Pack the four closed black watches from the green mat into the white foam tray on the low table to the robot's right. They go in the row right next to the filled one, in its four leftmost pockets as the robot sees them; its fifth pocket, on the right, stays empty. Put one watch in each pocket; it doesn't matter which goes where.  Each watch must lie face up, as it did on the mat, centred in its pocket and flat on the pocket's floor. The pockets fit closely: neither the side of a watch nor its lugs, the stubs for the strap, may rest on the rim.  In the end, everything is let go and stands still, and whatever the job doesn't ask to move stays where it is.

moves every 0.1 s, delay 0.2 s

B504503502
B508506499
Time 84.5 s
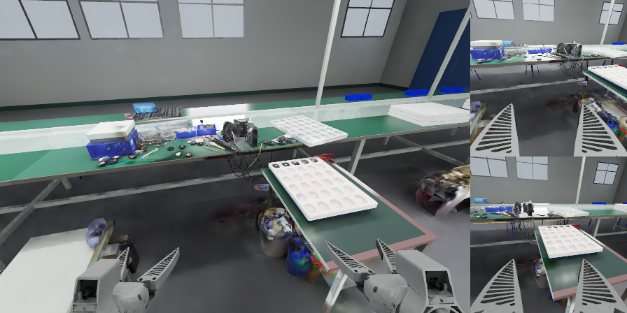C530 R570615327502535594600497499119e547567166 L442620327503537593600499497119e435565165 E500530

B512508497
B516511497
B517512496
B518513497
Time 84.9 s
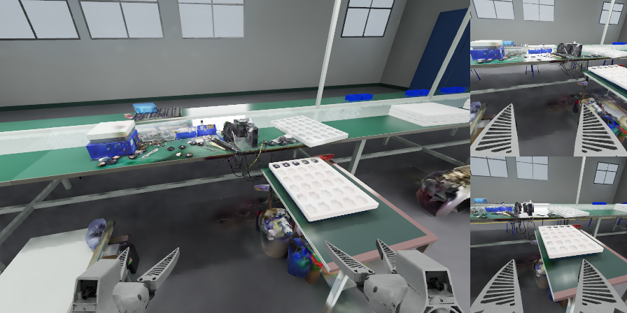C529 R573609331502535594600497499119e550561170 L445614332503537593600499497119e438559169 E500530

B518513497
B518513496
B518513496
B518513496
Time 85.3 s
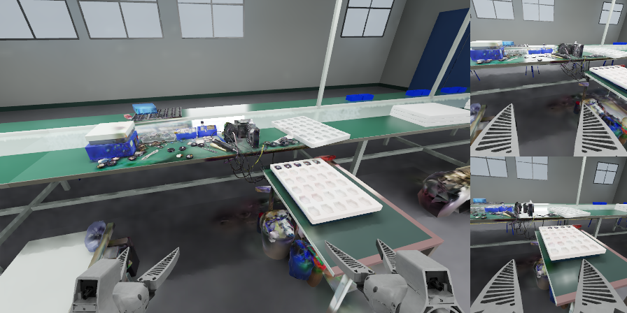C529 R571612333501535594600497500119e550565171 L443617332502537593600499498119e438562169 E500530

B518513496
B518513496
B518513496
B518513496
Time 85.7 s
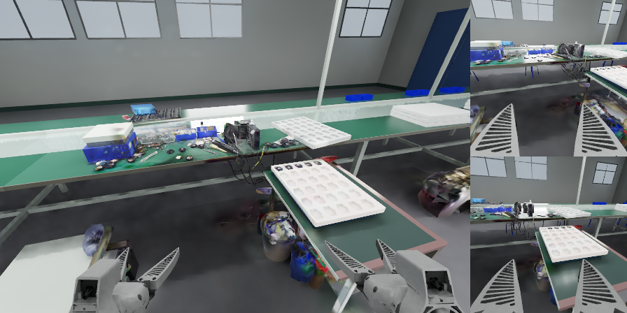C529 R572610331503535593600497498119e547562169 L444615333504537593600499496119e435560170 E500530

B518513495
B518513495
B518513496
B518513496
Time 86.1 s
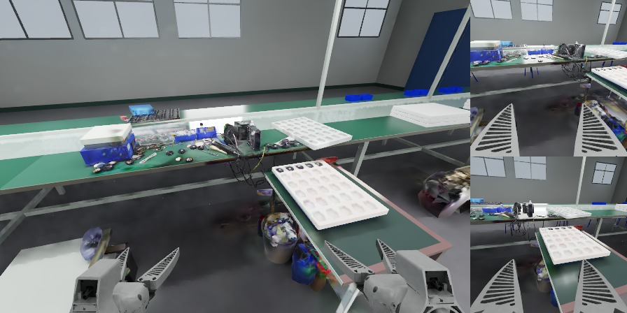C529 R572609332501535593600497500119e550561170 L443614331502537593600499498119e438559168 E500530

B518513496
B519513496
B519513496
B519513496
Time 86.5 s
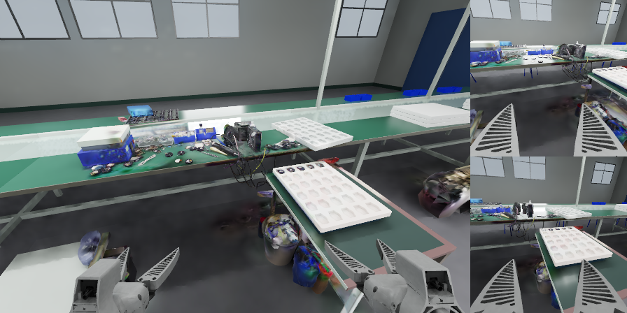C529 R569612332501535593600497500119e547564171 L440616332502537593600499498119e435562169 E500530

B518513496
B518513496
B518513496
B518513496
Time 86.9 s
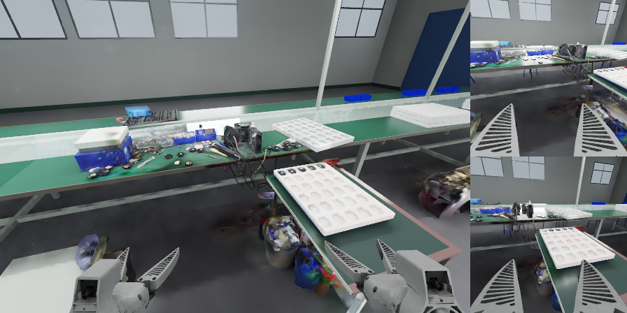C530 R572609331502535593600497499119e550561169 L444613331503537593600499497119e438559168 E500530

B518513496
B518513496
B518513496
B518513496
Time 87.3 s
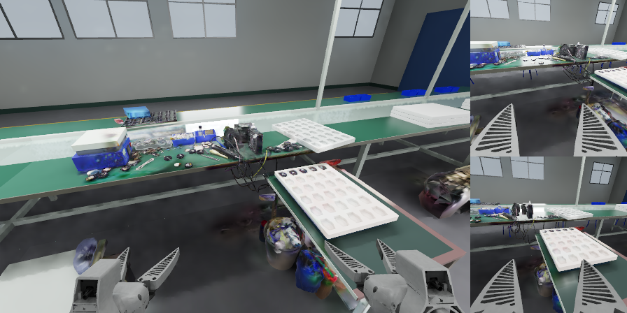C530 R574613331501535593600497500119e553565169 L445618330502537593600499498119e441563167 E500530

B518513496
B518514496
B518514496
B518514495
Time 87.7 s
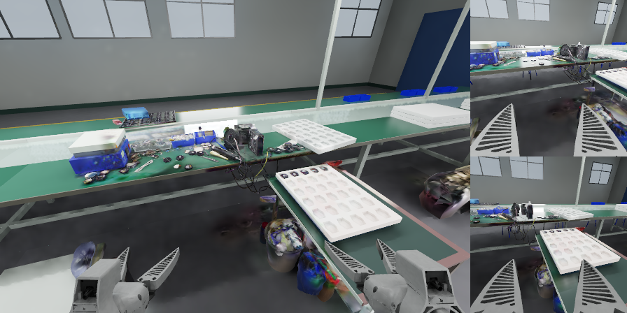C529 R570611330501535593600497500119e549564169 L442616330502537593600499498119e437561167 E500530

B518513496
B518513496
B518513496
B518513496
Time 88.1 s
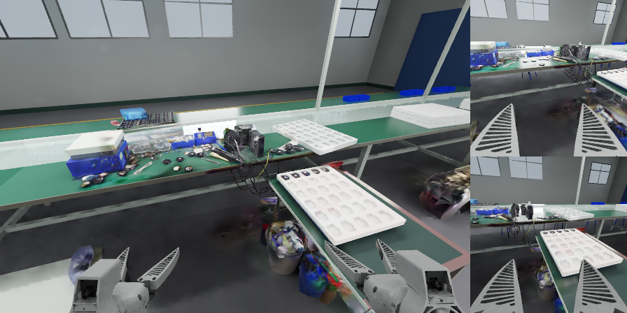C529 R571612331503535593600497498119e547564170 L443617333504537593600499496119e435562170 E500530

B518513496
B518513496
B518513496
B518513496
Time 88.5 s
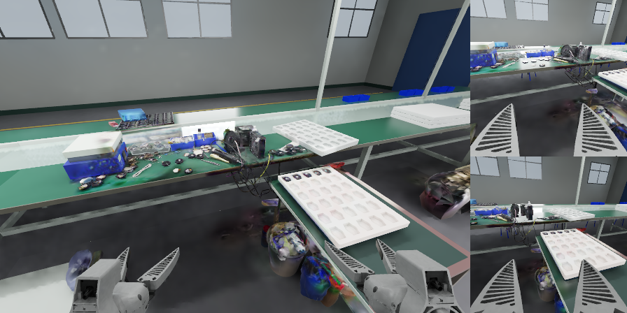C529 R571607331501535593600497500119e550559169 L443611331502537593600499498119e438557168 E500530

B518513496
B518513496
B518513496
B518513496
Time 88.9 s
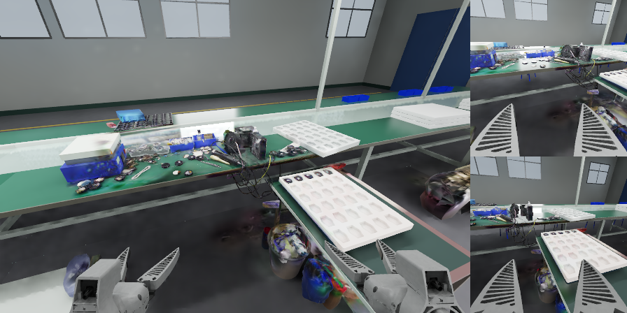C529 R573611332501535593600497500119e552563170 L445616331502537593600499498119e439561169 E500530

B518513496
B518513496
B518513496
B518513495
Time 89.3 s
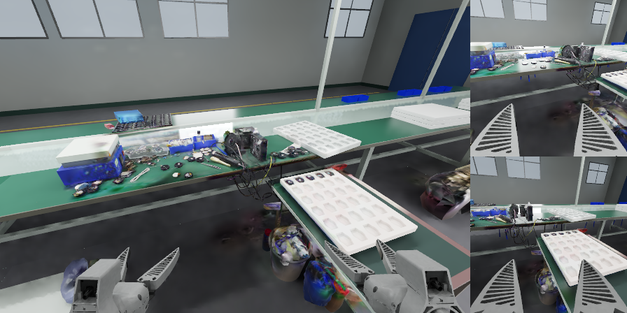C529 R576616332501535593600497500119e554568170 L448620331503537593600499498119e442566169 E500530

B518514495
B518514496
B518514496
B518513496
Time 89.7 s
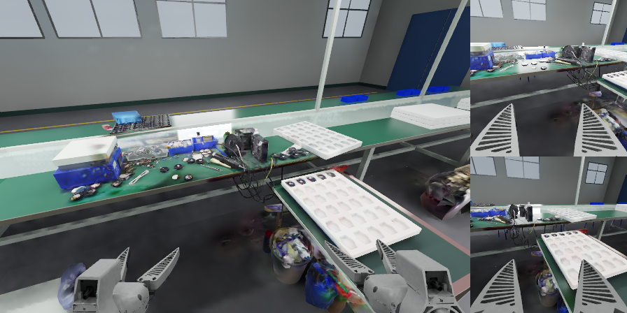C530 R572611329502535593600497499119e550564167 L444616329503537593600499497119e438561166 E500530

B518513496
B518513496
B518513496
B518513496
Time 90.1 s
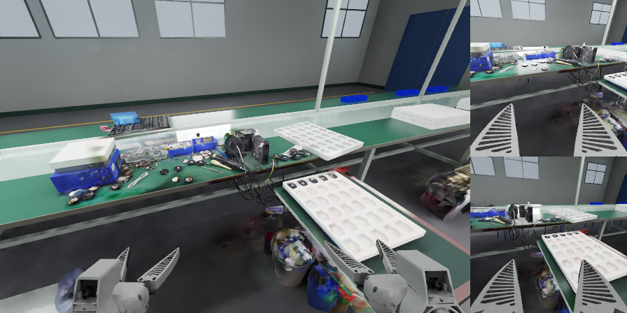C529 R570609332501535593600497500119e549562170 L442614332503537593600499498119e436559169 E500530

B518513496
B518513496
B518513496
B518513496
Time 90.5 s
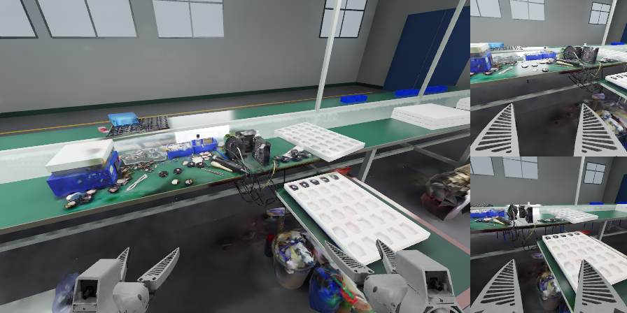C529 R571605329502535593600497499119e548558168 L443610330503537593600499497119e436555167 E500530

B518513496
B518514496
B518514496
B518514496
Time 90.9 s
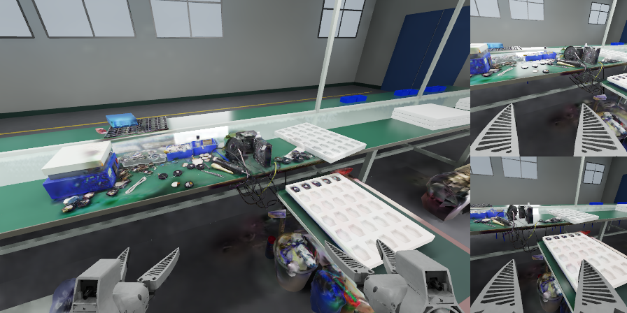C529 R573612328502535593600497499119e550564167 L445617329503537593600499497119e438562166 E500530

B518513496
B518513495
B518513496
B518513496
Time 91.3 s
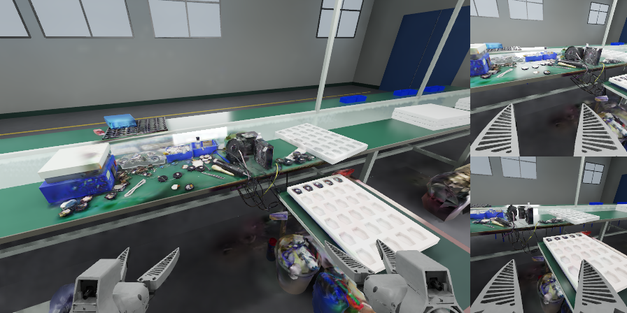C529 R573611331502535593600497499119e550563170 L445615332503537593600499497119e437561170 E500530

B518513496
B518513496
B518513496
B518513496
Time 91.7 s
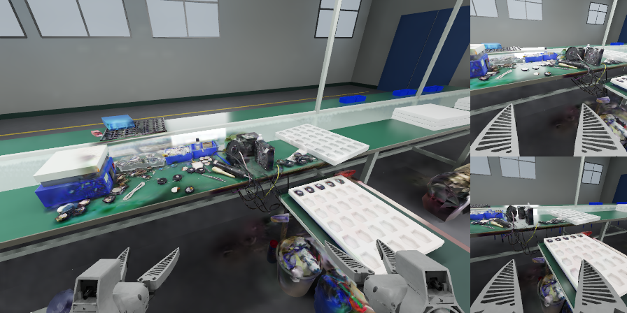C530 R571609333502535593600497500119e549561171 L443614333503537593600499497119e437559170 E500530

B518513496
B518513496
B518514496
B518514496
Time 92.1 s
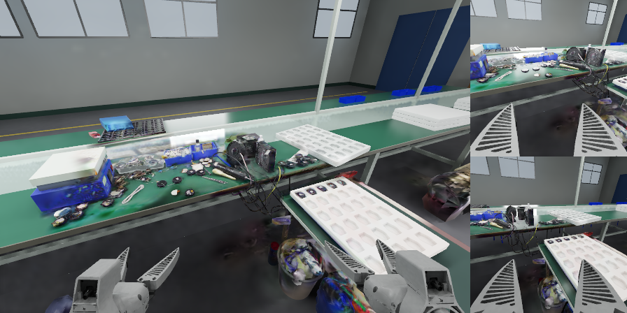C529 R574613331501535593600497500119e553565170 L446618330502537593600499498119e441563167 E500530

B518514496
B518513496
B518513495
B518513496
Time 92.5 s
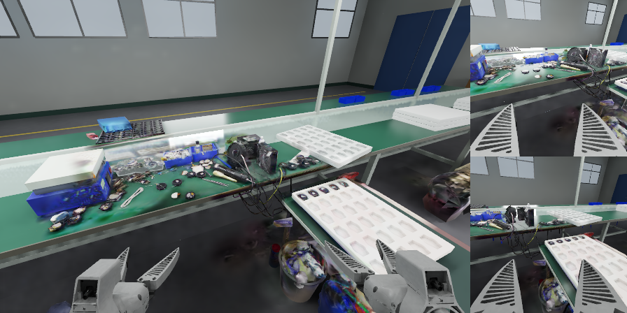C529 R570609328501535593600497500119e549561166 L442614328503537593600499498119e436559165 E500530

B518513496
B518513496
B518513496
B518513496
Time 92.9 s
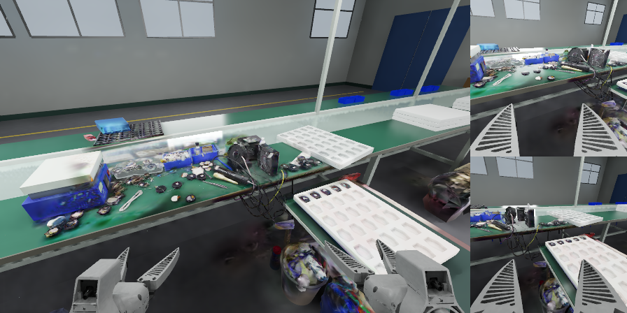C529 R573609331501535593600497500119e551561170 L445614331503537593600499498119e439559168 E500530

B518514496
B518514496
B518514496
B518513496
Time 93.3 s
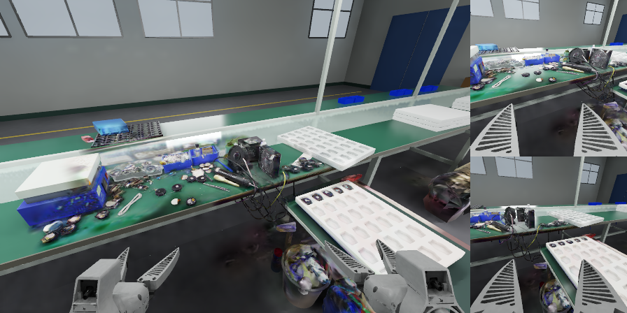C529 R570615329501535593600497500119e549567167 L442620328502537593600499498119e437565165 E500530

B518513496
B518513496
B518513495
B518513495
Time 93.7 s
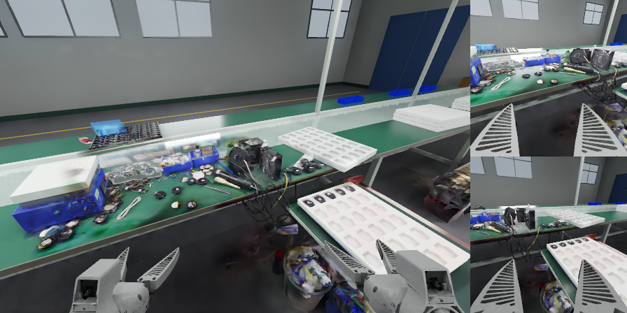C529 R572609326501535593600497500119e550561165 L444614326502537593600499498119e438559164 E500530

B518513496
B518513496
B518514496
B518514496
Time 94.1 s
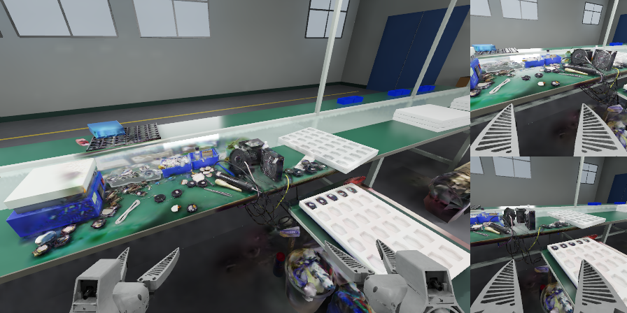C530 R570612327502535593600497499119e547564166 L442617328503537593600499497119e435562165 E500530

B518514496
B518513496
B518513496
B518513496
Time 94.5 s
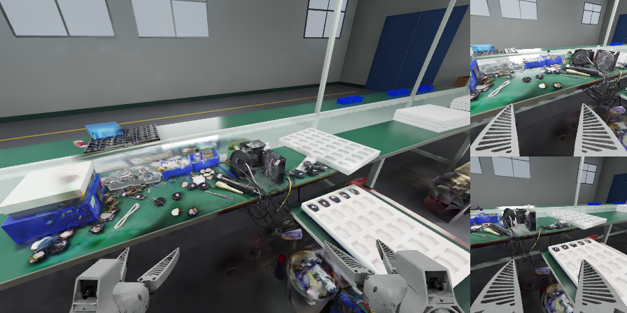C529 R570610329503535593600497498119e546562167 L442615330504537593600499496119e434560168 E500530

B518513496
B517513496
B517514496
B517514496
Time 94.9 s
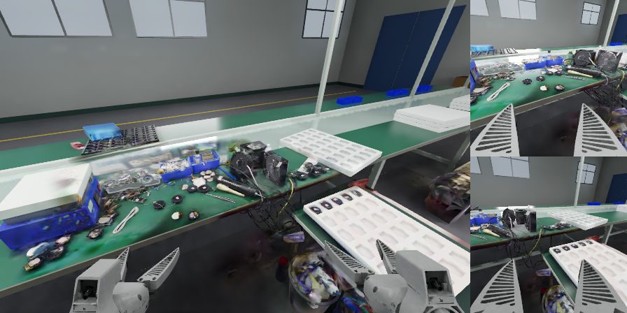C529 R572609330501535593600497500119e550561168 L443613329502537593600499498119e438559166 E500530

B518514496
B518513496
B518513496
B518513496
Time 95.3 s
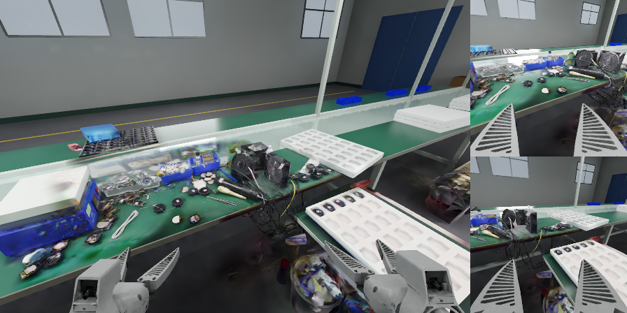C530 R572610331501535593600497500119e550562169 L443615331503537593600499498119e438560168 E500530

B518513495
B518513496
B518513496
B518514496
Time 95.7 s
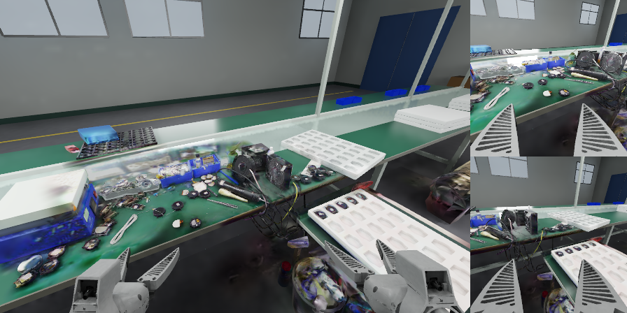C530 R572608332501535593600497500119e550561171 L443613332502537593600499498119e438558169 E500530

B518514496
B518514496
B518513496
B518513496
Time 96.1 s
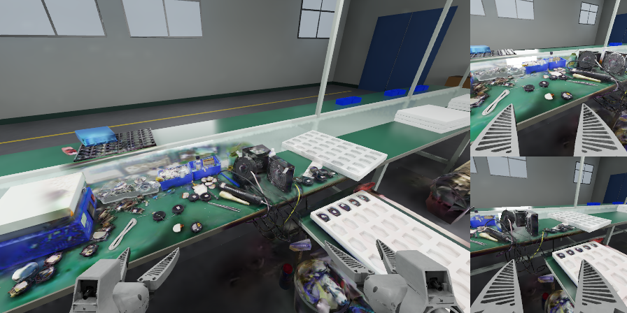C529 R573613330502535593600497499119e551565168 L444618330503537593600499497119e438563167 E500530

B517513496
B517513496
B517513496
B518513496
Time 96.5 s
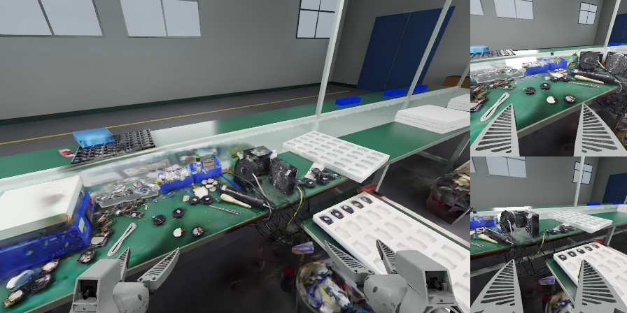C529 R571611334501535593600497500119e550564173 L443616333502537593600499498119e438561171 E500530

B518513496
B514511497
B510508498
B505506499
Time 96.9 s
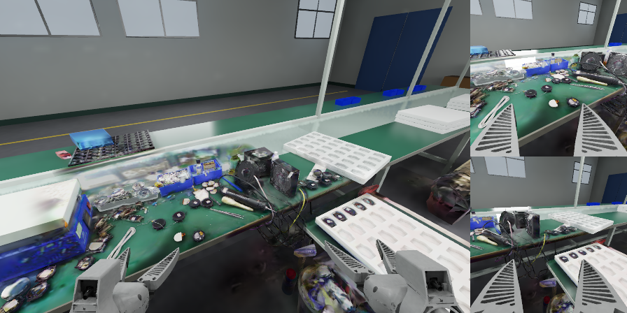C530 R572612331501535593600497500119e552564168 L444617329502537593600499498119e440562166 E500530

hold
hold
hold
hold
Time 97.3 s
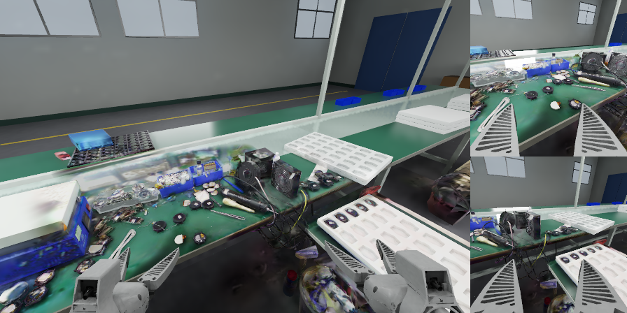C529 R572611330501535593600497500119e551563168 L444616329502537593600499498119e438560167 E500530

R498499501500498500460 L499500498
R497499501499497500460 L499500497
R494497503498494500461 L497499493
R491496505497491499483 L496499491
R487495507496487499494 L495500487
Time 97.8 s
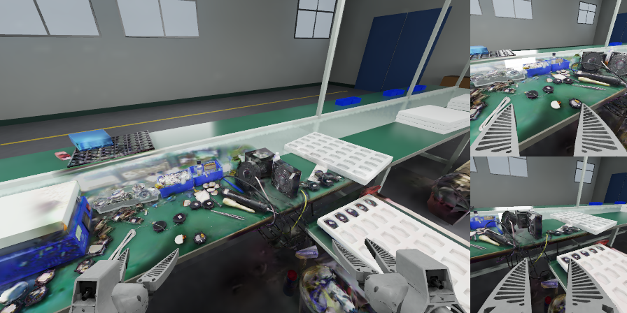C529 R571611330497537593600496505065e554566170 L443615328502537593600499498119e439558166 E500530

R485494508496485499500 L494500485
R483492510496483499500 L493500482
R481491511495482499500e554543538 L493500481
R479491512495482498500e561541549 L492501481e495473494
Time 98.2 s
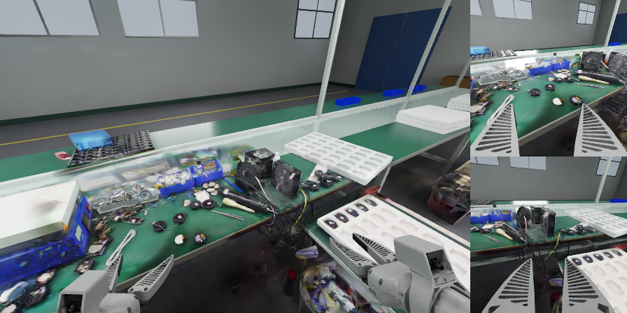C529 R565609333476545586596496528057e569580180 L440615322502537593600499498119e439549163 E500530

R477492512495481497500 L492501481e493473496
R470493515494481497500 L493501481
R462494518494482497500 L493500481
R453495520494485495500 L492500480
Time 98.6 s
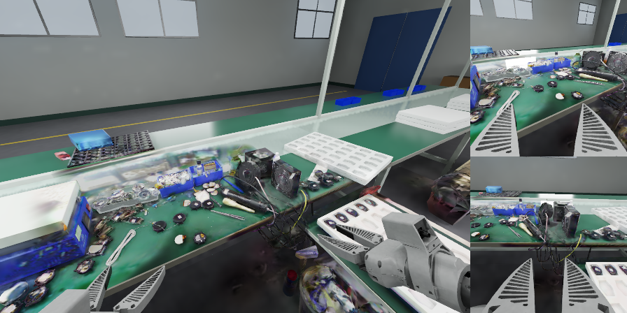C529 R555608336458552574587499550057e588592200 L438615316502537593600499498119e439541161 E500530

R445498521493487494500e547502609 L491500480
R447496524495490494500e549480605 L491500481e495478499
R442503524494492493500e545466607 L492500481e493479500
R435506525493494491500e540453616 L493500481
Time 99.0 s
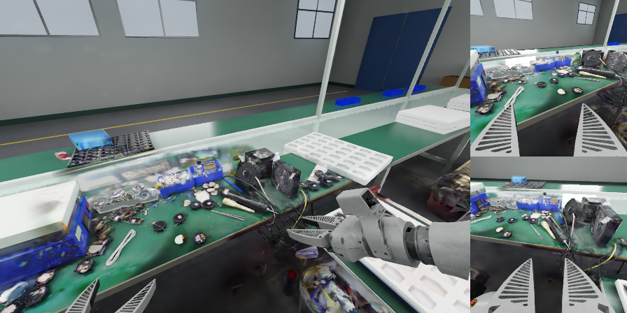C529 R532608342447560559575502566057e604596238 L434615307502537593600499498119e439531161 E500530

R432507528492496489500e528446624 L492500481
R435510532492499488500e506449628 L492500481
R442511538492503486500e481456624 L491500481
R441512539493505486500e473445621 L491499481
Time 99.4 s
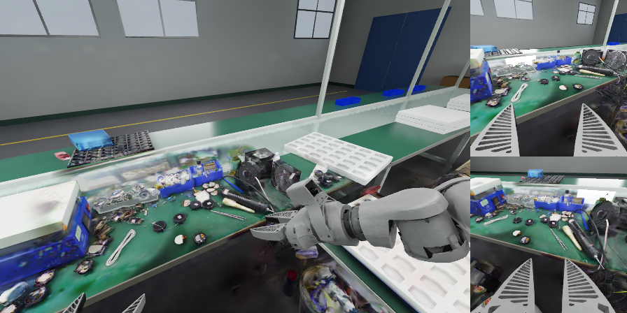C529 R509610345442565550568505573057e609590262 L432616301503537593600499498119e438525161 E500530

R435510539494504486500e468426619 L491499481e495485502
R431510539495504486500e460410616 L491499481e494486502
R429510541496505485500e444408608 L492500481
R428510544497505485500e427414594 L492499481
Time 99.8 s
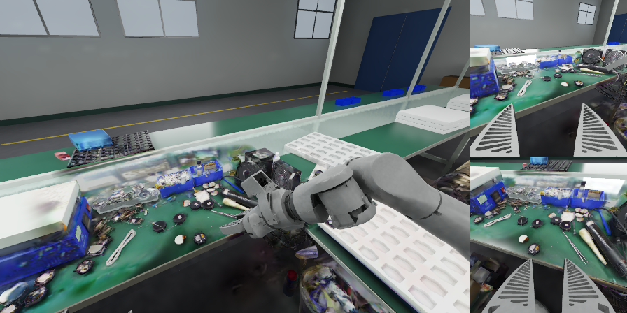C529 R484615350447574541568508573057e597574296 L428616293502537593600499498119e438519161 E500530

R427507546499504486500e413428575 L492499481
R426499543501503489500e408445551 L491499481
R427493528500501495500 L491499482
R437502511498499497500 L492499484
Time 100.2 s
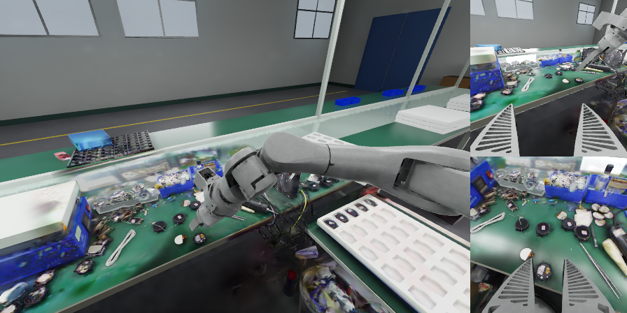C529 R458620364462584539572501569057e572557316 L425616285503537593600499498119e438516162 E500530

R447509505497499497500 L492498485
R458510502497499498500e451482498 L493498487
R465511500e461483496 L495499489
R473505503 L496499492
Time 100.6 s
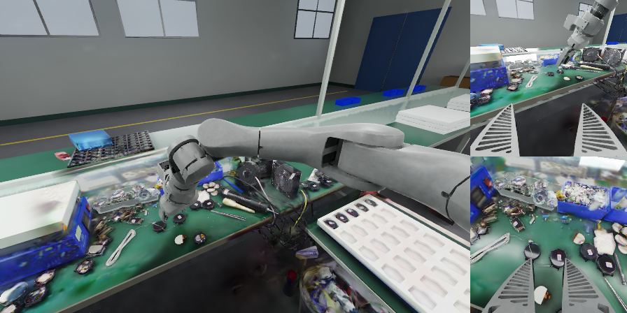C529 R441625366465587535572501569057e551550319 L423616280503538593600499498119e438514162 E500530

R479508499 L496498494
R487508500 L496498496
R491507498 L497498497
R495504499e493495499 L498498498
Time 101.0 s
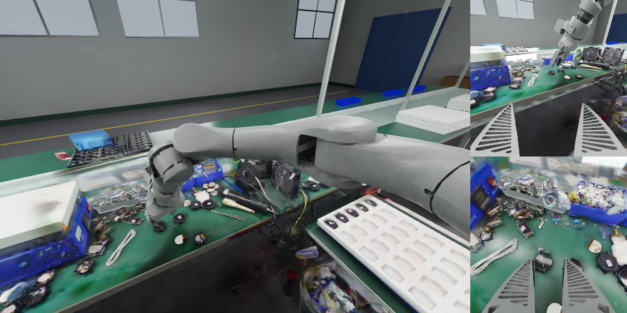C529 R432627367464586536572501570057e541548318 L422616278503538593600499498119e438513162 E500530

R497503499e495494500 L499498499
R498498502 L499498500
L499498500
L499498500
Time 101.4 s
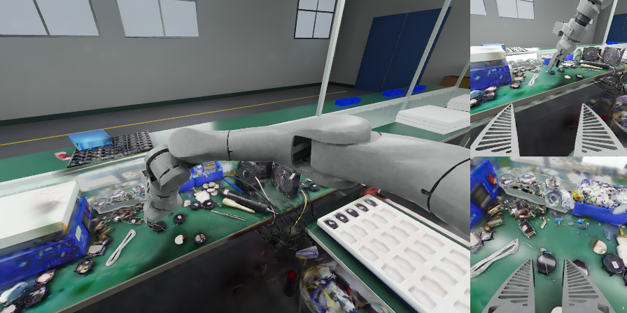C529 R431628367465586536572501570057e540547318 L422616277503538593600499498119e438513162 E500530

hold
hold
hold
hold
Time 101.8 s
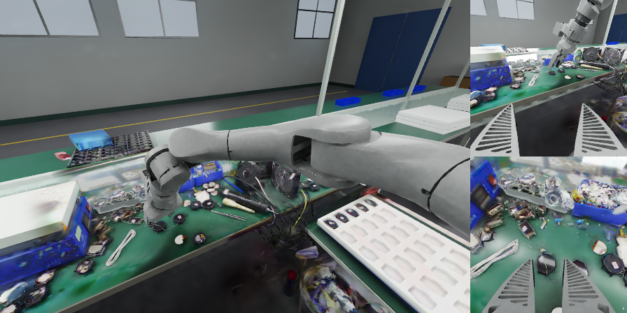C529 R431628367464586536572501570057e539547318 L421616277502537593600499498119e438513162 E500530

R496505500500501499500
R494509501
R494507499
R497508499
R498509501
R498509501
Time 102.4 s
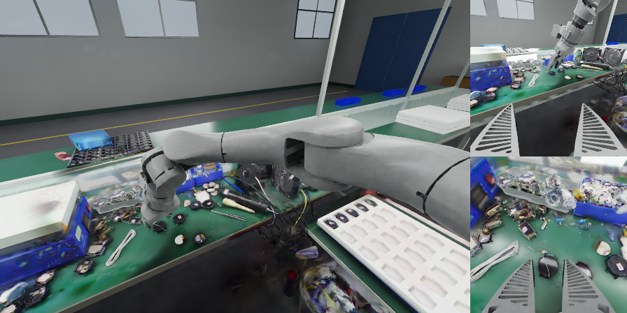C529 R429631367465587536573501569057e537548316 L421615277502537593600499498119e438513162 E500530

R498507500
R499505500
R500506500e498498500
R500507500e498498500
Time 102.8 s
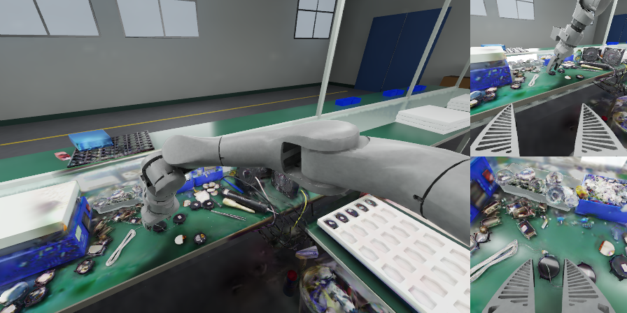C529 R429634367466587536573500569057e536549316 L421615277502537593600499498119e438513162 E500530

R499503501
hold
hold
hold
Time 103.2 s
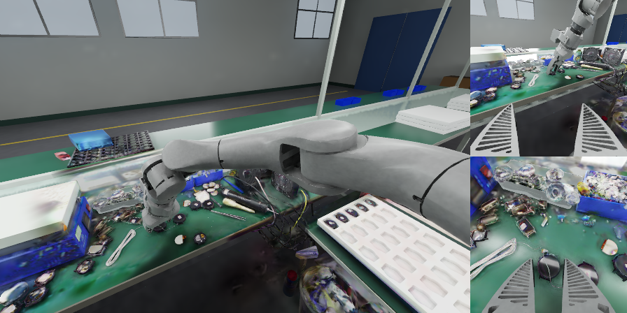C529 R429635368465587536572500569057e536548316 L421615277502537593600499498119e438513162 E500530

hold
R500500500500501500479
R500500500500501500479
R500500499500500500492
R500500499499500500494
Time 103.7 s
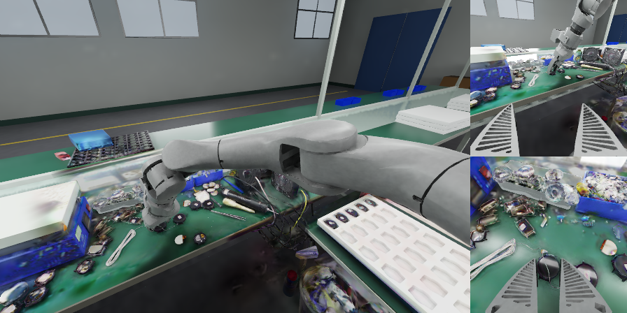C529 R429635368466587536573500569043e536548316 L421615277502537593600499498119e438513162 E500530

R500500499499500500494
R500501499500500499494
R500494498500500500504
R500488498
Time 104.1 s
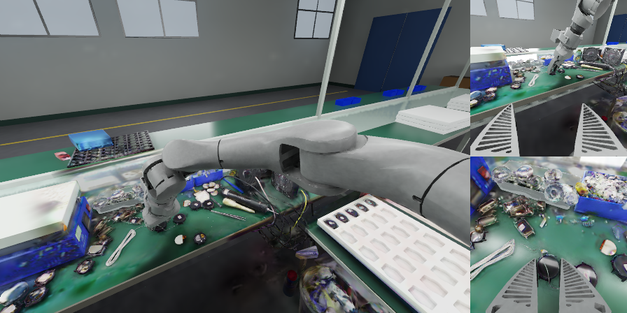C529 R429635368466587537573500568043e536548316 L421615277502537593600499498119e438513162 E500530

R504476502
R509467504
R529472506
R548482507
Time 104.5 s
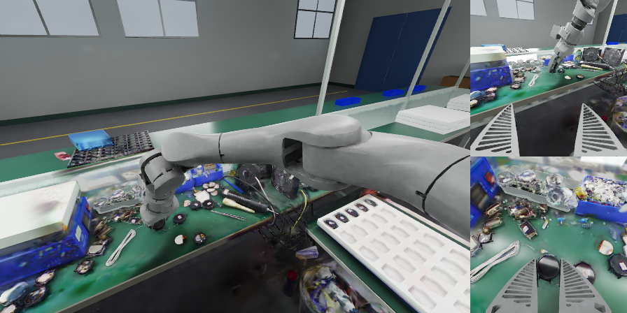C529 R431626367465587535573501569043e543545318 L421615277502537593600499498119e438513162 E500530

R562490509
R566492510
R568494510
R569495511e564489496
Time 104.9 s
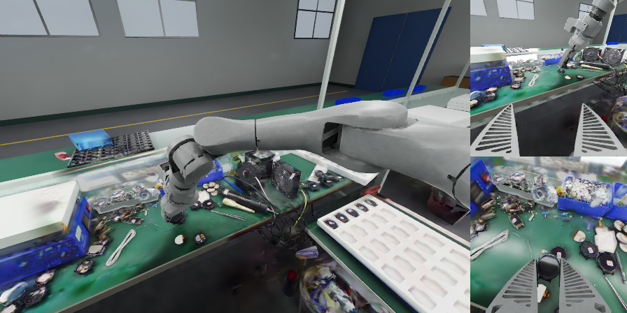C529 R455623367466587535572501569043e563542321 L421615277502537593600499498119e438513162 E500530

R569497510e563489491
R569496511
R570498510
R571501508
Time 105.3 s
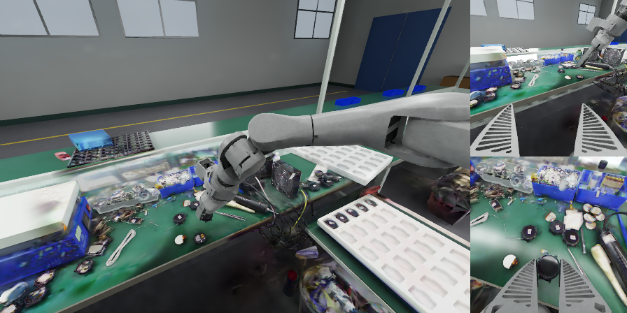C529 R481623369465587535573501569043e588539317 L421615277502537593600499498119e438513162 E500530

R571501507
R570501506
R571502506e543509464
R571503506500500499500e538512461
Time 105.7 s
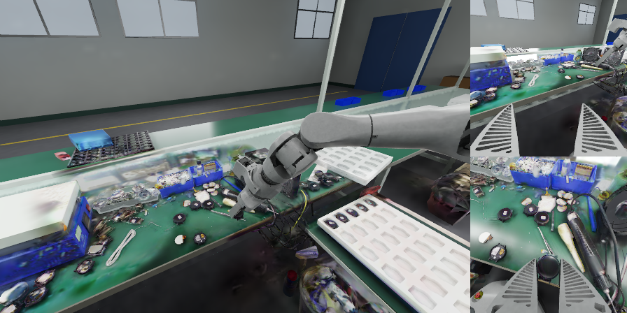C529 R504623371465587536572501569043e606540307 L421615277502537593600499498119e438513162 E500530

R572510501
R572509499
R571507501
R570507501
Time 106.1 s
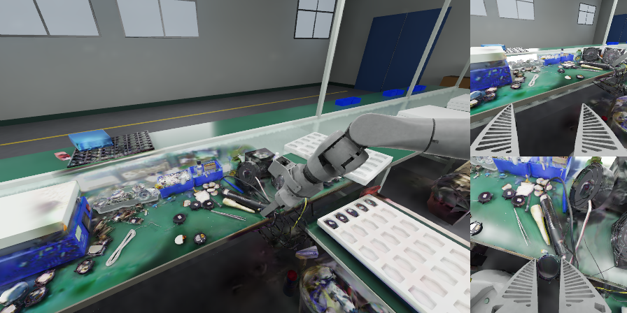C529 R531625373465587535571500570043e620542292 L421615277502537593600499498119e438513162 E500530

R570509500
R569511499
R568514498e512508465
R567515497499501500500e509508468
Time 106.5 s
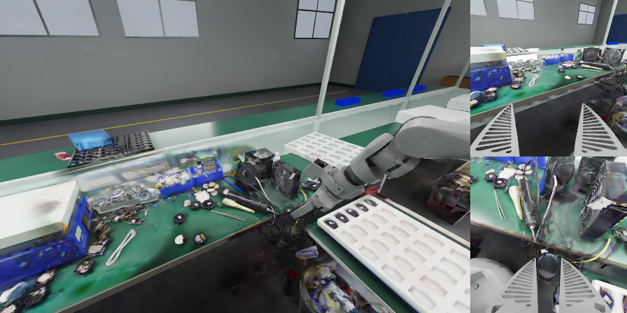C529 R558628373465587535571500570043e628543276 L421615277502537593600499498119e438513162 E500530

R567528489497501499500
R565526494495500498500
R538512498501501500500
R531511500503502501500
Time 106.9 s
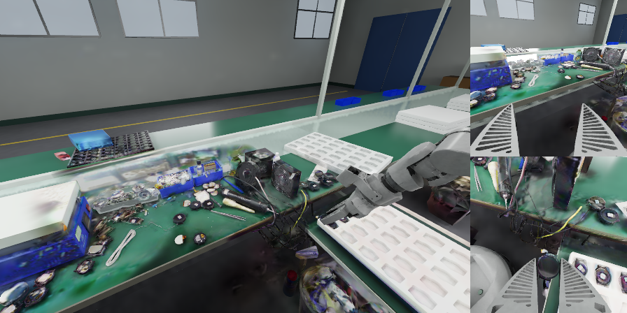C529 R586637371466589531571502570043e631544266 L421615277502537593600499498119e438513162 E500530

R538519498503501501500e501479486
R540507514507501500500e501480492
R537504522508500500500e500485498
R530505523507500499500e499491505
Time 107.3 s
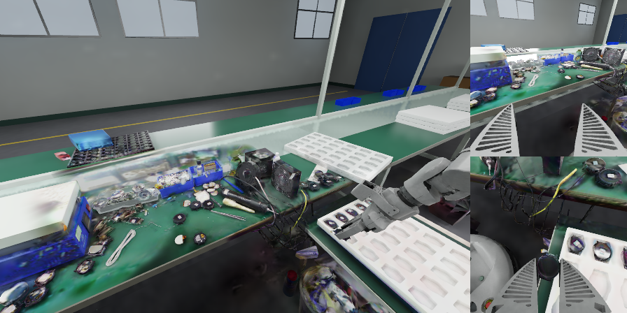C529 R596648366465589529572505570043e631542265 L421615277502537593600499498119e438513163 E500530

R517503521505500499500
R506507509
R505511500
R502506500
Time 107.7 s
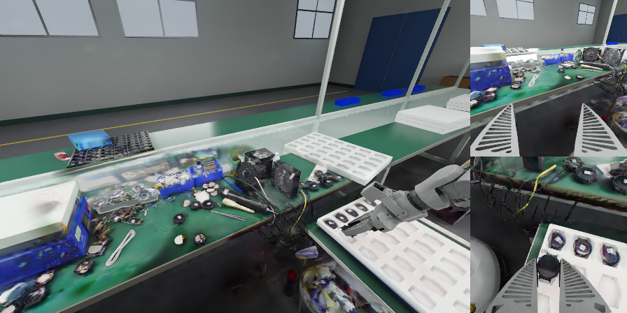C529 R603650372466588534572501570043e631540266 L421615277502537593600499498119e438513162 E500530

R501502499
hold
hold
R501503499
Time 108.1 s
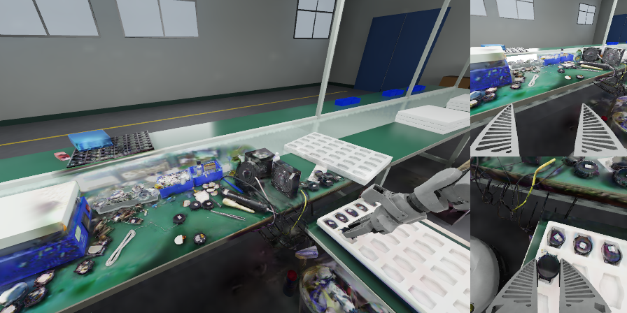C529 R603652372466588534572501570043e631540266 L421615277502537593600499498119e438513162 E500530

R501505498
R501504498
R501504498
R501505499
R501505499
R501504499
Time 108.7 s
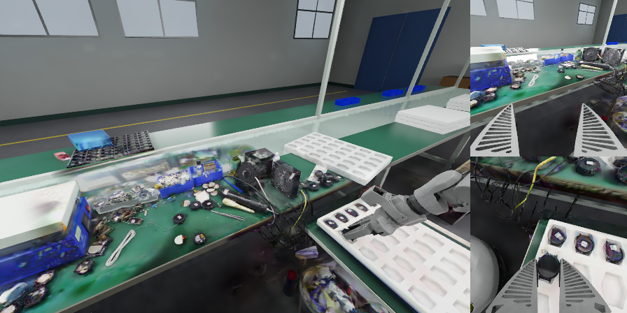C529 R603654371466588534572501570043e631540266 L421615277502537593600499498119e438513162 E500530

R500504499e500492504
R500503500e500492504
R500500500 B500500500
R500500500500500500500
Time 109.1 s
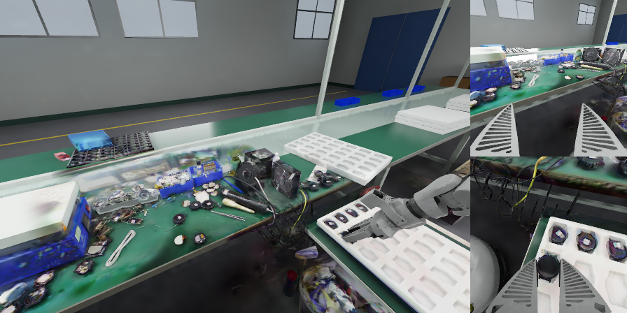C529 R603656370466588533572502570043e631540267 L421615277502537593600499498119e438513162 E500530

R500497498
R501497498
R501498500
hold
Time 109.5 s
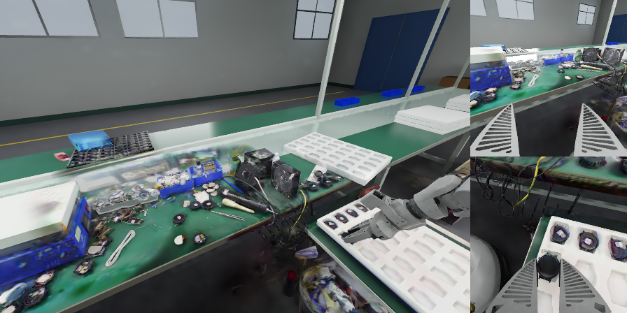C529 R602655370465588533572502569043e631539267 L421615277502537593600499498119e438513162 E500530

hold
R503500500
R503499501
R504500502501500499500
R503500503
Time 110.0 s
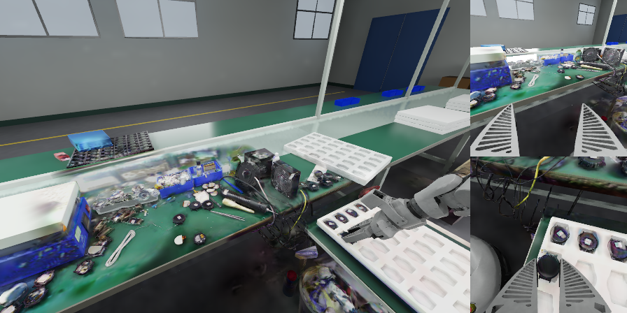C529 R602655370465588533572502569043e631539267 L421615277502537593600499498119e438513162 E500530

R502500503e500492505
R501500503e500491506
R501496507
R501497505
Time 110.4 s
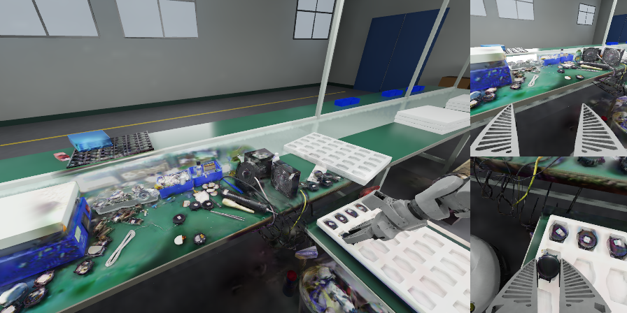C529 R603656369466588533572502570043e631538267 L421615277502537593600499498119e438513162 E500530

R500498503
R500498503
R500499502
R500499502
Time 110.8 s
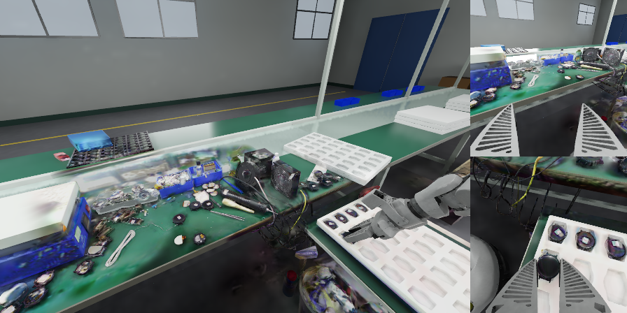C529 R604655371466588534572501570043e631537268 L421615277502537593600499498119e438513162 E500530

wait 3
R498500501
R498500502
R498501501
R499501500
hold
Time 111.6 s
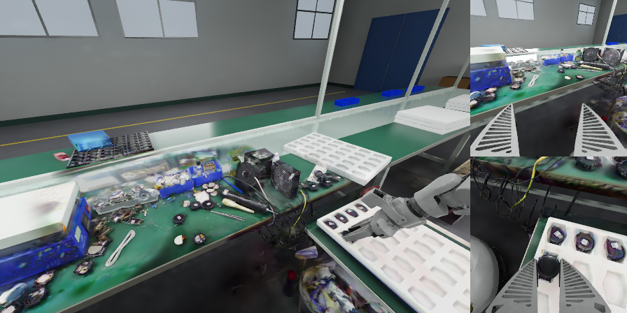C529 R603655371466588534572501569043e631537269 L421615277502537593600499498119e438513162 E500530

hold
R499501500500499500516
R500501500500499500516
R500501500500500500510
hold
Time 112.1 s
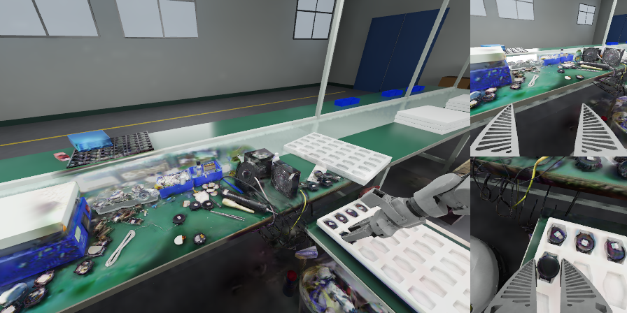C529 R603655371466588534572501570056e631537269 L421615277502537593600499498119e438513162 E500530

hold
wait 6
R500495499500500500495
R499489499500500500495
R495476499
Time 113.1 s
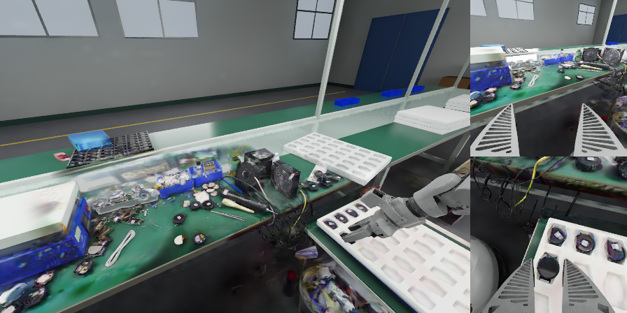C529 R603654371466588534572501570055e631536268 L421615277502537593600499498119e438513163 E500530

R493468498
R478462502501498500500
R464461503501496500500e501488499
R451466504501495500500e499483508
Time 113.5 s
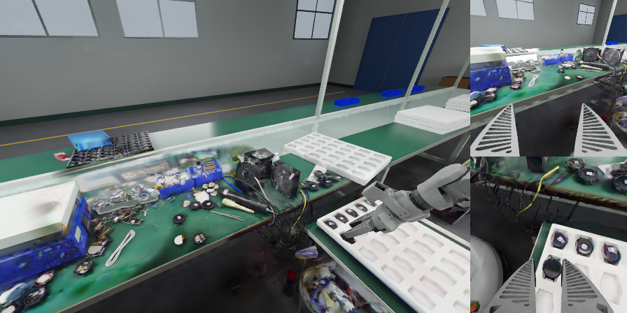C529 R598644370465588533571501570052e632535265 L421615277502537593600499498119e438513163 E500530

R443467509502494500500
R439475507501493500500
R438481505501493500500
R438489503500493499500
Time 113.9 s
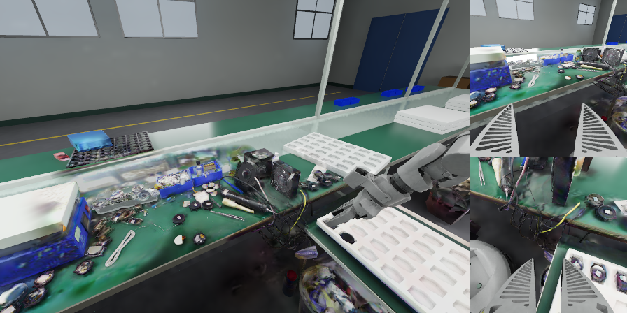C529 R573630373462587532565500576052e630527272 L421615277502537593600499498119e438513162 E500530

R437492504499493499500
R437495506499494499500
R437498507499494499500
R437500508499494499500e473500542
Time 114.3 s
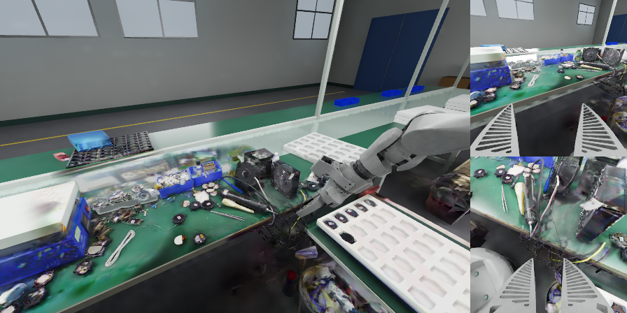C529 R547624377460587530559500581052e623522287 L421615277502537593600499498119e438513162 E500530

R437500510499494500500e470506541
R440508506498495499500
R439506510499496499500
R437503512499495499500
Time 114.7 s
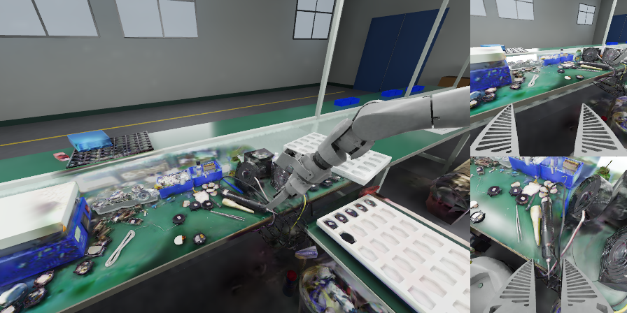C529 R524622382458586527554500584052e612520301 L421615277502537593600499498119e438513162 E500530

R437504512499495499500
R436505512499495499500e450518531
R436505512499496499500e447522527
R446512507498497499500
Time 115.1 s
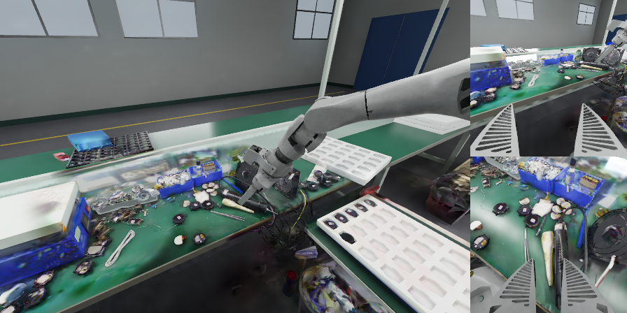C529 R495621390456586525548499588052e591523316 L421615277502537593600499498119e438513162 E500530

R449510506499496499500
R457508504499497500500
R463508503500497500500
R475512501
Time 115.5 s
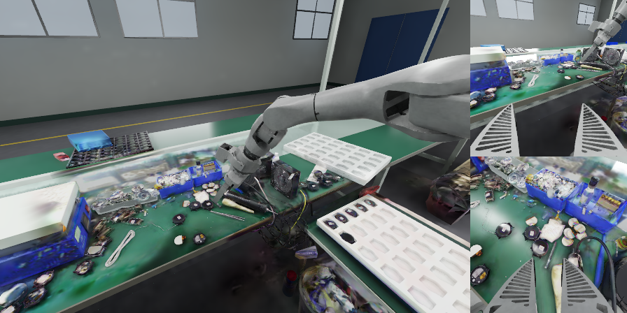C529 R478623393455587522545500589052e576528322 L421615277502537593600499498119e438513162 E500530

R482515499e483517502
R488512499e489515501
R494512497
R497506499
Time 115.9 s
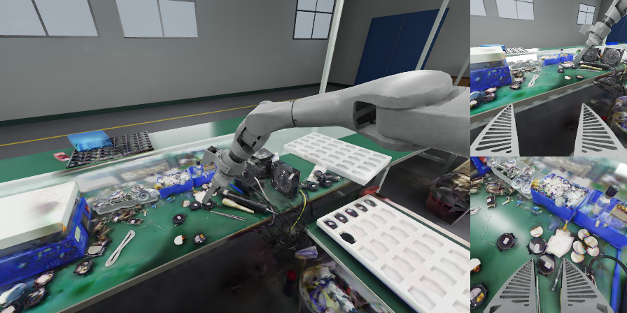C529 R469628393455587522544500590052e568533323 L421615277502537593600499498119e438513162 E500530

R499502500
hold
hold
R498505501
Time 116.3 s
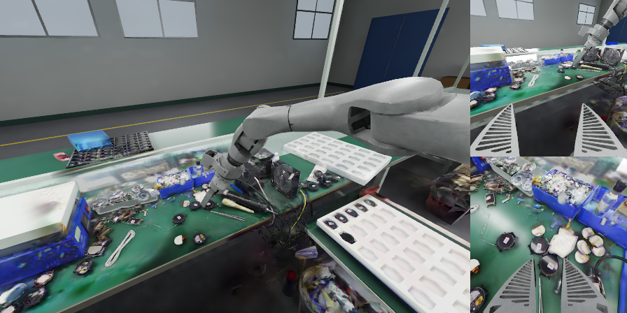C529 R469629393455587521544500590052e566535323 L421615277502537593600499498119e438513162 E500530

R496508502
R496507501
R497506501
R498507501
R499507500500499500500
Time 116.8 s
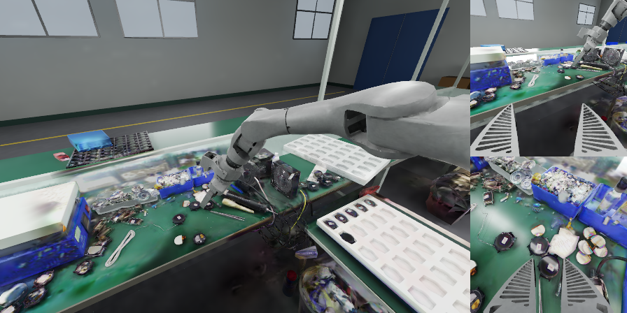C529 R468632393455587522544500590052e565536323 L421615277502537593600499498119e438513162 E500530

R499507500
R499507501
R499507500
R500505500
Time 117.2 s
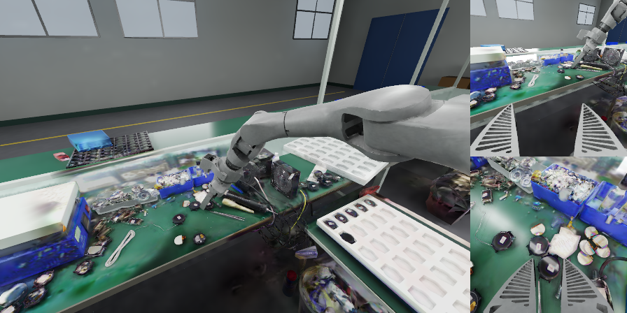C529 R468634393455587521544500590052e564537323 L421615277502537593600499498119e438513162 E500530

R500503500
R500502501
hold
hold
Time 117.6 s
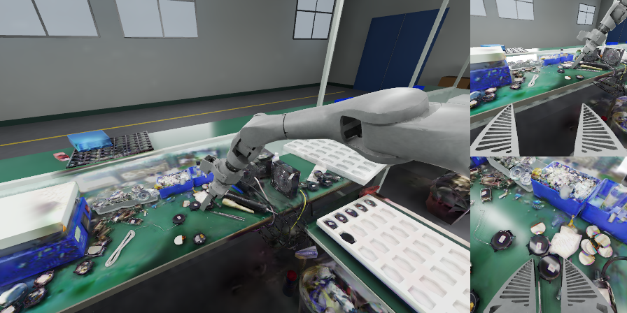C529 R468635393455587521543500590052e564538323 L421615277502537593600499498119e438513162 E500530

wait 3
R500501500500500500484
R500500500500500500484
R500500500500500500494
R500500500500500500494
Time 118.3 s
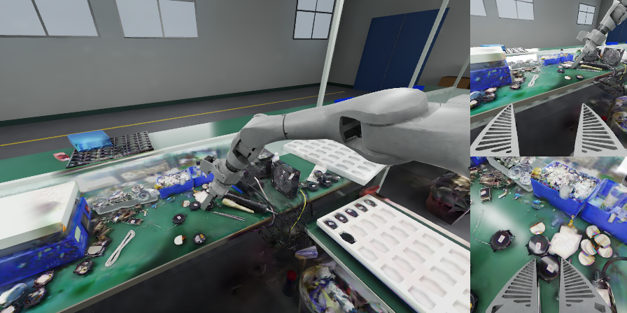C529 R467635393455587521543500590043e564537323 L421615277502537593600499498119e438513162 E500530

R500500500500500500494
R500495500500500500504
R500489500
R504477501
R507467501
R524470498
R541477494500502500500
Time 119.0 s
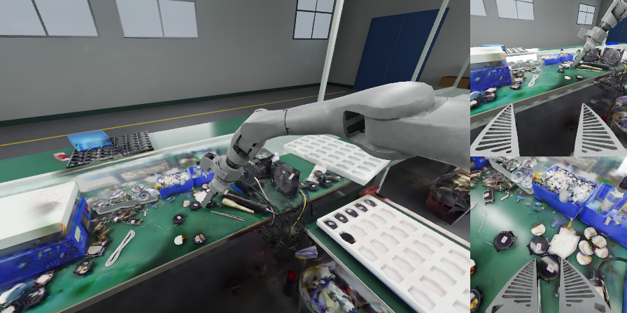C529 R469628393455587521543500590043e569534323 L421615277502537593600499498119e438513162 E500530

R555486492500504500500e555495490
R562493489500504500500e559501484
R566500487499504500500
R566501487499504500500
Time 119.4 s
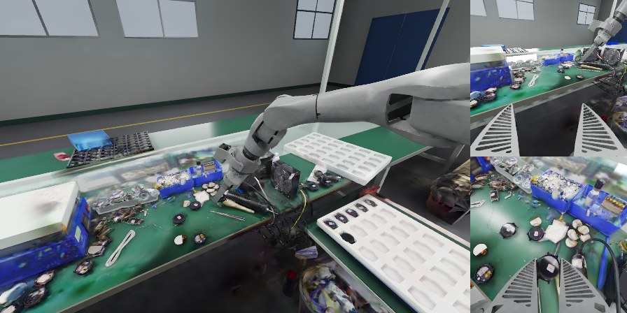C529 R490623388456587523545500589043e588530318 L421615277502537593600499498119e438513162 E500530

R565498489500504500500
R562498488501504500500e548508467
R561498489501504501500e545512464
R564505485499504500500
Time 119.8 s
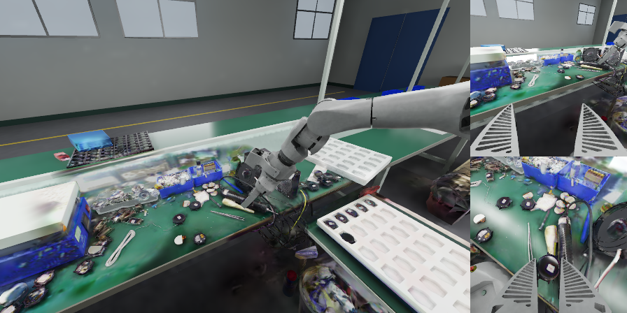C529 R513622384457587525549499587043e606531308 L421615277502537593600499498119e438513162 E500530

R565506486499505500500
R563503489500505500500
R562502493500504501500
R561502494500504501500e522513460
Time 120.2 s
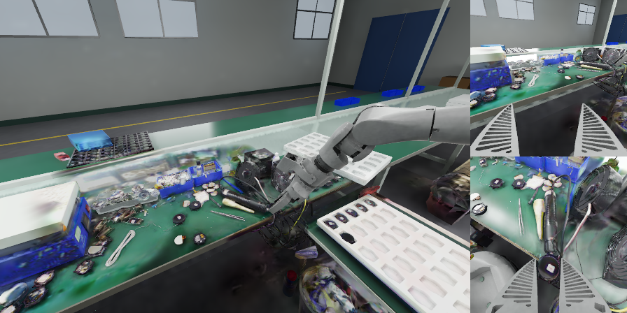C529 R538626377459587526553500585043e620534292 L421615277502537593600499498119e438513162 E500530

R562504496500505501500e518515462
R563513491499506500500
R563513496499506500500
R562512499499505500500
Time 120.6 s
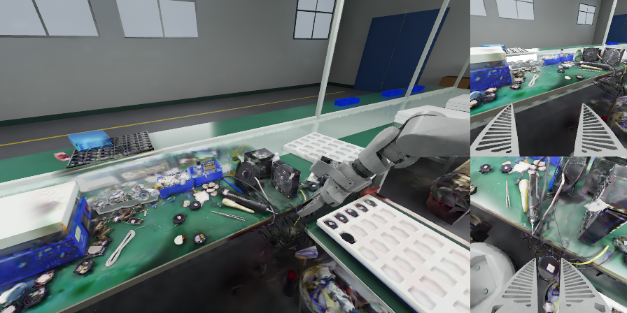C529 R563628375460587528557500582043e628538278 L421615277502537593600499498119e438513162 E500530

R562513502500505500500
R561515503500505501500
R561518504499505500500
R561519504499505500500
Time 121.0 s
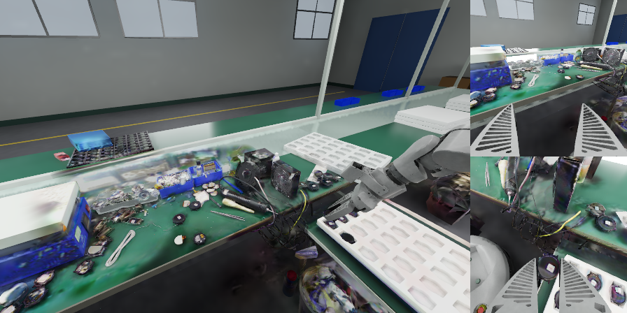C529 R588633375461587530562500578043e631541270 L421615277502537593600499498119e438513162 E500530

R552520504500504500500
R545522503500503499500
R532523502
R522524503
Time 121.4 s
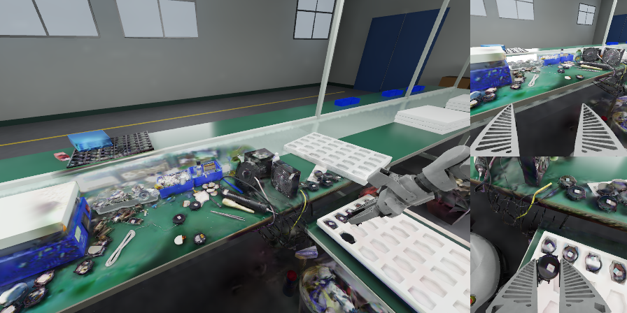C529 R612642377464588532567500574043e630544270 L421615277502537593600499498119e438513162 E500530

R512522502e496513509
R506520501e496513507
R504521495
R503512498
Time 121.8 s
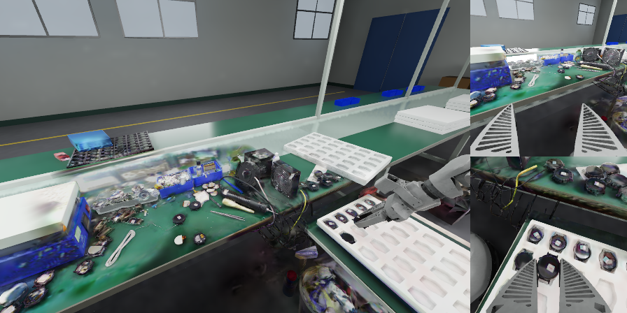C529 R617650378464588532567500574043e629547272 L421615277502537593600499498119e438513162 E500530

R500504502
R499501502
R498499501
R498498501
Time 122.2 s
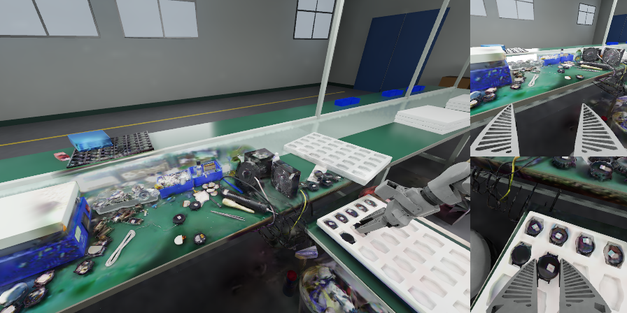C529 R618653378465588532567500575043e629548273 L421615277502537593600499498119e438513162 E500530

R498498501
R498498501
R499499501
hold
hold
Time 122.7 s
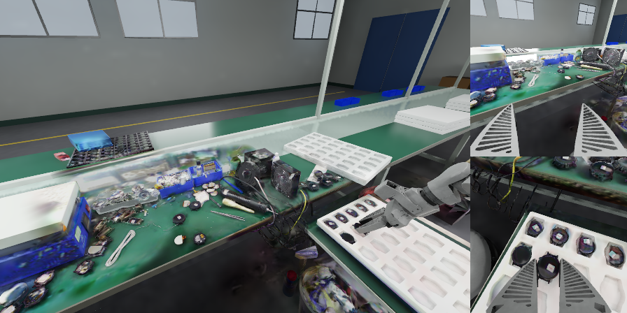C529 R618653378464588532567500575043e629549273 L421615277502537593600499498119e438513162 E500530

hold
R500502501
R500504501
R499506501
R499505501
R499506500
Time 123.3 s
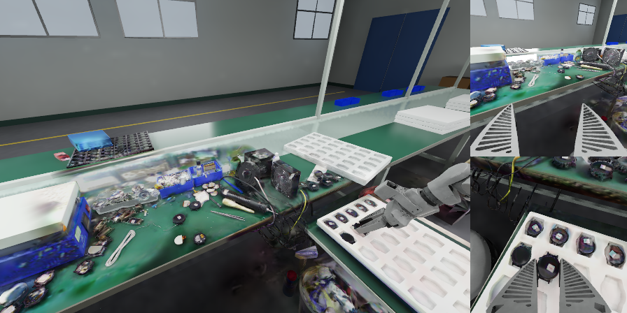C529 R618653378464588532567500574043e628549273 L421615277502537593600499498119e438513162 E500530

R500506500
R500505500
R500503500
hold
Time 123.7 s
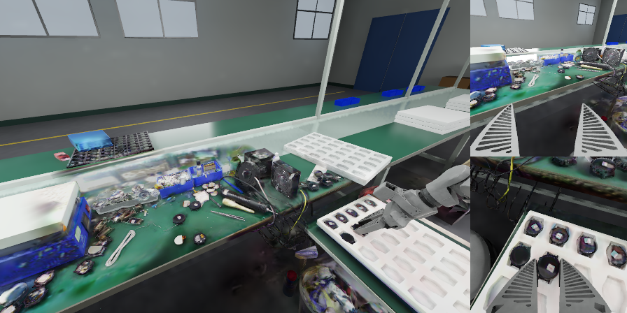C529 R618655378464588532567500574043e628549274 L421615277502537593600499498119e438513162 E500530

hold
hold
R500501500500500500516
R500501499500500500516
R500501499500500500510
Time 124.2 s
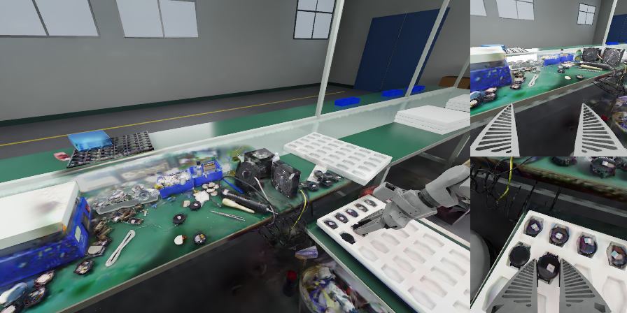C529 R618655379464588532567500574048e628550274 L421615277502537593600499498119e438513162 E500530

hold
hold
hold
hold
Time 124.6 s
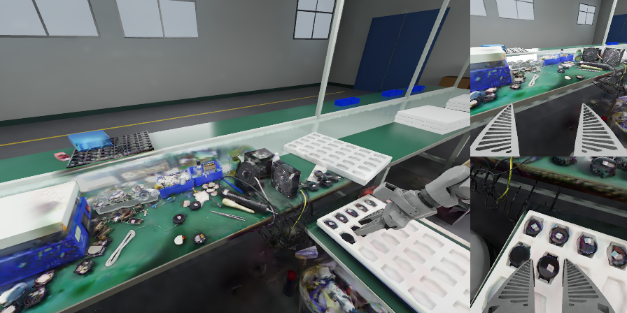C529 R617655378464588532567500575057e628549273 L421615277502537593600499498119e438513162 E500530

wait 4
R499495500
R498489499
R498476499
R497466499
R481461500500502500500
R467462500501504500500
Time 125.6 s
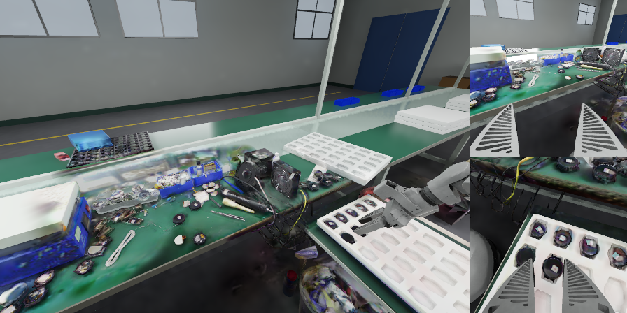C529 R615648377463588531567501575057e630547271 L421615277502537593600499498119e438513162 E500530

R454467499501506500500
R445471498501507500500
R441476496501507499500
R441478497501506499500
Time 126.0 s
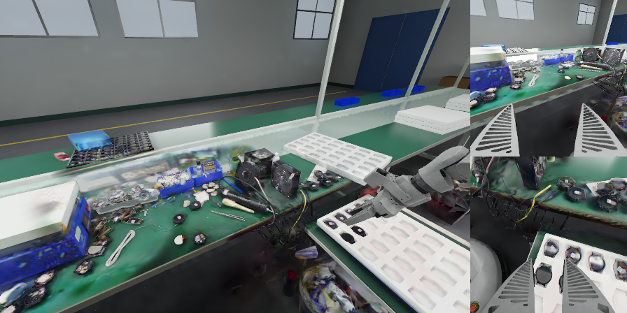C529 R596636376466587534572502569057e631543267 L421615277502537593600499498119e438513162 E500530

R440480499501506499500
R439484501501506499500
R438487502501504499500
R438488504501504499500
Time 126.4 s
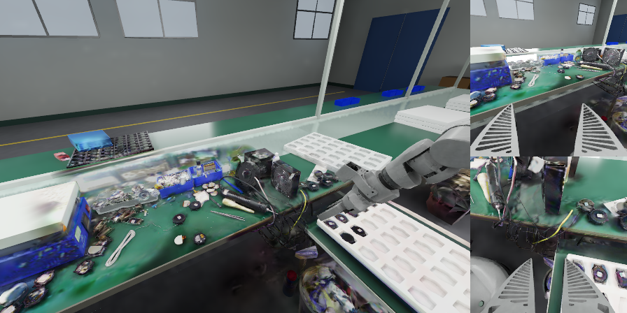C529 R568629374470587539581502559057e629540273 L421615277502537593600499498119e438513162 E500530

R437489507501504499500e484504540
R434489510501504499500e479507544
R434503501499504500500
R433498507500503500500
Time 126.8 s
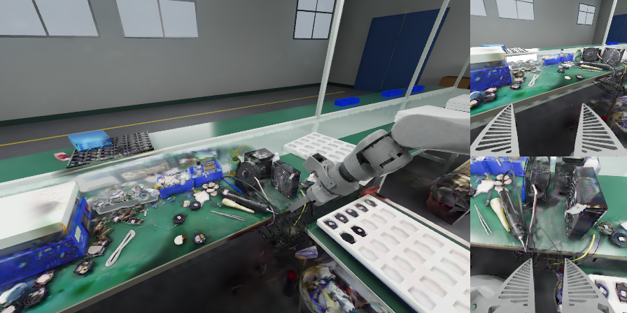C529 R546624377473587542585501553057e624539286 L421615277502537593600499498119e438513162 E500530

R432495512501503500500
R432495513501503500500
R431496513501504500500
R431496514501504500500e446505538
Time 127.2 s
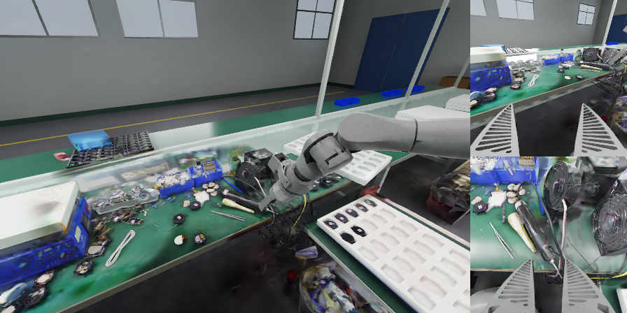C529 R520624380476587543588501547057e610541303 L421615277502537593600499498119e438513162 E500530

R430496513501503500500
R430498511500503500500
R429498511500503501500
R430498511501503501500
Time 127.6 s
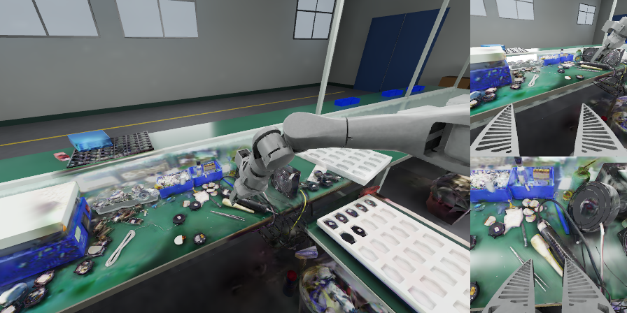C529 R495623386480587545591500541057e588542317 L421615277502537593600499498119e438513162 E500530

R437500509501503500500e437492511
R442501507500503500500e441490506
R452496510
R459499506501501501500
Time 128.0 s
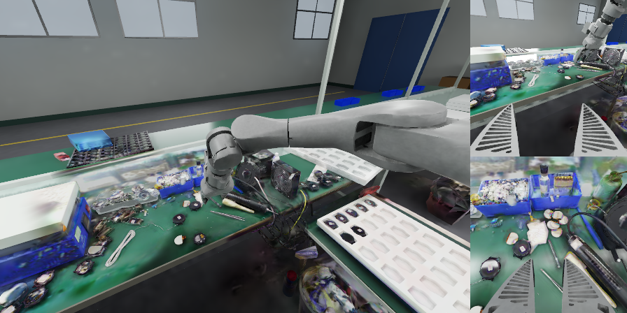C529 R471625390483587546594500535057e564542322 L421615277502537593600499498119e438513162 E500530

R472507501
R479513496e480494498
R487511497e487489499
R489498504
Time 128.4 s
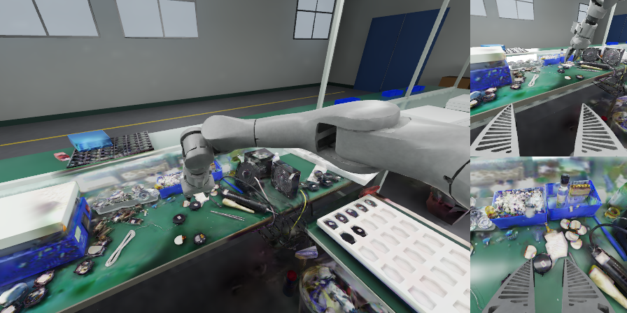C529 R460629391483588545594501534057e551542322 L421615277502537593600499498119e438513162 E500530

R494497503
R497498502
R498498502
R498498501
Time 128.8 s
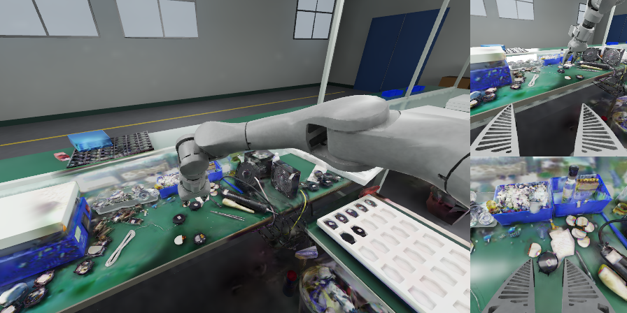C529 R457629391483587546594501534057e548540321 L421615277502537593600499498119e438513162 E500530

R499498501
R499498501
R499498501
hold
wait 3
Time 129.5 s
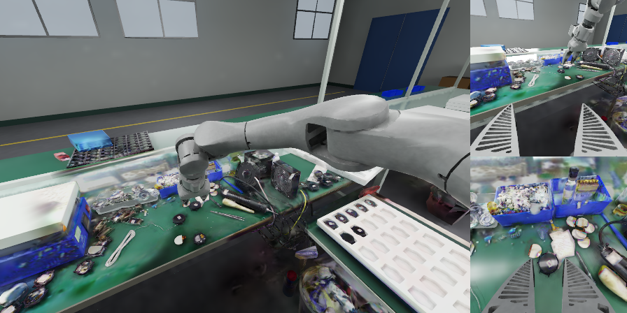C529 R457628392482587546594501534057e547540321 L421615277502537593600499498119e438513162 E500530

R499504503
R498508506
R499508504
R500509500e495495500
R500509500e496493500
R497502504
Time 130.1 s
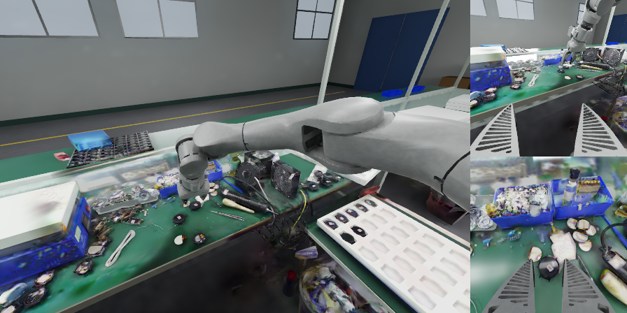C529 R457632393483587546594500534057e546540321 L421615277502537593600499498119e438513162 E500530

R498503503
R500504501
R500506500
R500507499e497497500
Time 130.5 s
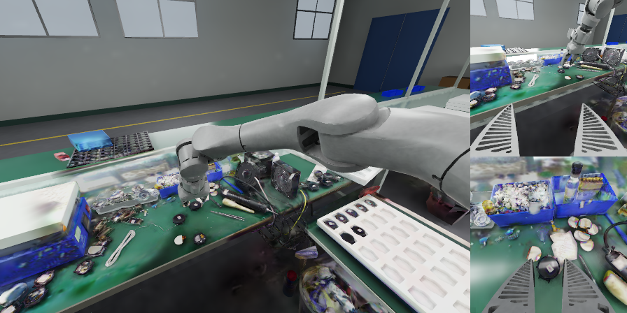C529 R456633394482587547594501534057e545539321 L421615277502537593600499498119e438513162 E500530

R501506500e498496500
R498499501
hold
hold
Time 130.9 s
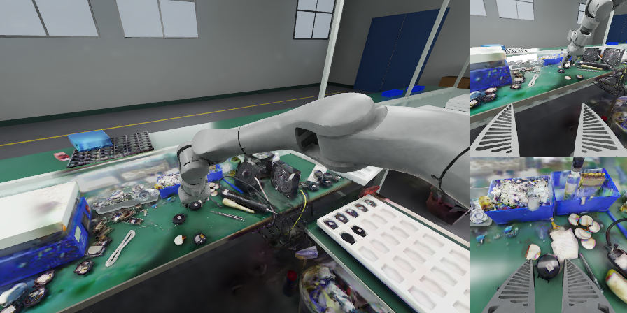C529 R456634394482587546594500535057e545539321 L421615277502537593600499498119e438513162 E500530

hold
hold
R501500501500501500479
R501500501500501500479
R500501500500500500493
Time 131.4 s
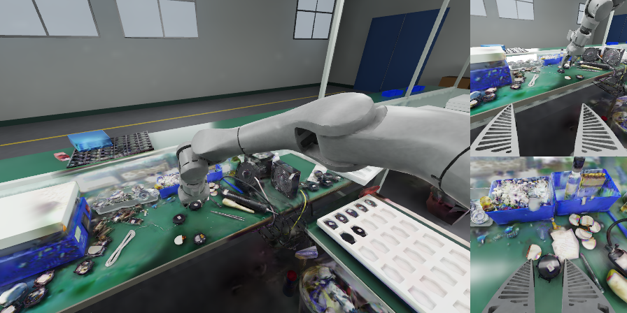C529 R456634394483587546594501534044e545539321 L421615277502537593600499498119e438513162 E500530

R500501500500500500494
R500500500500500500494
R500500500500500500494
R500495500500500500504
R500489500
R503477501
R507469501
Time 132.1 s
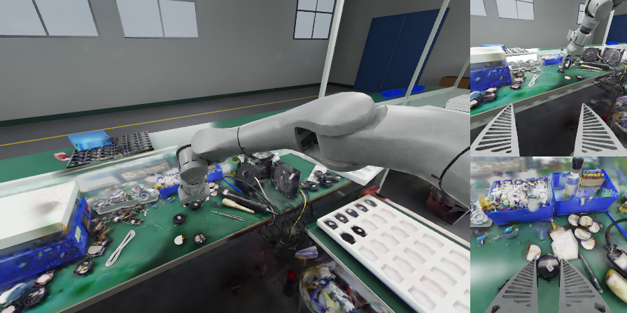C529 R456633394483587547594500534043e546537321 L421615277502537593600499498119e438513162 E500530

R526473498500499500500
R543480495500497500500
R556487494500497500500e561471503
R563492494501497500500e564474497
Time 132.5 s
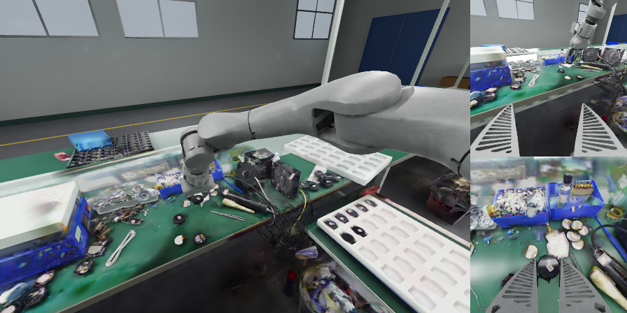C529 R465624391482587545593501536043e557529322 L421615277502537593600499498119e438513162 E500530

R563492493502497500500
R563494492501496501500
R562497490500496501500
R563498489500496500500
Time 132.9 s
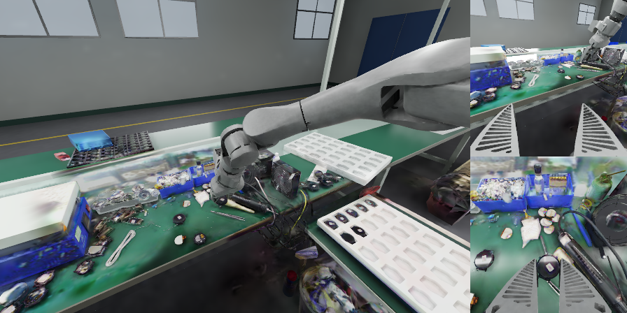C529 R489623387479587545591500542043e581522319 L421615277502537593600499498119e438513162 E500530

R562498489500496500500
R562499489500496500500e557510465
R563500490500496500500e554516460
R565505487499497501500
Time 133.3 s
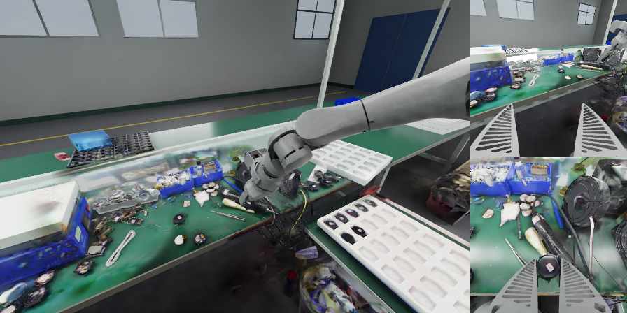C529 R514622383477587544588500548043e604520308 L421615277502537593600499498119e438513162 E500530

R565506488499497501500
R564502493500496500500
R564503495500496500500
R564505495500496500500e524521456
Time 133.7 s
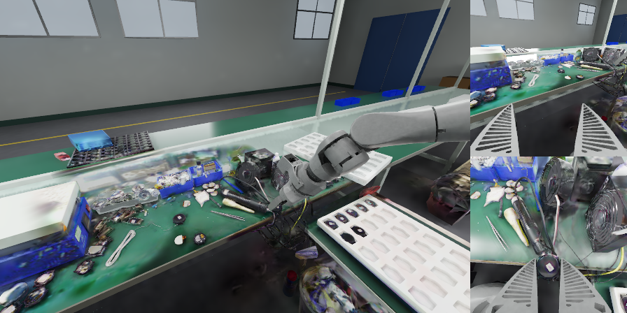C529 R540625378473587542584500554043e621526292 L421615277502537593600499498119e438513162 E500530

R565506498500497500500e519522460
R566512495498497500500
R566512498498497500500
R565510502499497500500
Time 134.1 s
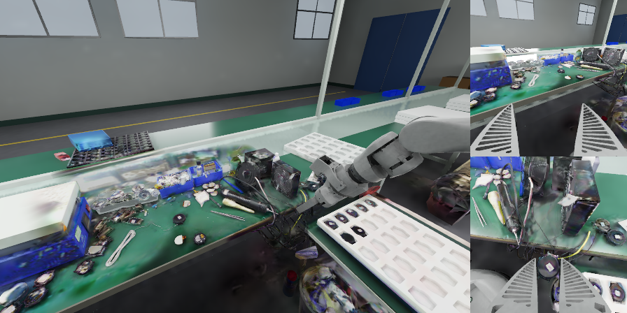C529 R565627377470587540580500560043e629532277 L421615277502537593600499498119e438513162 E500530

R564510505500496500500
R562510508500496500500
R562512508499496500500
R562515508499495500500
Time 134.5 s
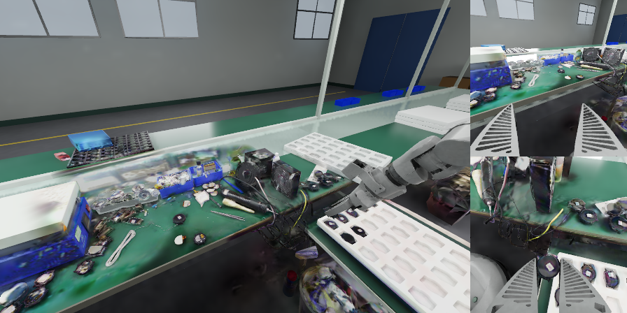C529 R591631379468587537575500566043e631536270 L421615277502537593600499498119e438513162 E500530

R561518508500495500500
R560521508499495499500e494513520
R553523506499495498500
R546531499498496499500
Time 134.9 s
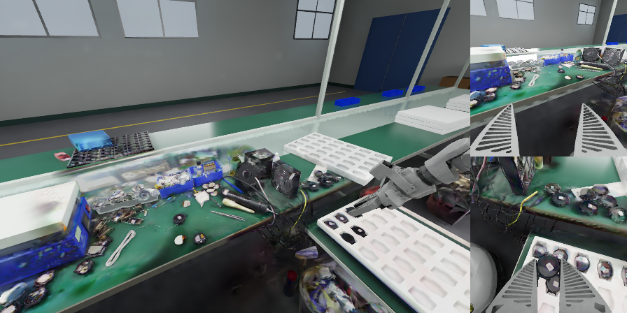C529 R615635384464587535571500571043e629539274 L421615277502537593600499498119e438513163 E500530

R534529500498497499500
R521528503
R511526501
R507525499
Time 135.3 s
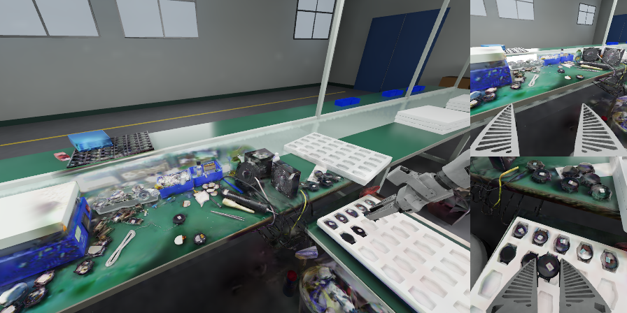C529 R631646386464588533568500574043e624547284 L421615277502537593600499498119e438513162 E500530

R503518499
R501514499
R500507500
R499503499
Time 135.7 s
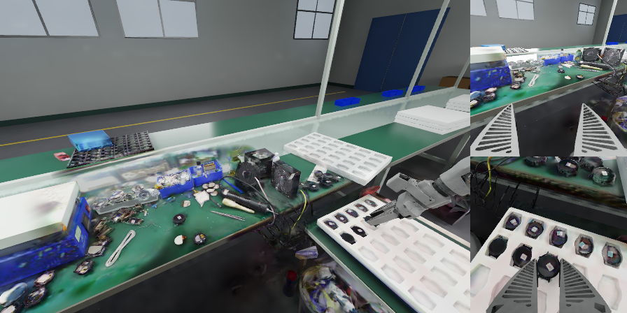C529 R633652386464588532568501574043e620553288 L421615277502537593600499498119e438513162 E500530

hold
hold
hold
hold
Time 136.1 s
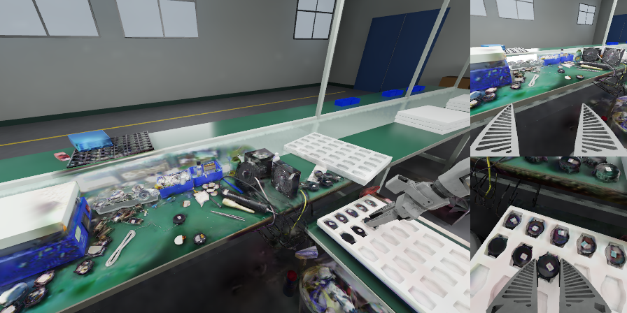C529 R632653385464588531567501574043e619554289 L421615277502537593600499498119e438513162 E500530

R501502501
R501504501
R499507499
R498506499
R498506499
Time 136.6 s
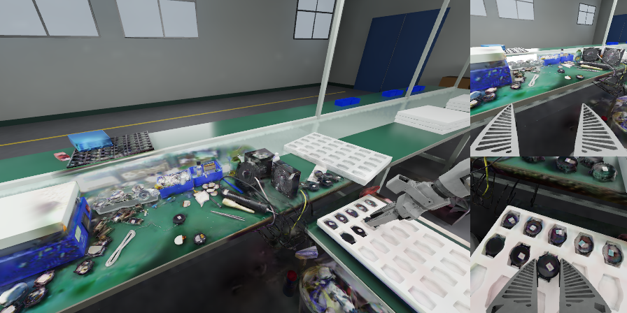C529 R633653386465588532568500574043e619555289 L421615277502537593600499498119e438513162 E500530

R498506499
R498505498
R498503499
R498502499
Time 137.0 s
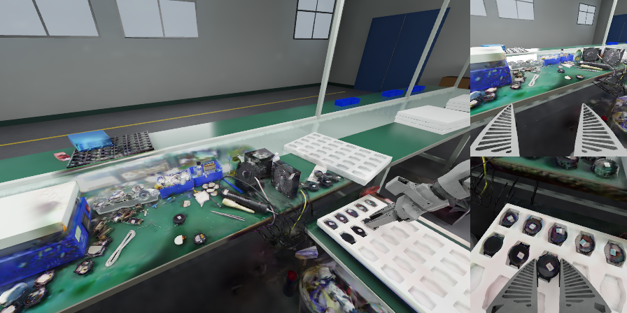C529 R633655386465588532568501574043e618557290 L421615277502537593600499498119e438513162 E500530

R498502499
hold
hold
hold
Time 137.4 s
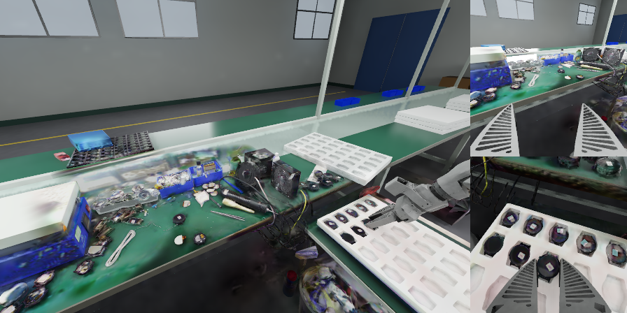C529 R633655385464588532568501574043e617557290 L421615277502537593600499498119e438513162 E500530

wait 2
R499500500500500500516
R500500500500500500516
R502499500500500500510e498503502
hold
R500504497
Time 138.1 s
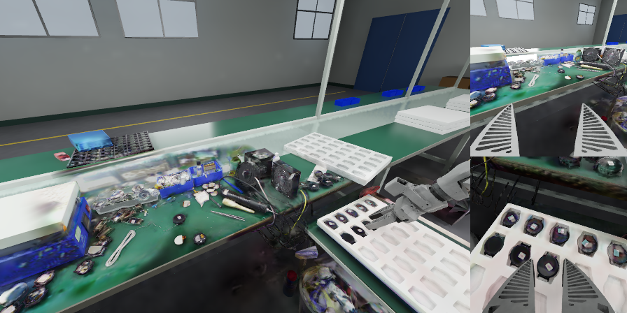C529 R633654386464587533568501574057e617557290 L421615277502537593600499498119e438513162 E500530

R500502499
hold
hold
hold
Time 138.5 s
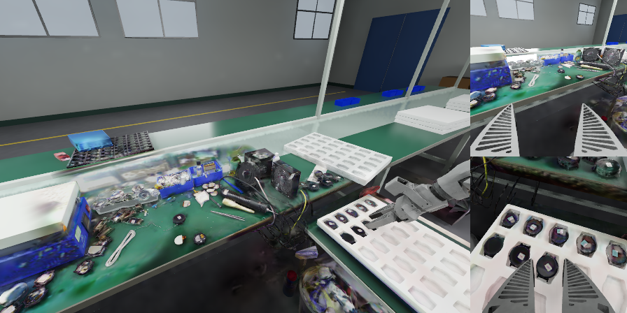C529 R633655386464588532567501574057e617558290 L421615277502537593600499498119e438513162 E500530

hold
hold
R499494500
R498488499
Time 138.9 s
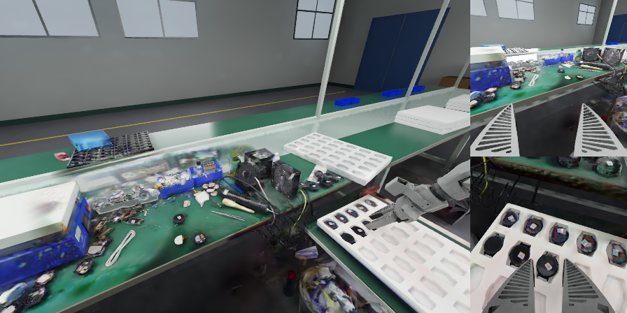C529 R632655385464588531567501574057e618556289 L421615277502537593600499498119e438513162 E500530

R498475499
R497465500
R481461500502503501500
R466463497502505500500
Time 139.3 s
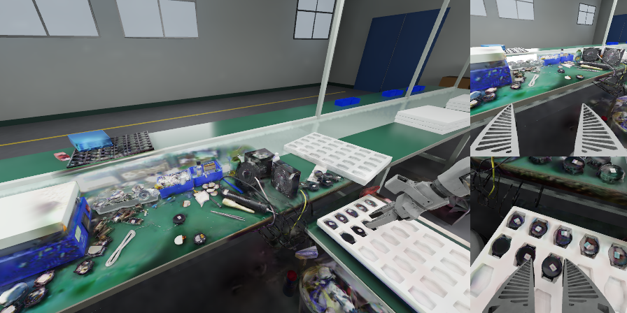C529 R629647384464588531567501574057e624548282 L421615277502537593600499498119e438513162 E500530

R451465494502506501500
R444469494502506501500
R441477491501506501500
R439481490500507501500
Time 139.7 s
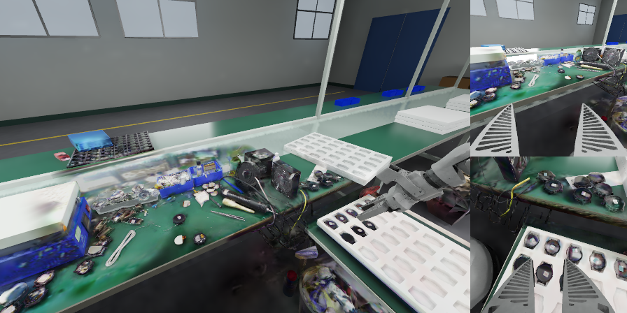C529 R612637382466588534571500570057e630540273 L421615277502537593600499498119e438513162 E500530

R439484490500507501500
R438485490500506501500
R438488490500506500500
R438489491500505499500
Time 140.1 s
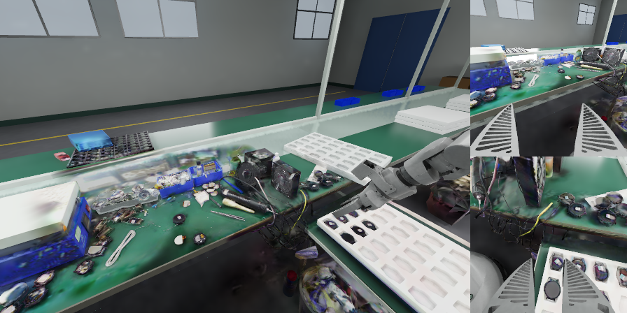C529 R583630378469587539579501561057e631537270 L421615277502537593600499498119e438513162 E500530

R437491491500504499500e495501521
R437492492500504500500e492502526
R437508482497504500500
R435500491499504500500
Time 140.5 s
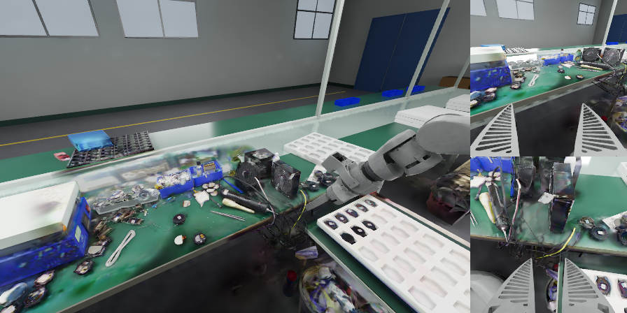C529 R561625377472586542584500555057e628536277 L421615277502537593600499498119e438513162 E500530

R433495496500504500500
R433496496500504500500
R432497496500503500500e468506545
R432498496499503500500e462508545
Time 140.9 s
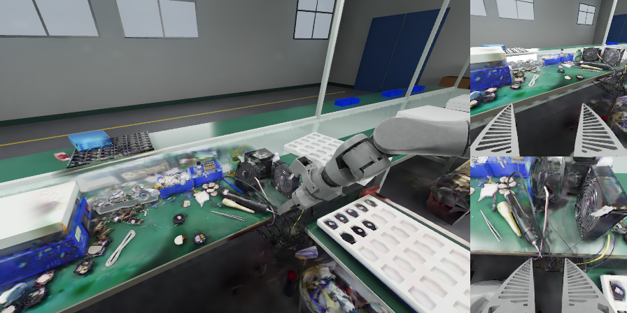C529 R532623375476586545588500547057e619536294 L421615277502537593600499498119e438513162 E500530

R433505492498504500500
R433502496499504500500
R432501496499503500500
R432501497499503500500
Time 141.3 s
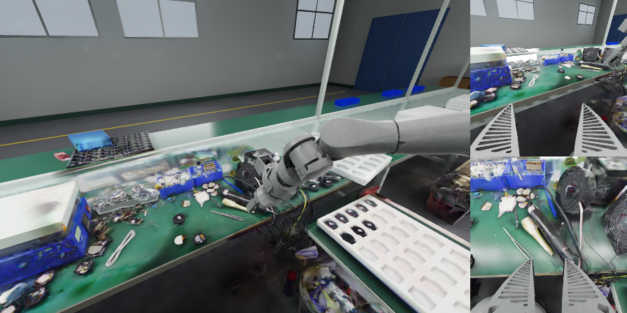C529 R509623375479586546591500542057e604537308 L421615277502537593600499498119e438513162 E500530

R432501497500504500500e436487530
R432501496500504500500e432478524
R431495501501503499500
R432497501501503499500
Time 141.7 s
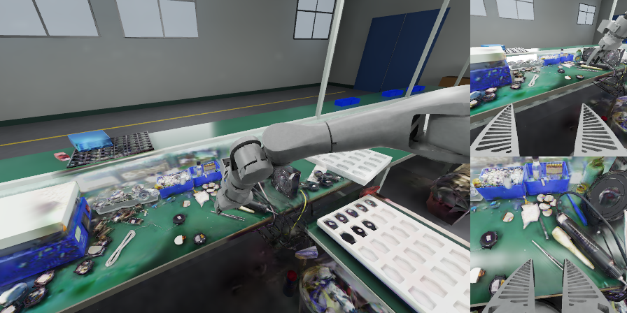C529 R479623375482587546594501535057e577535320 L421615277502537593600499498119e438513162 E500530

R440501499500503500500e435492502
R447502498500503500500
R457502499
R464506496500501499500
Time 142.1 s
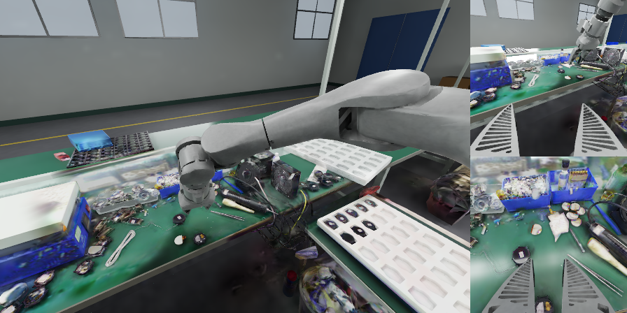C529 R456623376484586548595501530057e553532322 L421615277502537593600499498119e438513162 E500530

R476512494e469498493
R482515493e477496494
R489507500
R493506499
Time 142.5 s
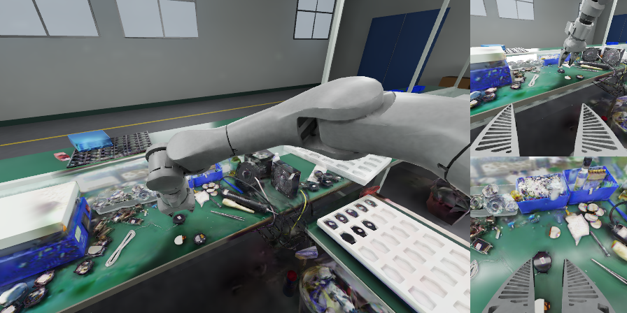C529 R447627374485587547596500530057e542533320 L421615277502537593600499498119e438513162 E500530

R498505499
R501504498
R502503499
R502502499
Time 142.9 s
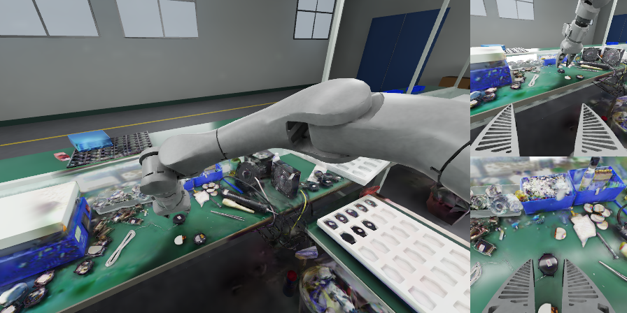C529 R445628375485586548595500530057e539534319 L421615277502537593600499498119e438513162 E500530

R502502499
R502502499
R502502499
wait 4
R499502502
R498505504
R498507503
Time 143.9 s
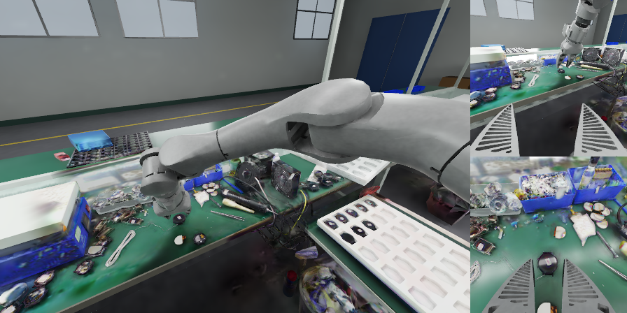C529 R445629375485587548596500529057e539534319 L421615277502537593600499498119e438513162 E500530

R498507502
R498506502
R498506502e497499499
R498504502
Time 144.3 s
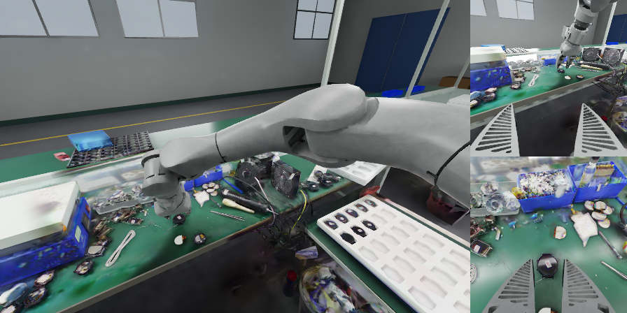C529 R445632376485587547596500529057e538535319 L421615277502537593600499498119e438513162 E500530

R498501502
R499502502
R499503501
R498503501
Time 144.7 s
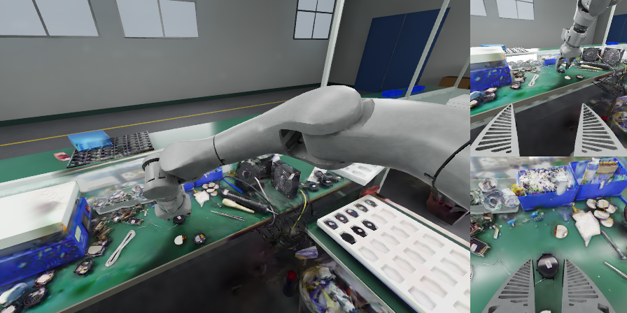C529 R445634376485587547596500529057e537536318 L421615277502537593600499498119e438513162 E500530

R499503501
R499502501
hold
R499499502
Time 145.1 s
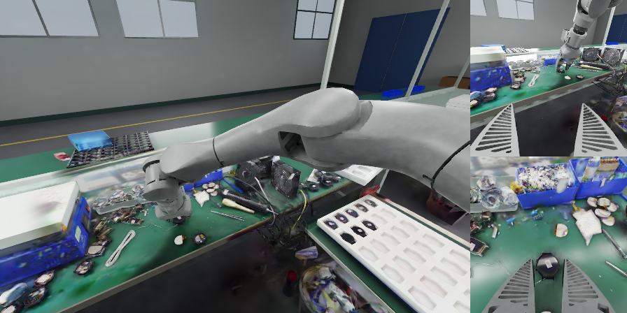C529 R445635376485587547596500529057e537536318 L421615277502537593600499498119e438513162 E500530

R499499502
R499499502
hold
hold
hold
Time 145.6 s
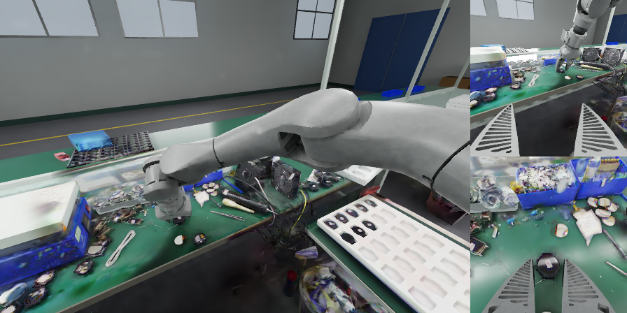C529 R445635376485587547596500529057e537536318 L421615277502537593600499498119e438513162 E500530

hold
R500500500500499500479
R500500500500499500479
R501500500500500500493
R501500500500500500494
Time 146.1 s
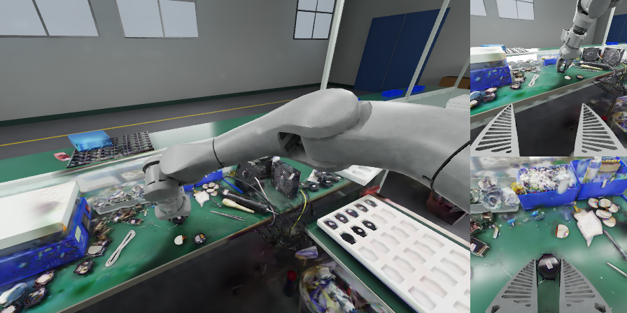C529 R444635376485587547595500530042e537536318 L421615277502537593600499498119e438513162 E500530

R500500500500500500494
R500500500500500500495
R500494500500500500505
R500488500
R503477501
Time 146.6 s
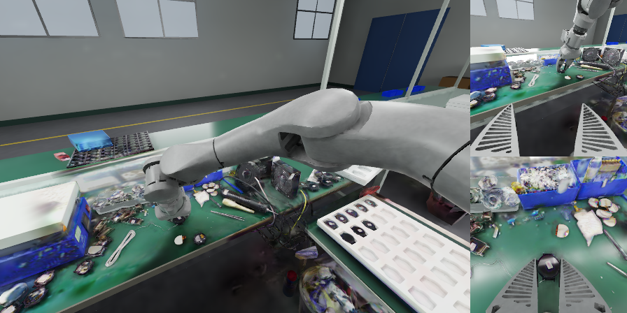C529 R445635376485587548595500530042e538535319 L421615277502537593600499498119e438513162 E500530

R507469500
R525472501
R541479501
R555487502500500501500
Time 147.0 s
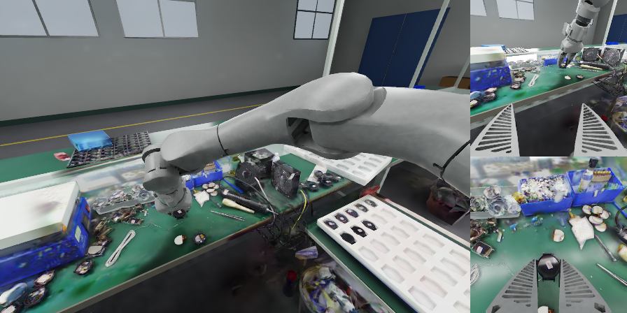C529 R449625376485587547595500531042e544529320 L421615277502537593600499498119e438513162 E500530

R562492503
R564494503500499500500
R563495502e557475493
R563496501501499501500e556475488
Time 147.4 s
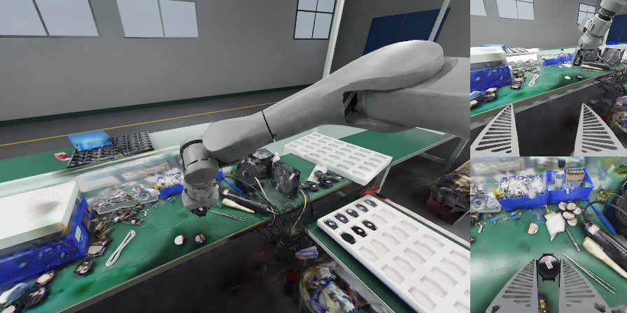C529 R472623375484587546595500532042e565521322 L421615277502537593600499498119e438513162 E500530

R560493502
R560494502
R561496502500500501500
R561498501500499501500
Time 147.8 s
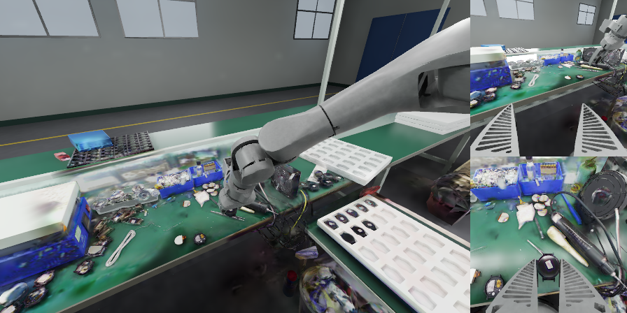C529 R502623375483587547594500534042e591514315 L421615277502537593600499498119e438513162 E500530

R561498501500499501500
R561498501
R561498503500499500500
R560499504e543516457
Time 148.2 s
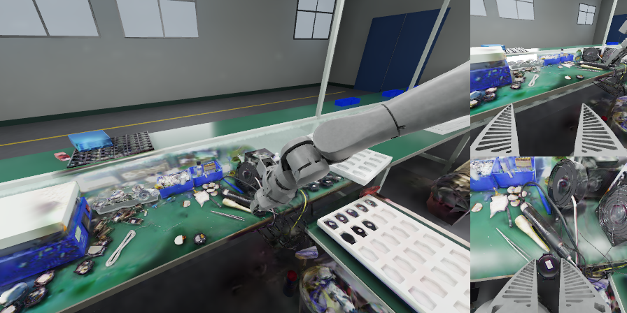C529 R524625374482587546593500536042e608513303 L421615277502537593600499498119e438513162 E500530

R560499505501499501500e539523455
R563504504
R563504505499500501500
R562501508
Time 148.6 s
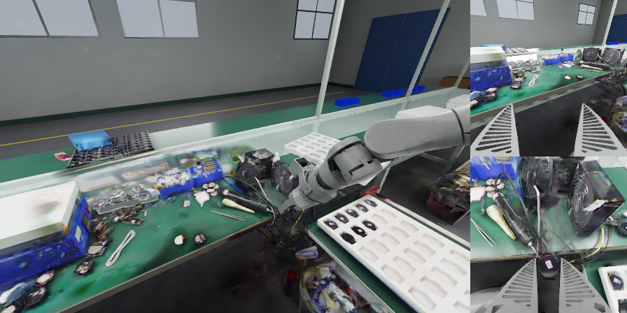C529 R552627375481587545592500539042e624520285 L421615277502537593600499498119e438513162 E500530

R562502509500500500500e515520466
R562503510e511520471
R562507508500500501500
R562508510
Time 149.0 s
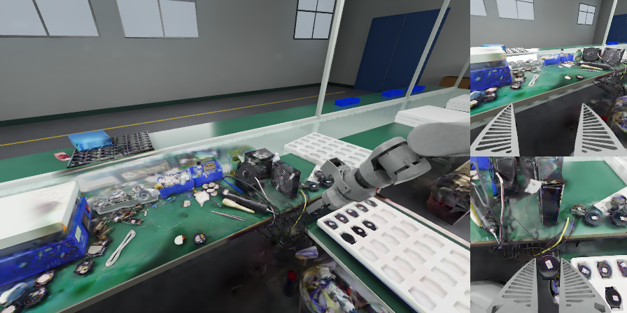C529 R578629379480587545591500541042e630526273 L421615277502537593600499498119e438513162 E500530

R561507512500500501500
R561508512499499500500
R561509513
R560511513500499500500
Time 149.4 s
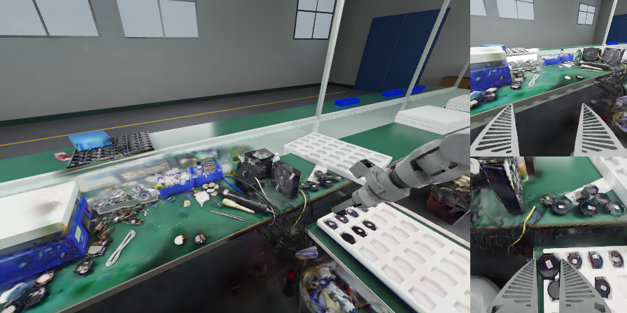C529 R600632382479587544591501542042e631529269 L421615277502537593600499498119e438513163 E500530

R560513512
R560516512499499499500
R560518512
R553519512500498499500
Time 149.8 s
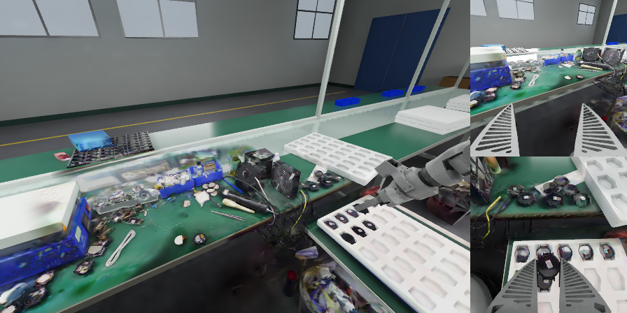C529 R624636387478587544590501543042e630531274 L421615277502537593600499498119e438513163 E500530

R545521509
R531525506
R521528503
R512526501
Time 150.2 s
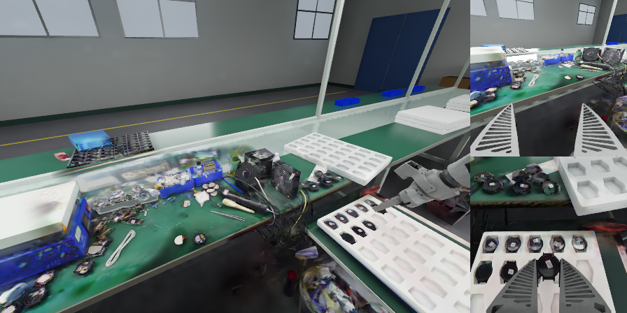C529 R644644392478587544590500544042e625539284 L421615277502537593600499498119e438513163 E500530

R507524500
R502518501
R500513501
R498506502
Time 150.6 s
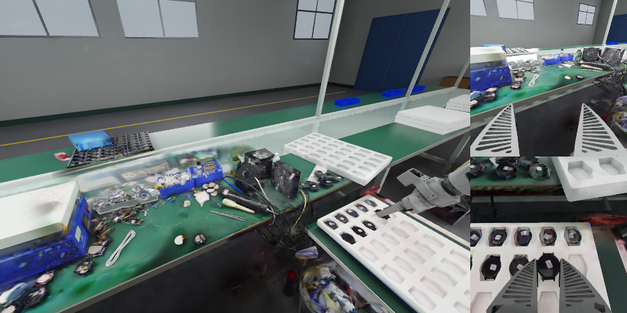C529 R648651392478588543590500545042e621547289 L421615277502537593600499498119e438513163 E500530

R497502502
R497499503
R497499503
R497499503
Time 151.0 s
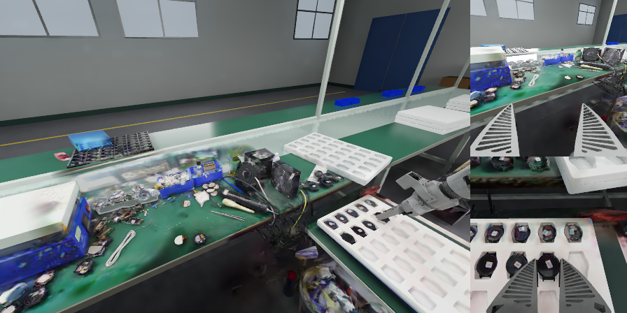C529 R648653392479588543589500545042e620550290 L421615277502537593600499498119e438513163 E500530

R496499503
R498499502
R499499502
hold
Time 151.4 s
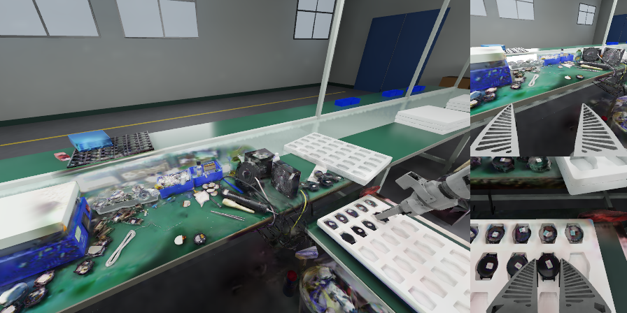C529 R648653393478588543589501545042e620550290 L421615277502537593600499498119e438513163 E500530

hold
hold
R499503500
R499505500
R500506499
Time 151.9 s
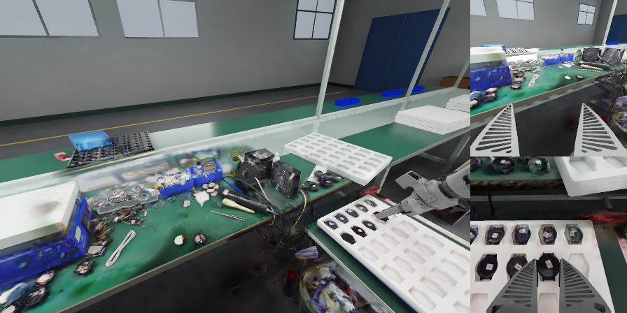C529 R647653393478587543589501545042e620551290 L421615277502537593600499498119e438513163 E500530

R500505499
R500504499
R500505500
R501503500
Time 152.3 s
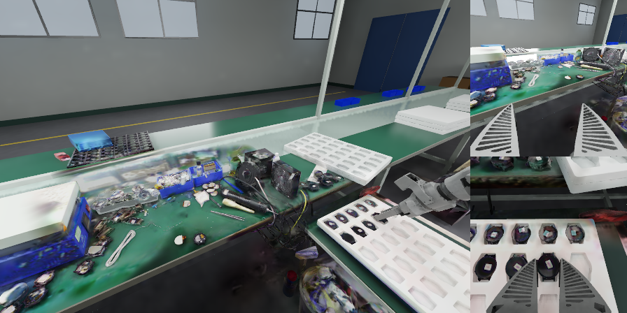C529 R647655393478587543589500545042e619552290 L421615277502537593600499498119e438513163 E500530

R501503499
hold
hold
hold
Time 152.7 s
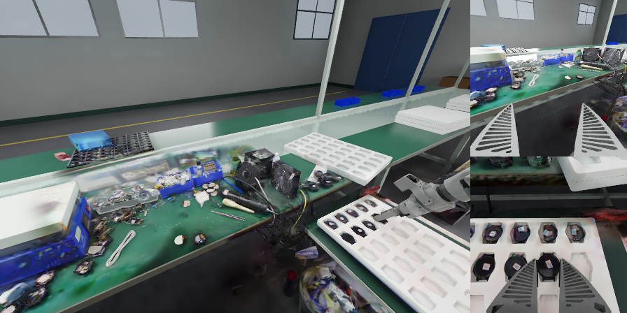C529 R647655393478587543589500545042e618554291 L421615277502537593600499498119e438513163 E500530

hold
R500500500500500500516
R500500500500500500516
R500500500500500500510
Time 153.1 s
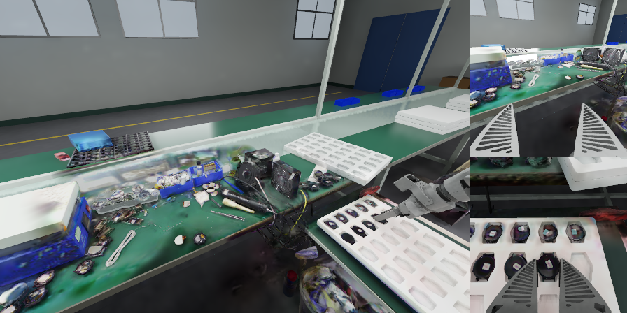C529 R647655393478587543589500545048e618554291 L421615277502537593600499498119e438513163 E500530

hold
hold
hold
hold
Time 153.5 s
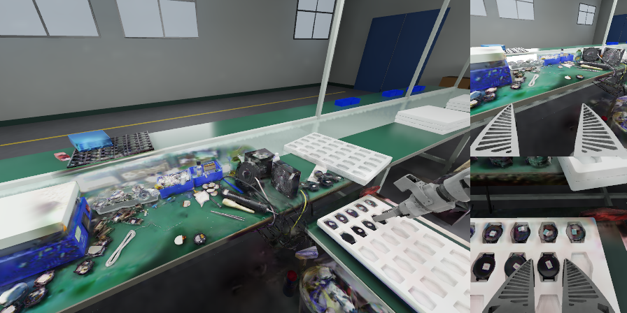C529 R647656393478587543589501545057e619552290 L421615277502537593600499498119e438513163 E500530

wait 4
R500493500
R500487500
R503477497
R503470494
R502466490
R502468485
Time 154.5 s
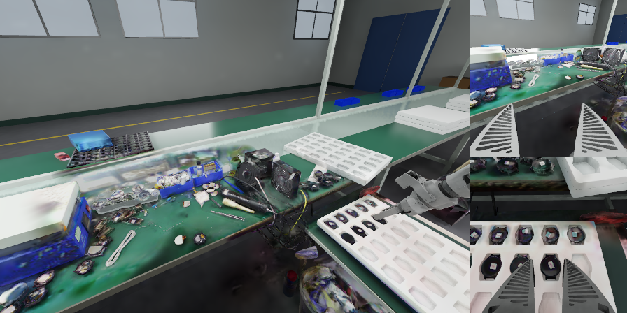C529 R646647391477588542589501546057e624543285 L421615277502537593600499498119e438513162 E500530

R501470481
R501471479
R501477485
R501482491
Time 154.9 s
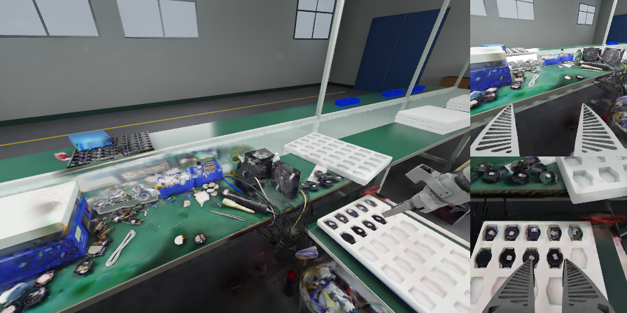C529 R646637382477588543589501546057e629534276 L421615277502537593600499498119e438513163 E500530

R502492494
R502497498
R503501498
R504502497
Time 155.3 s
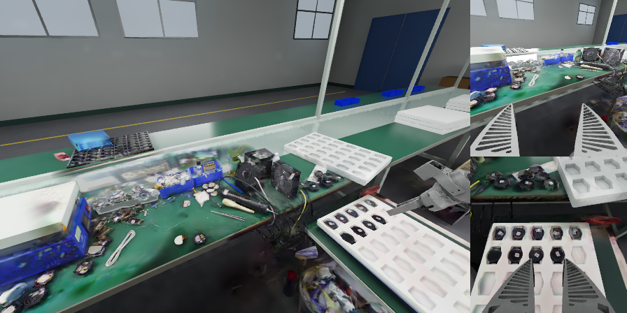C529 R646633381477587544589501545057e631532271 L421615277502537593600499498119e438513163 E500530

R504502497
R503502497
R502501498
hold
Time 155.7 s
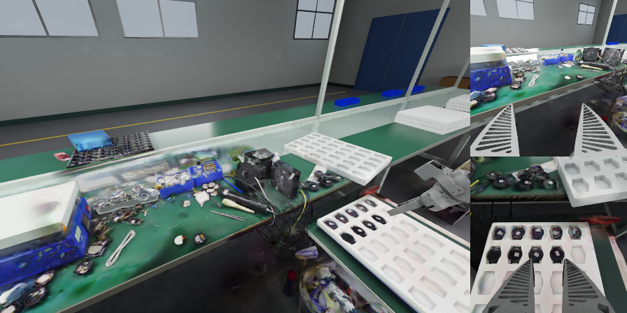C529 R646634380478587543589501545057e631532271 L421615277502537593600499498119e438513163 E500530

hold
hold
hold
hold
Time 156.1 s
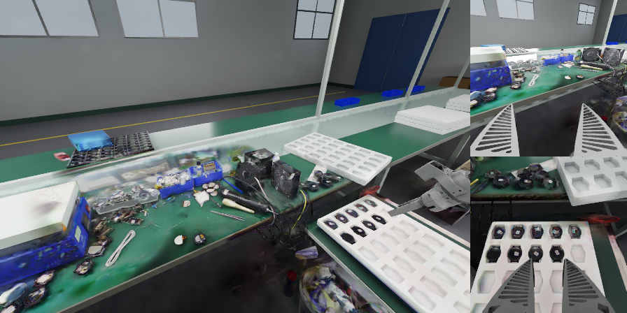C529 R647634380478587543589501545057e631532271 L421615277502537593600499498119e438513162 E500530

hold
hold
hold
hold
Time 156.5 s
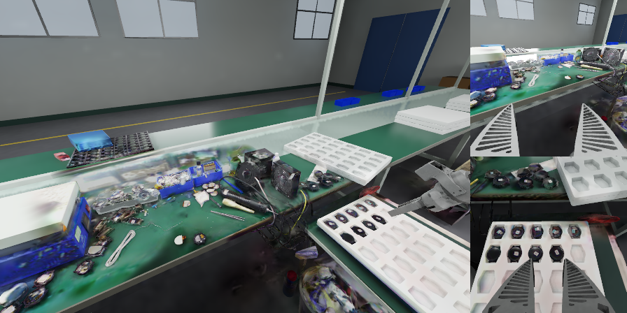C529 R647634380478587543589501545057e631532271 L421615277502537593600499498119e438513162 E500530

hold
hold
hold
hold
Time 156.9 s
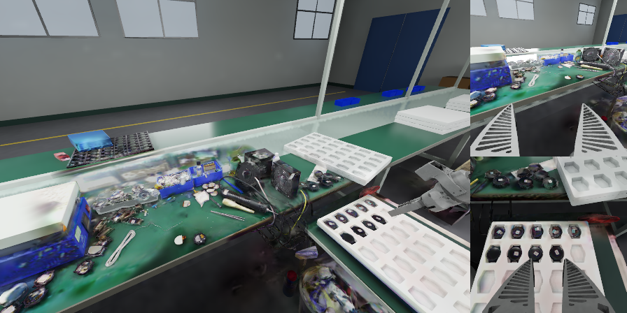C529 R647634380478587543589501545057e631532271 L421615277502537593600499498119e438513162 E500530

done
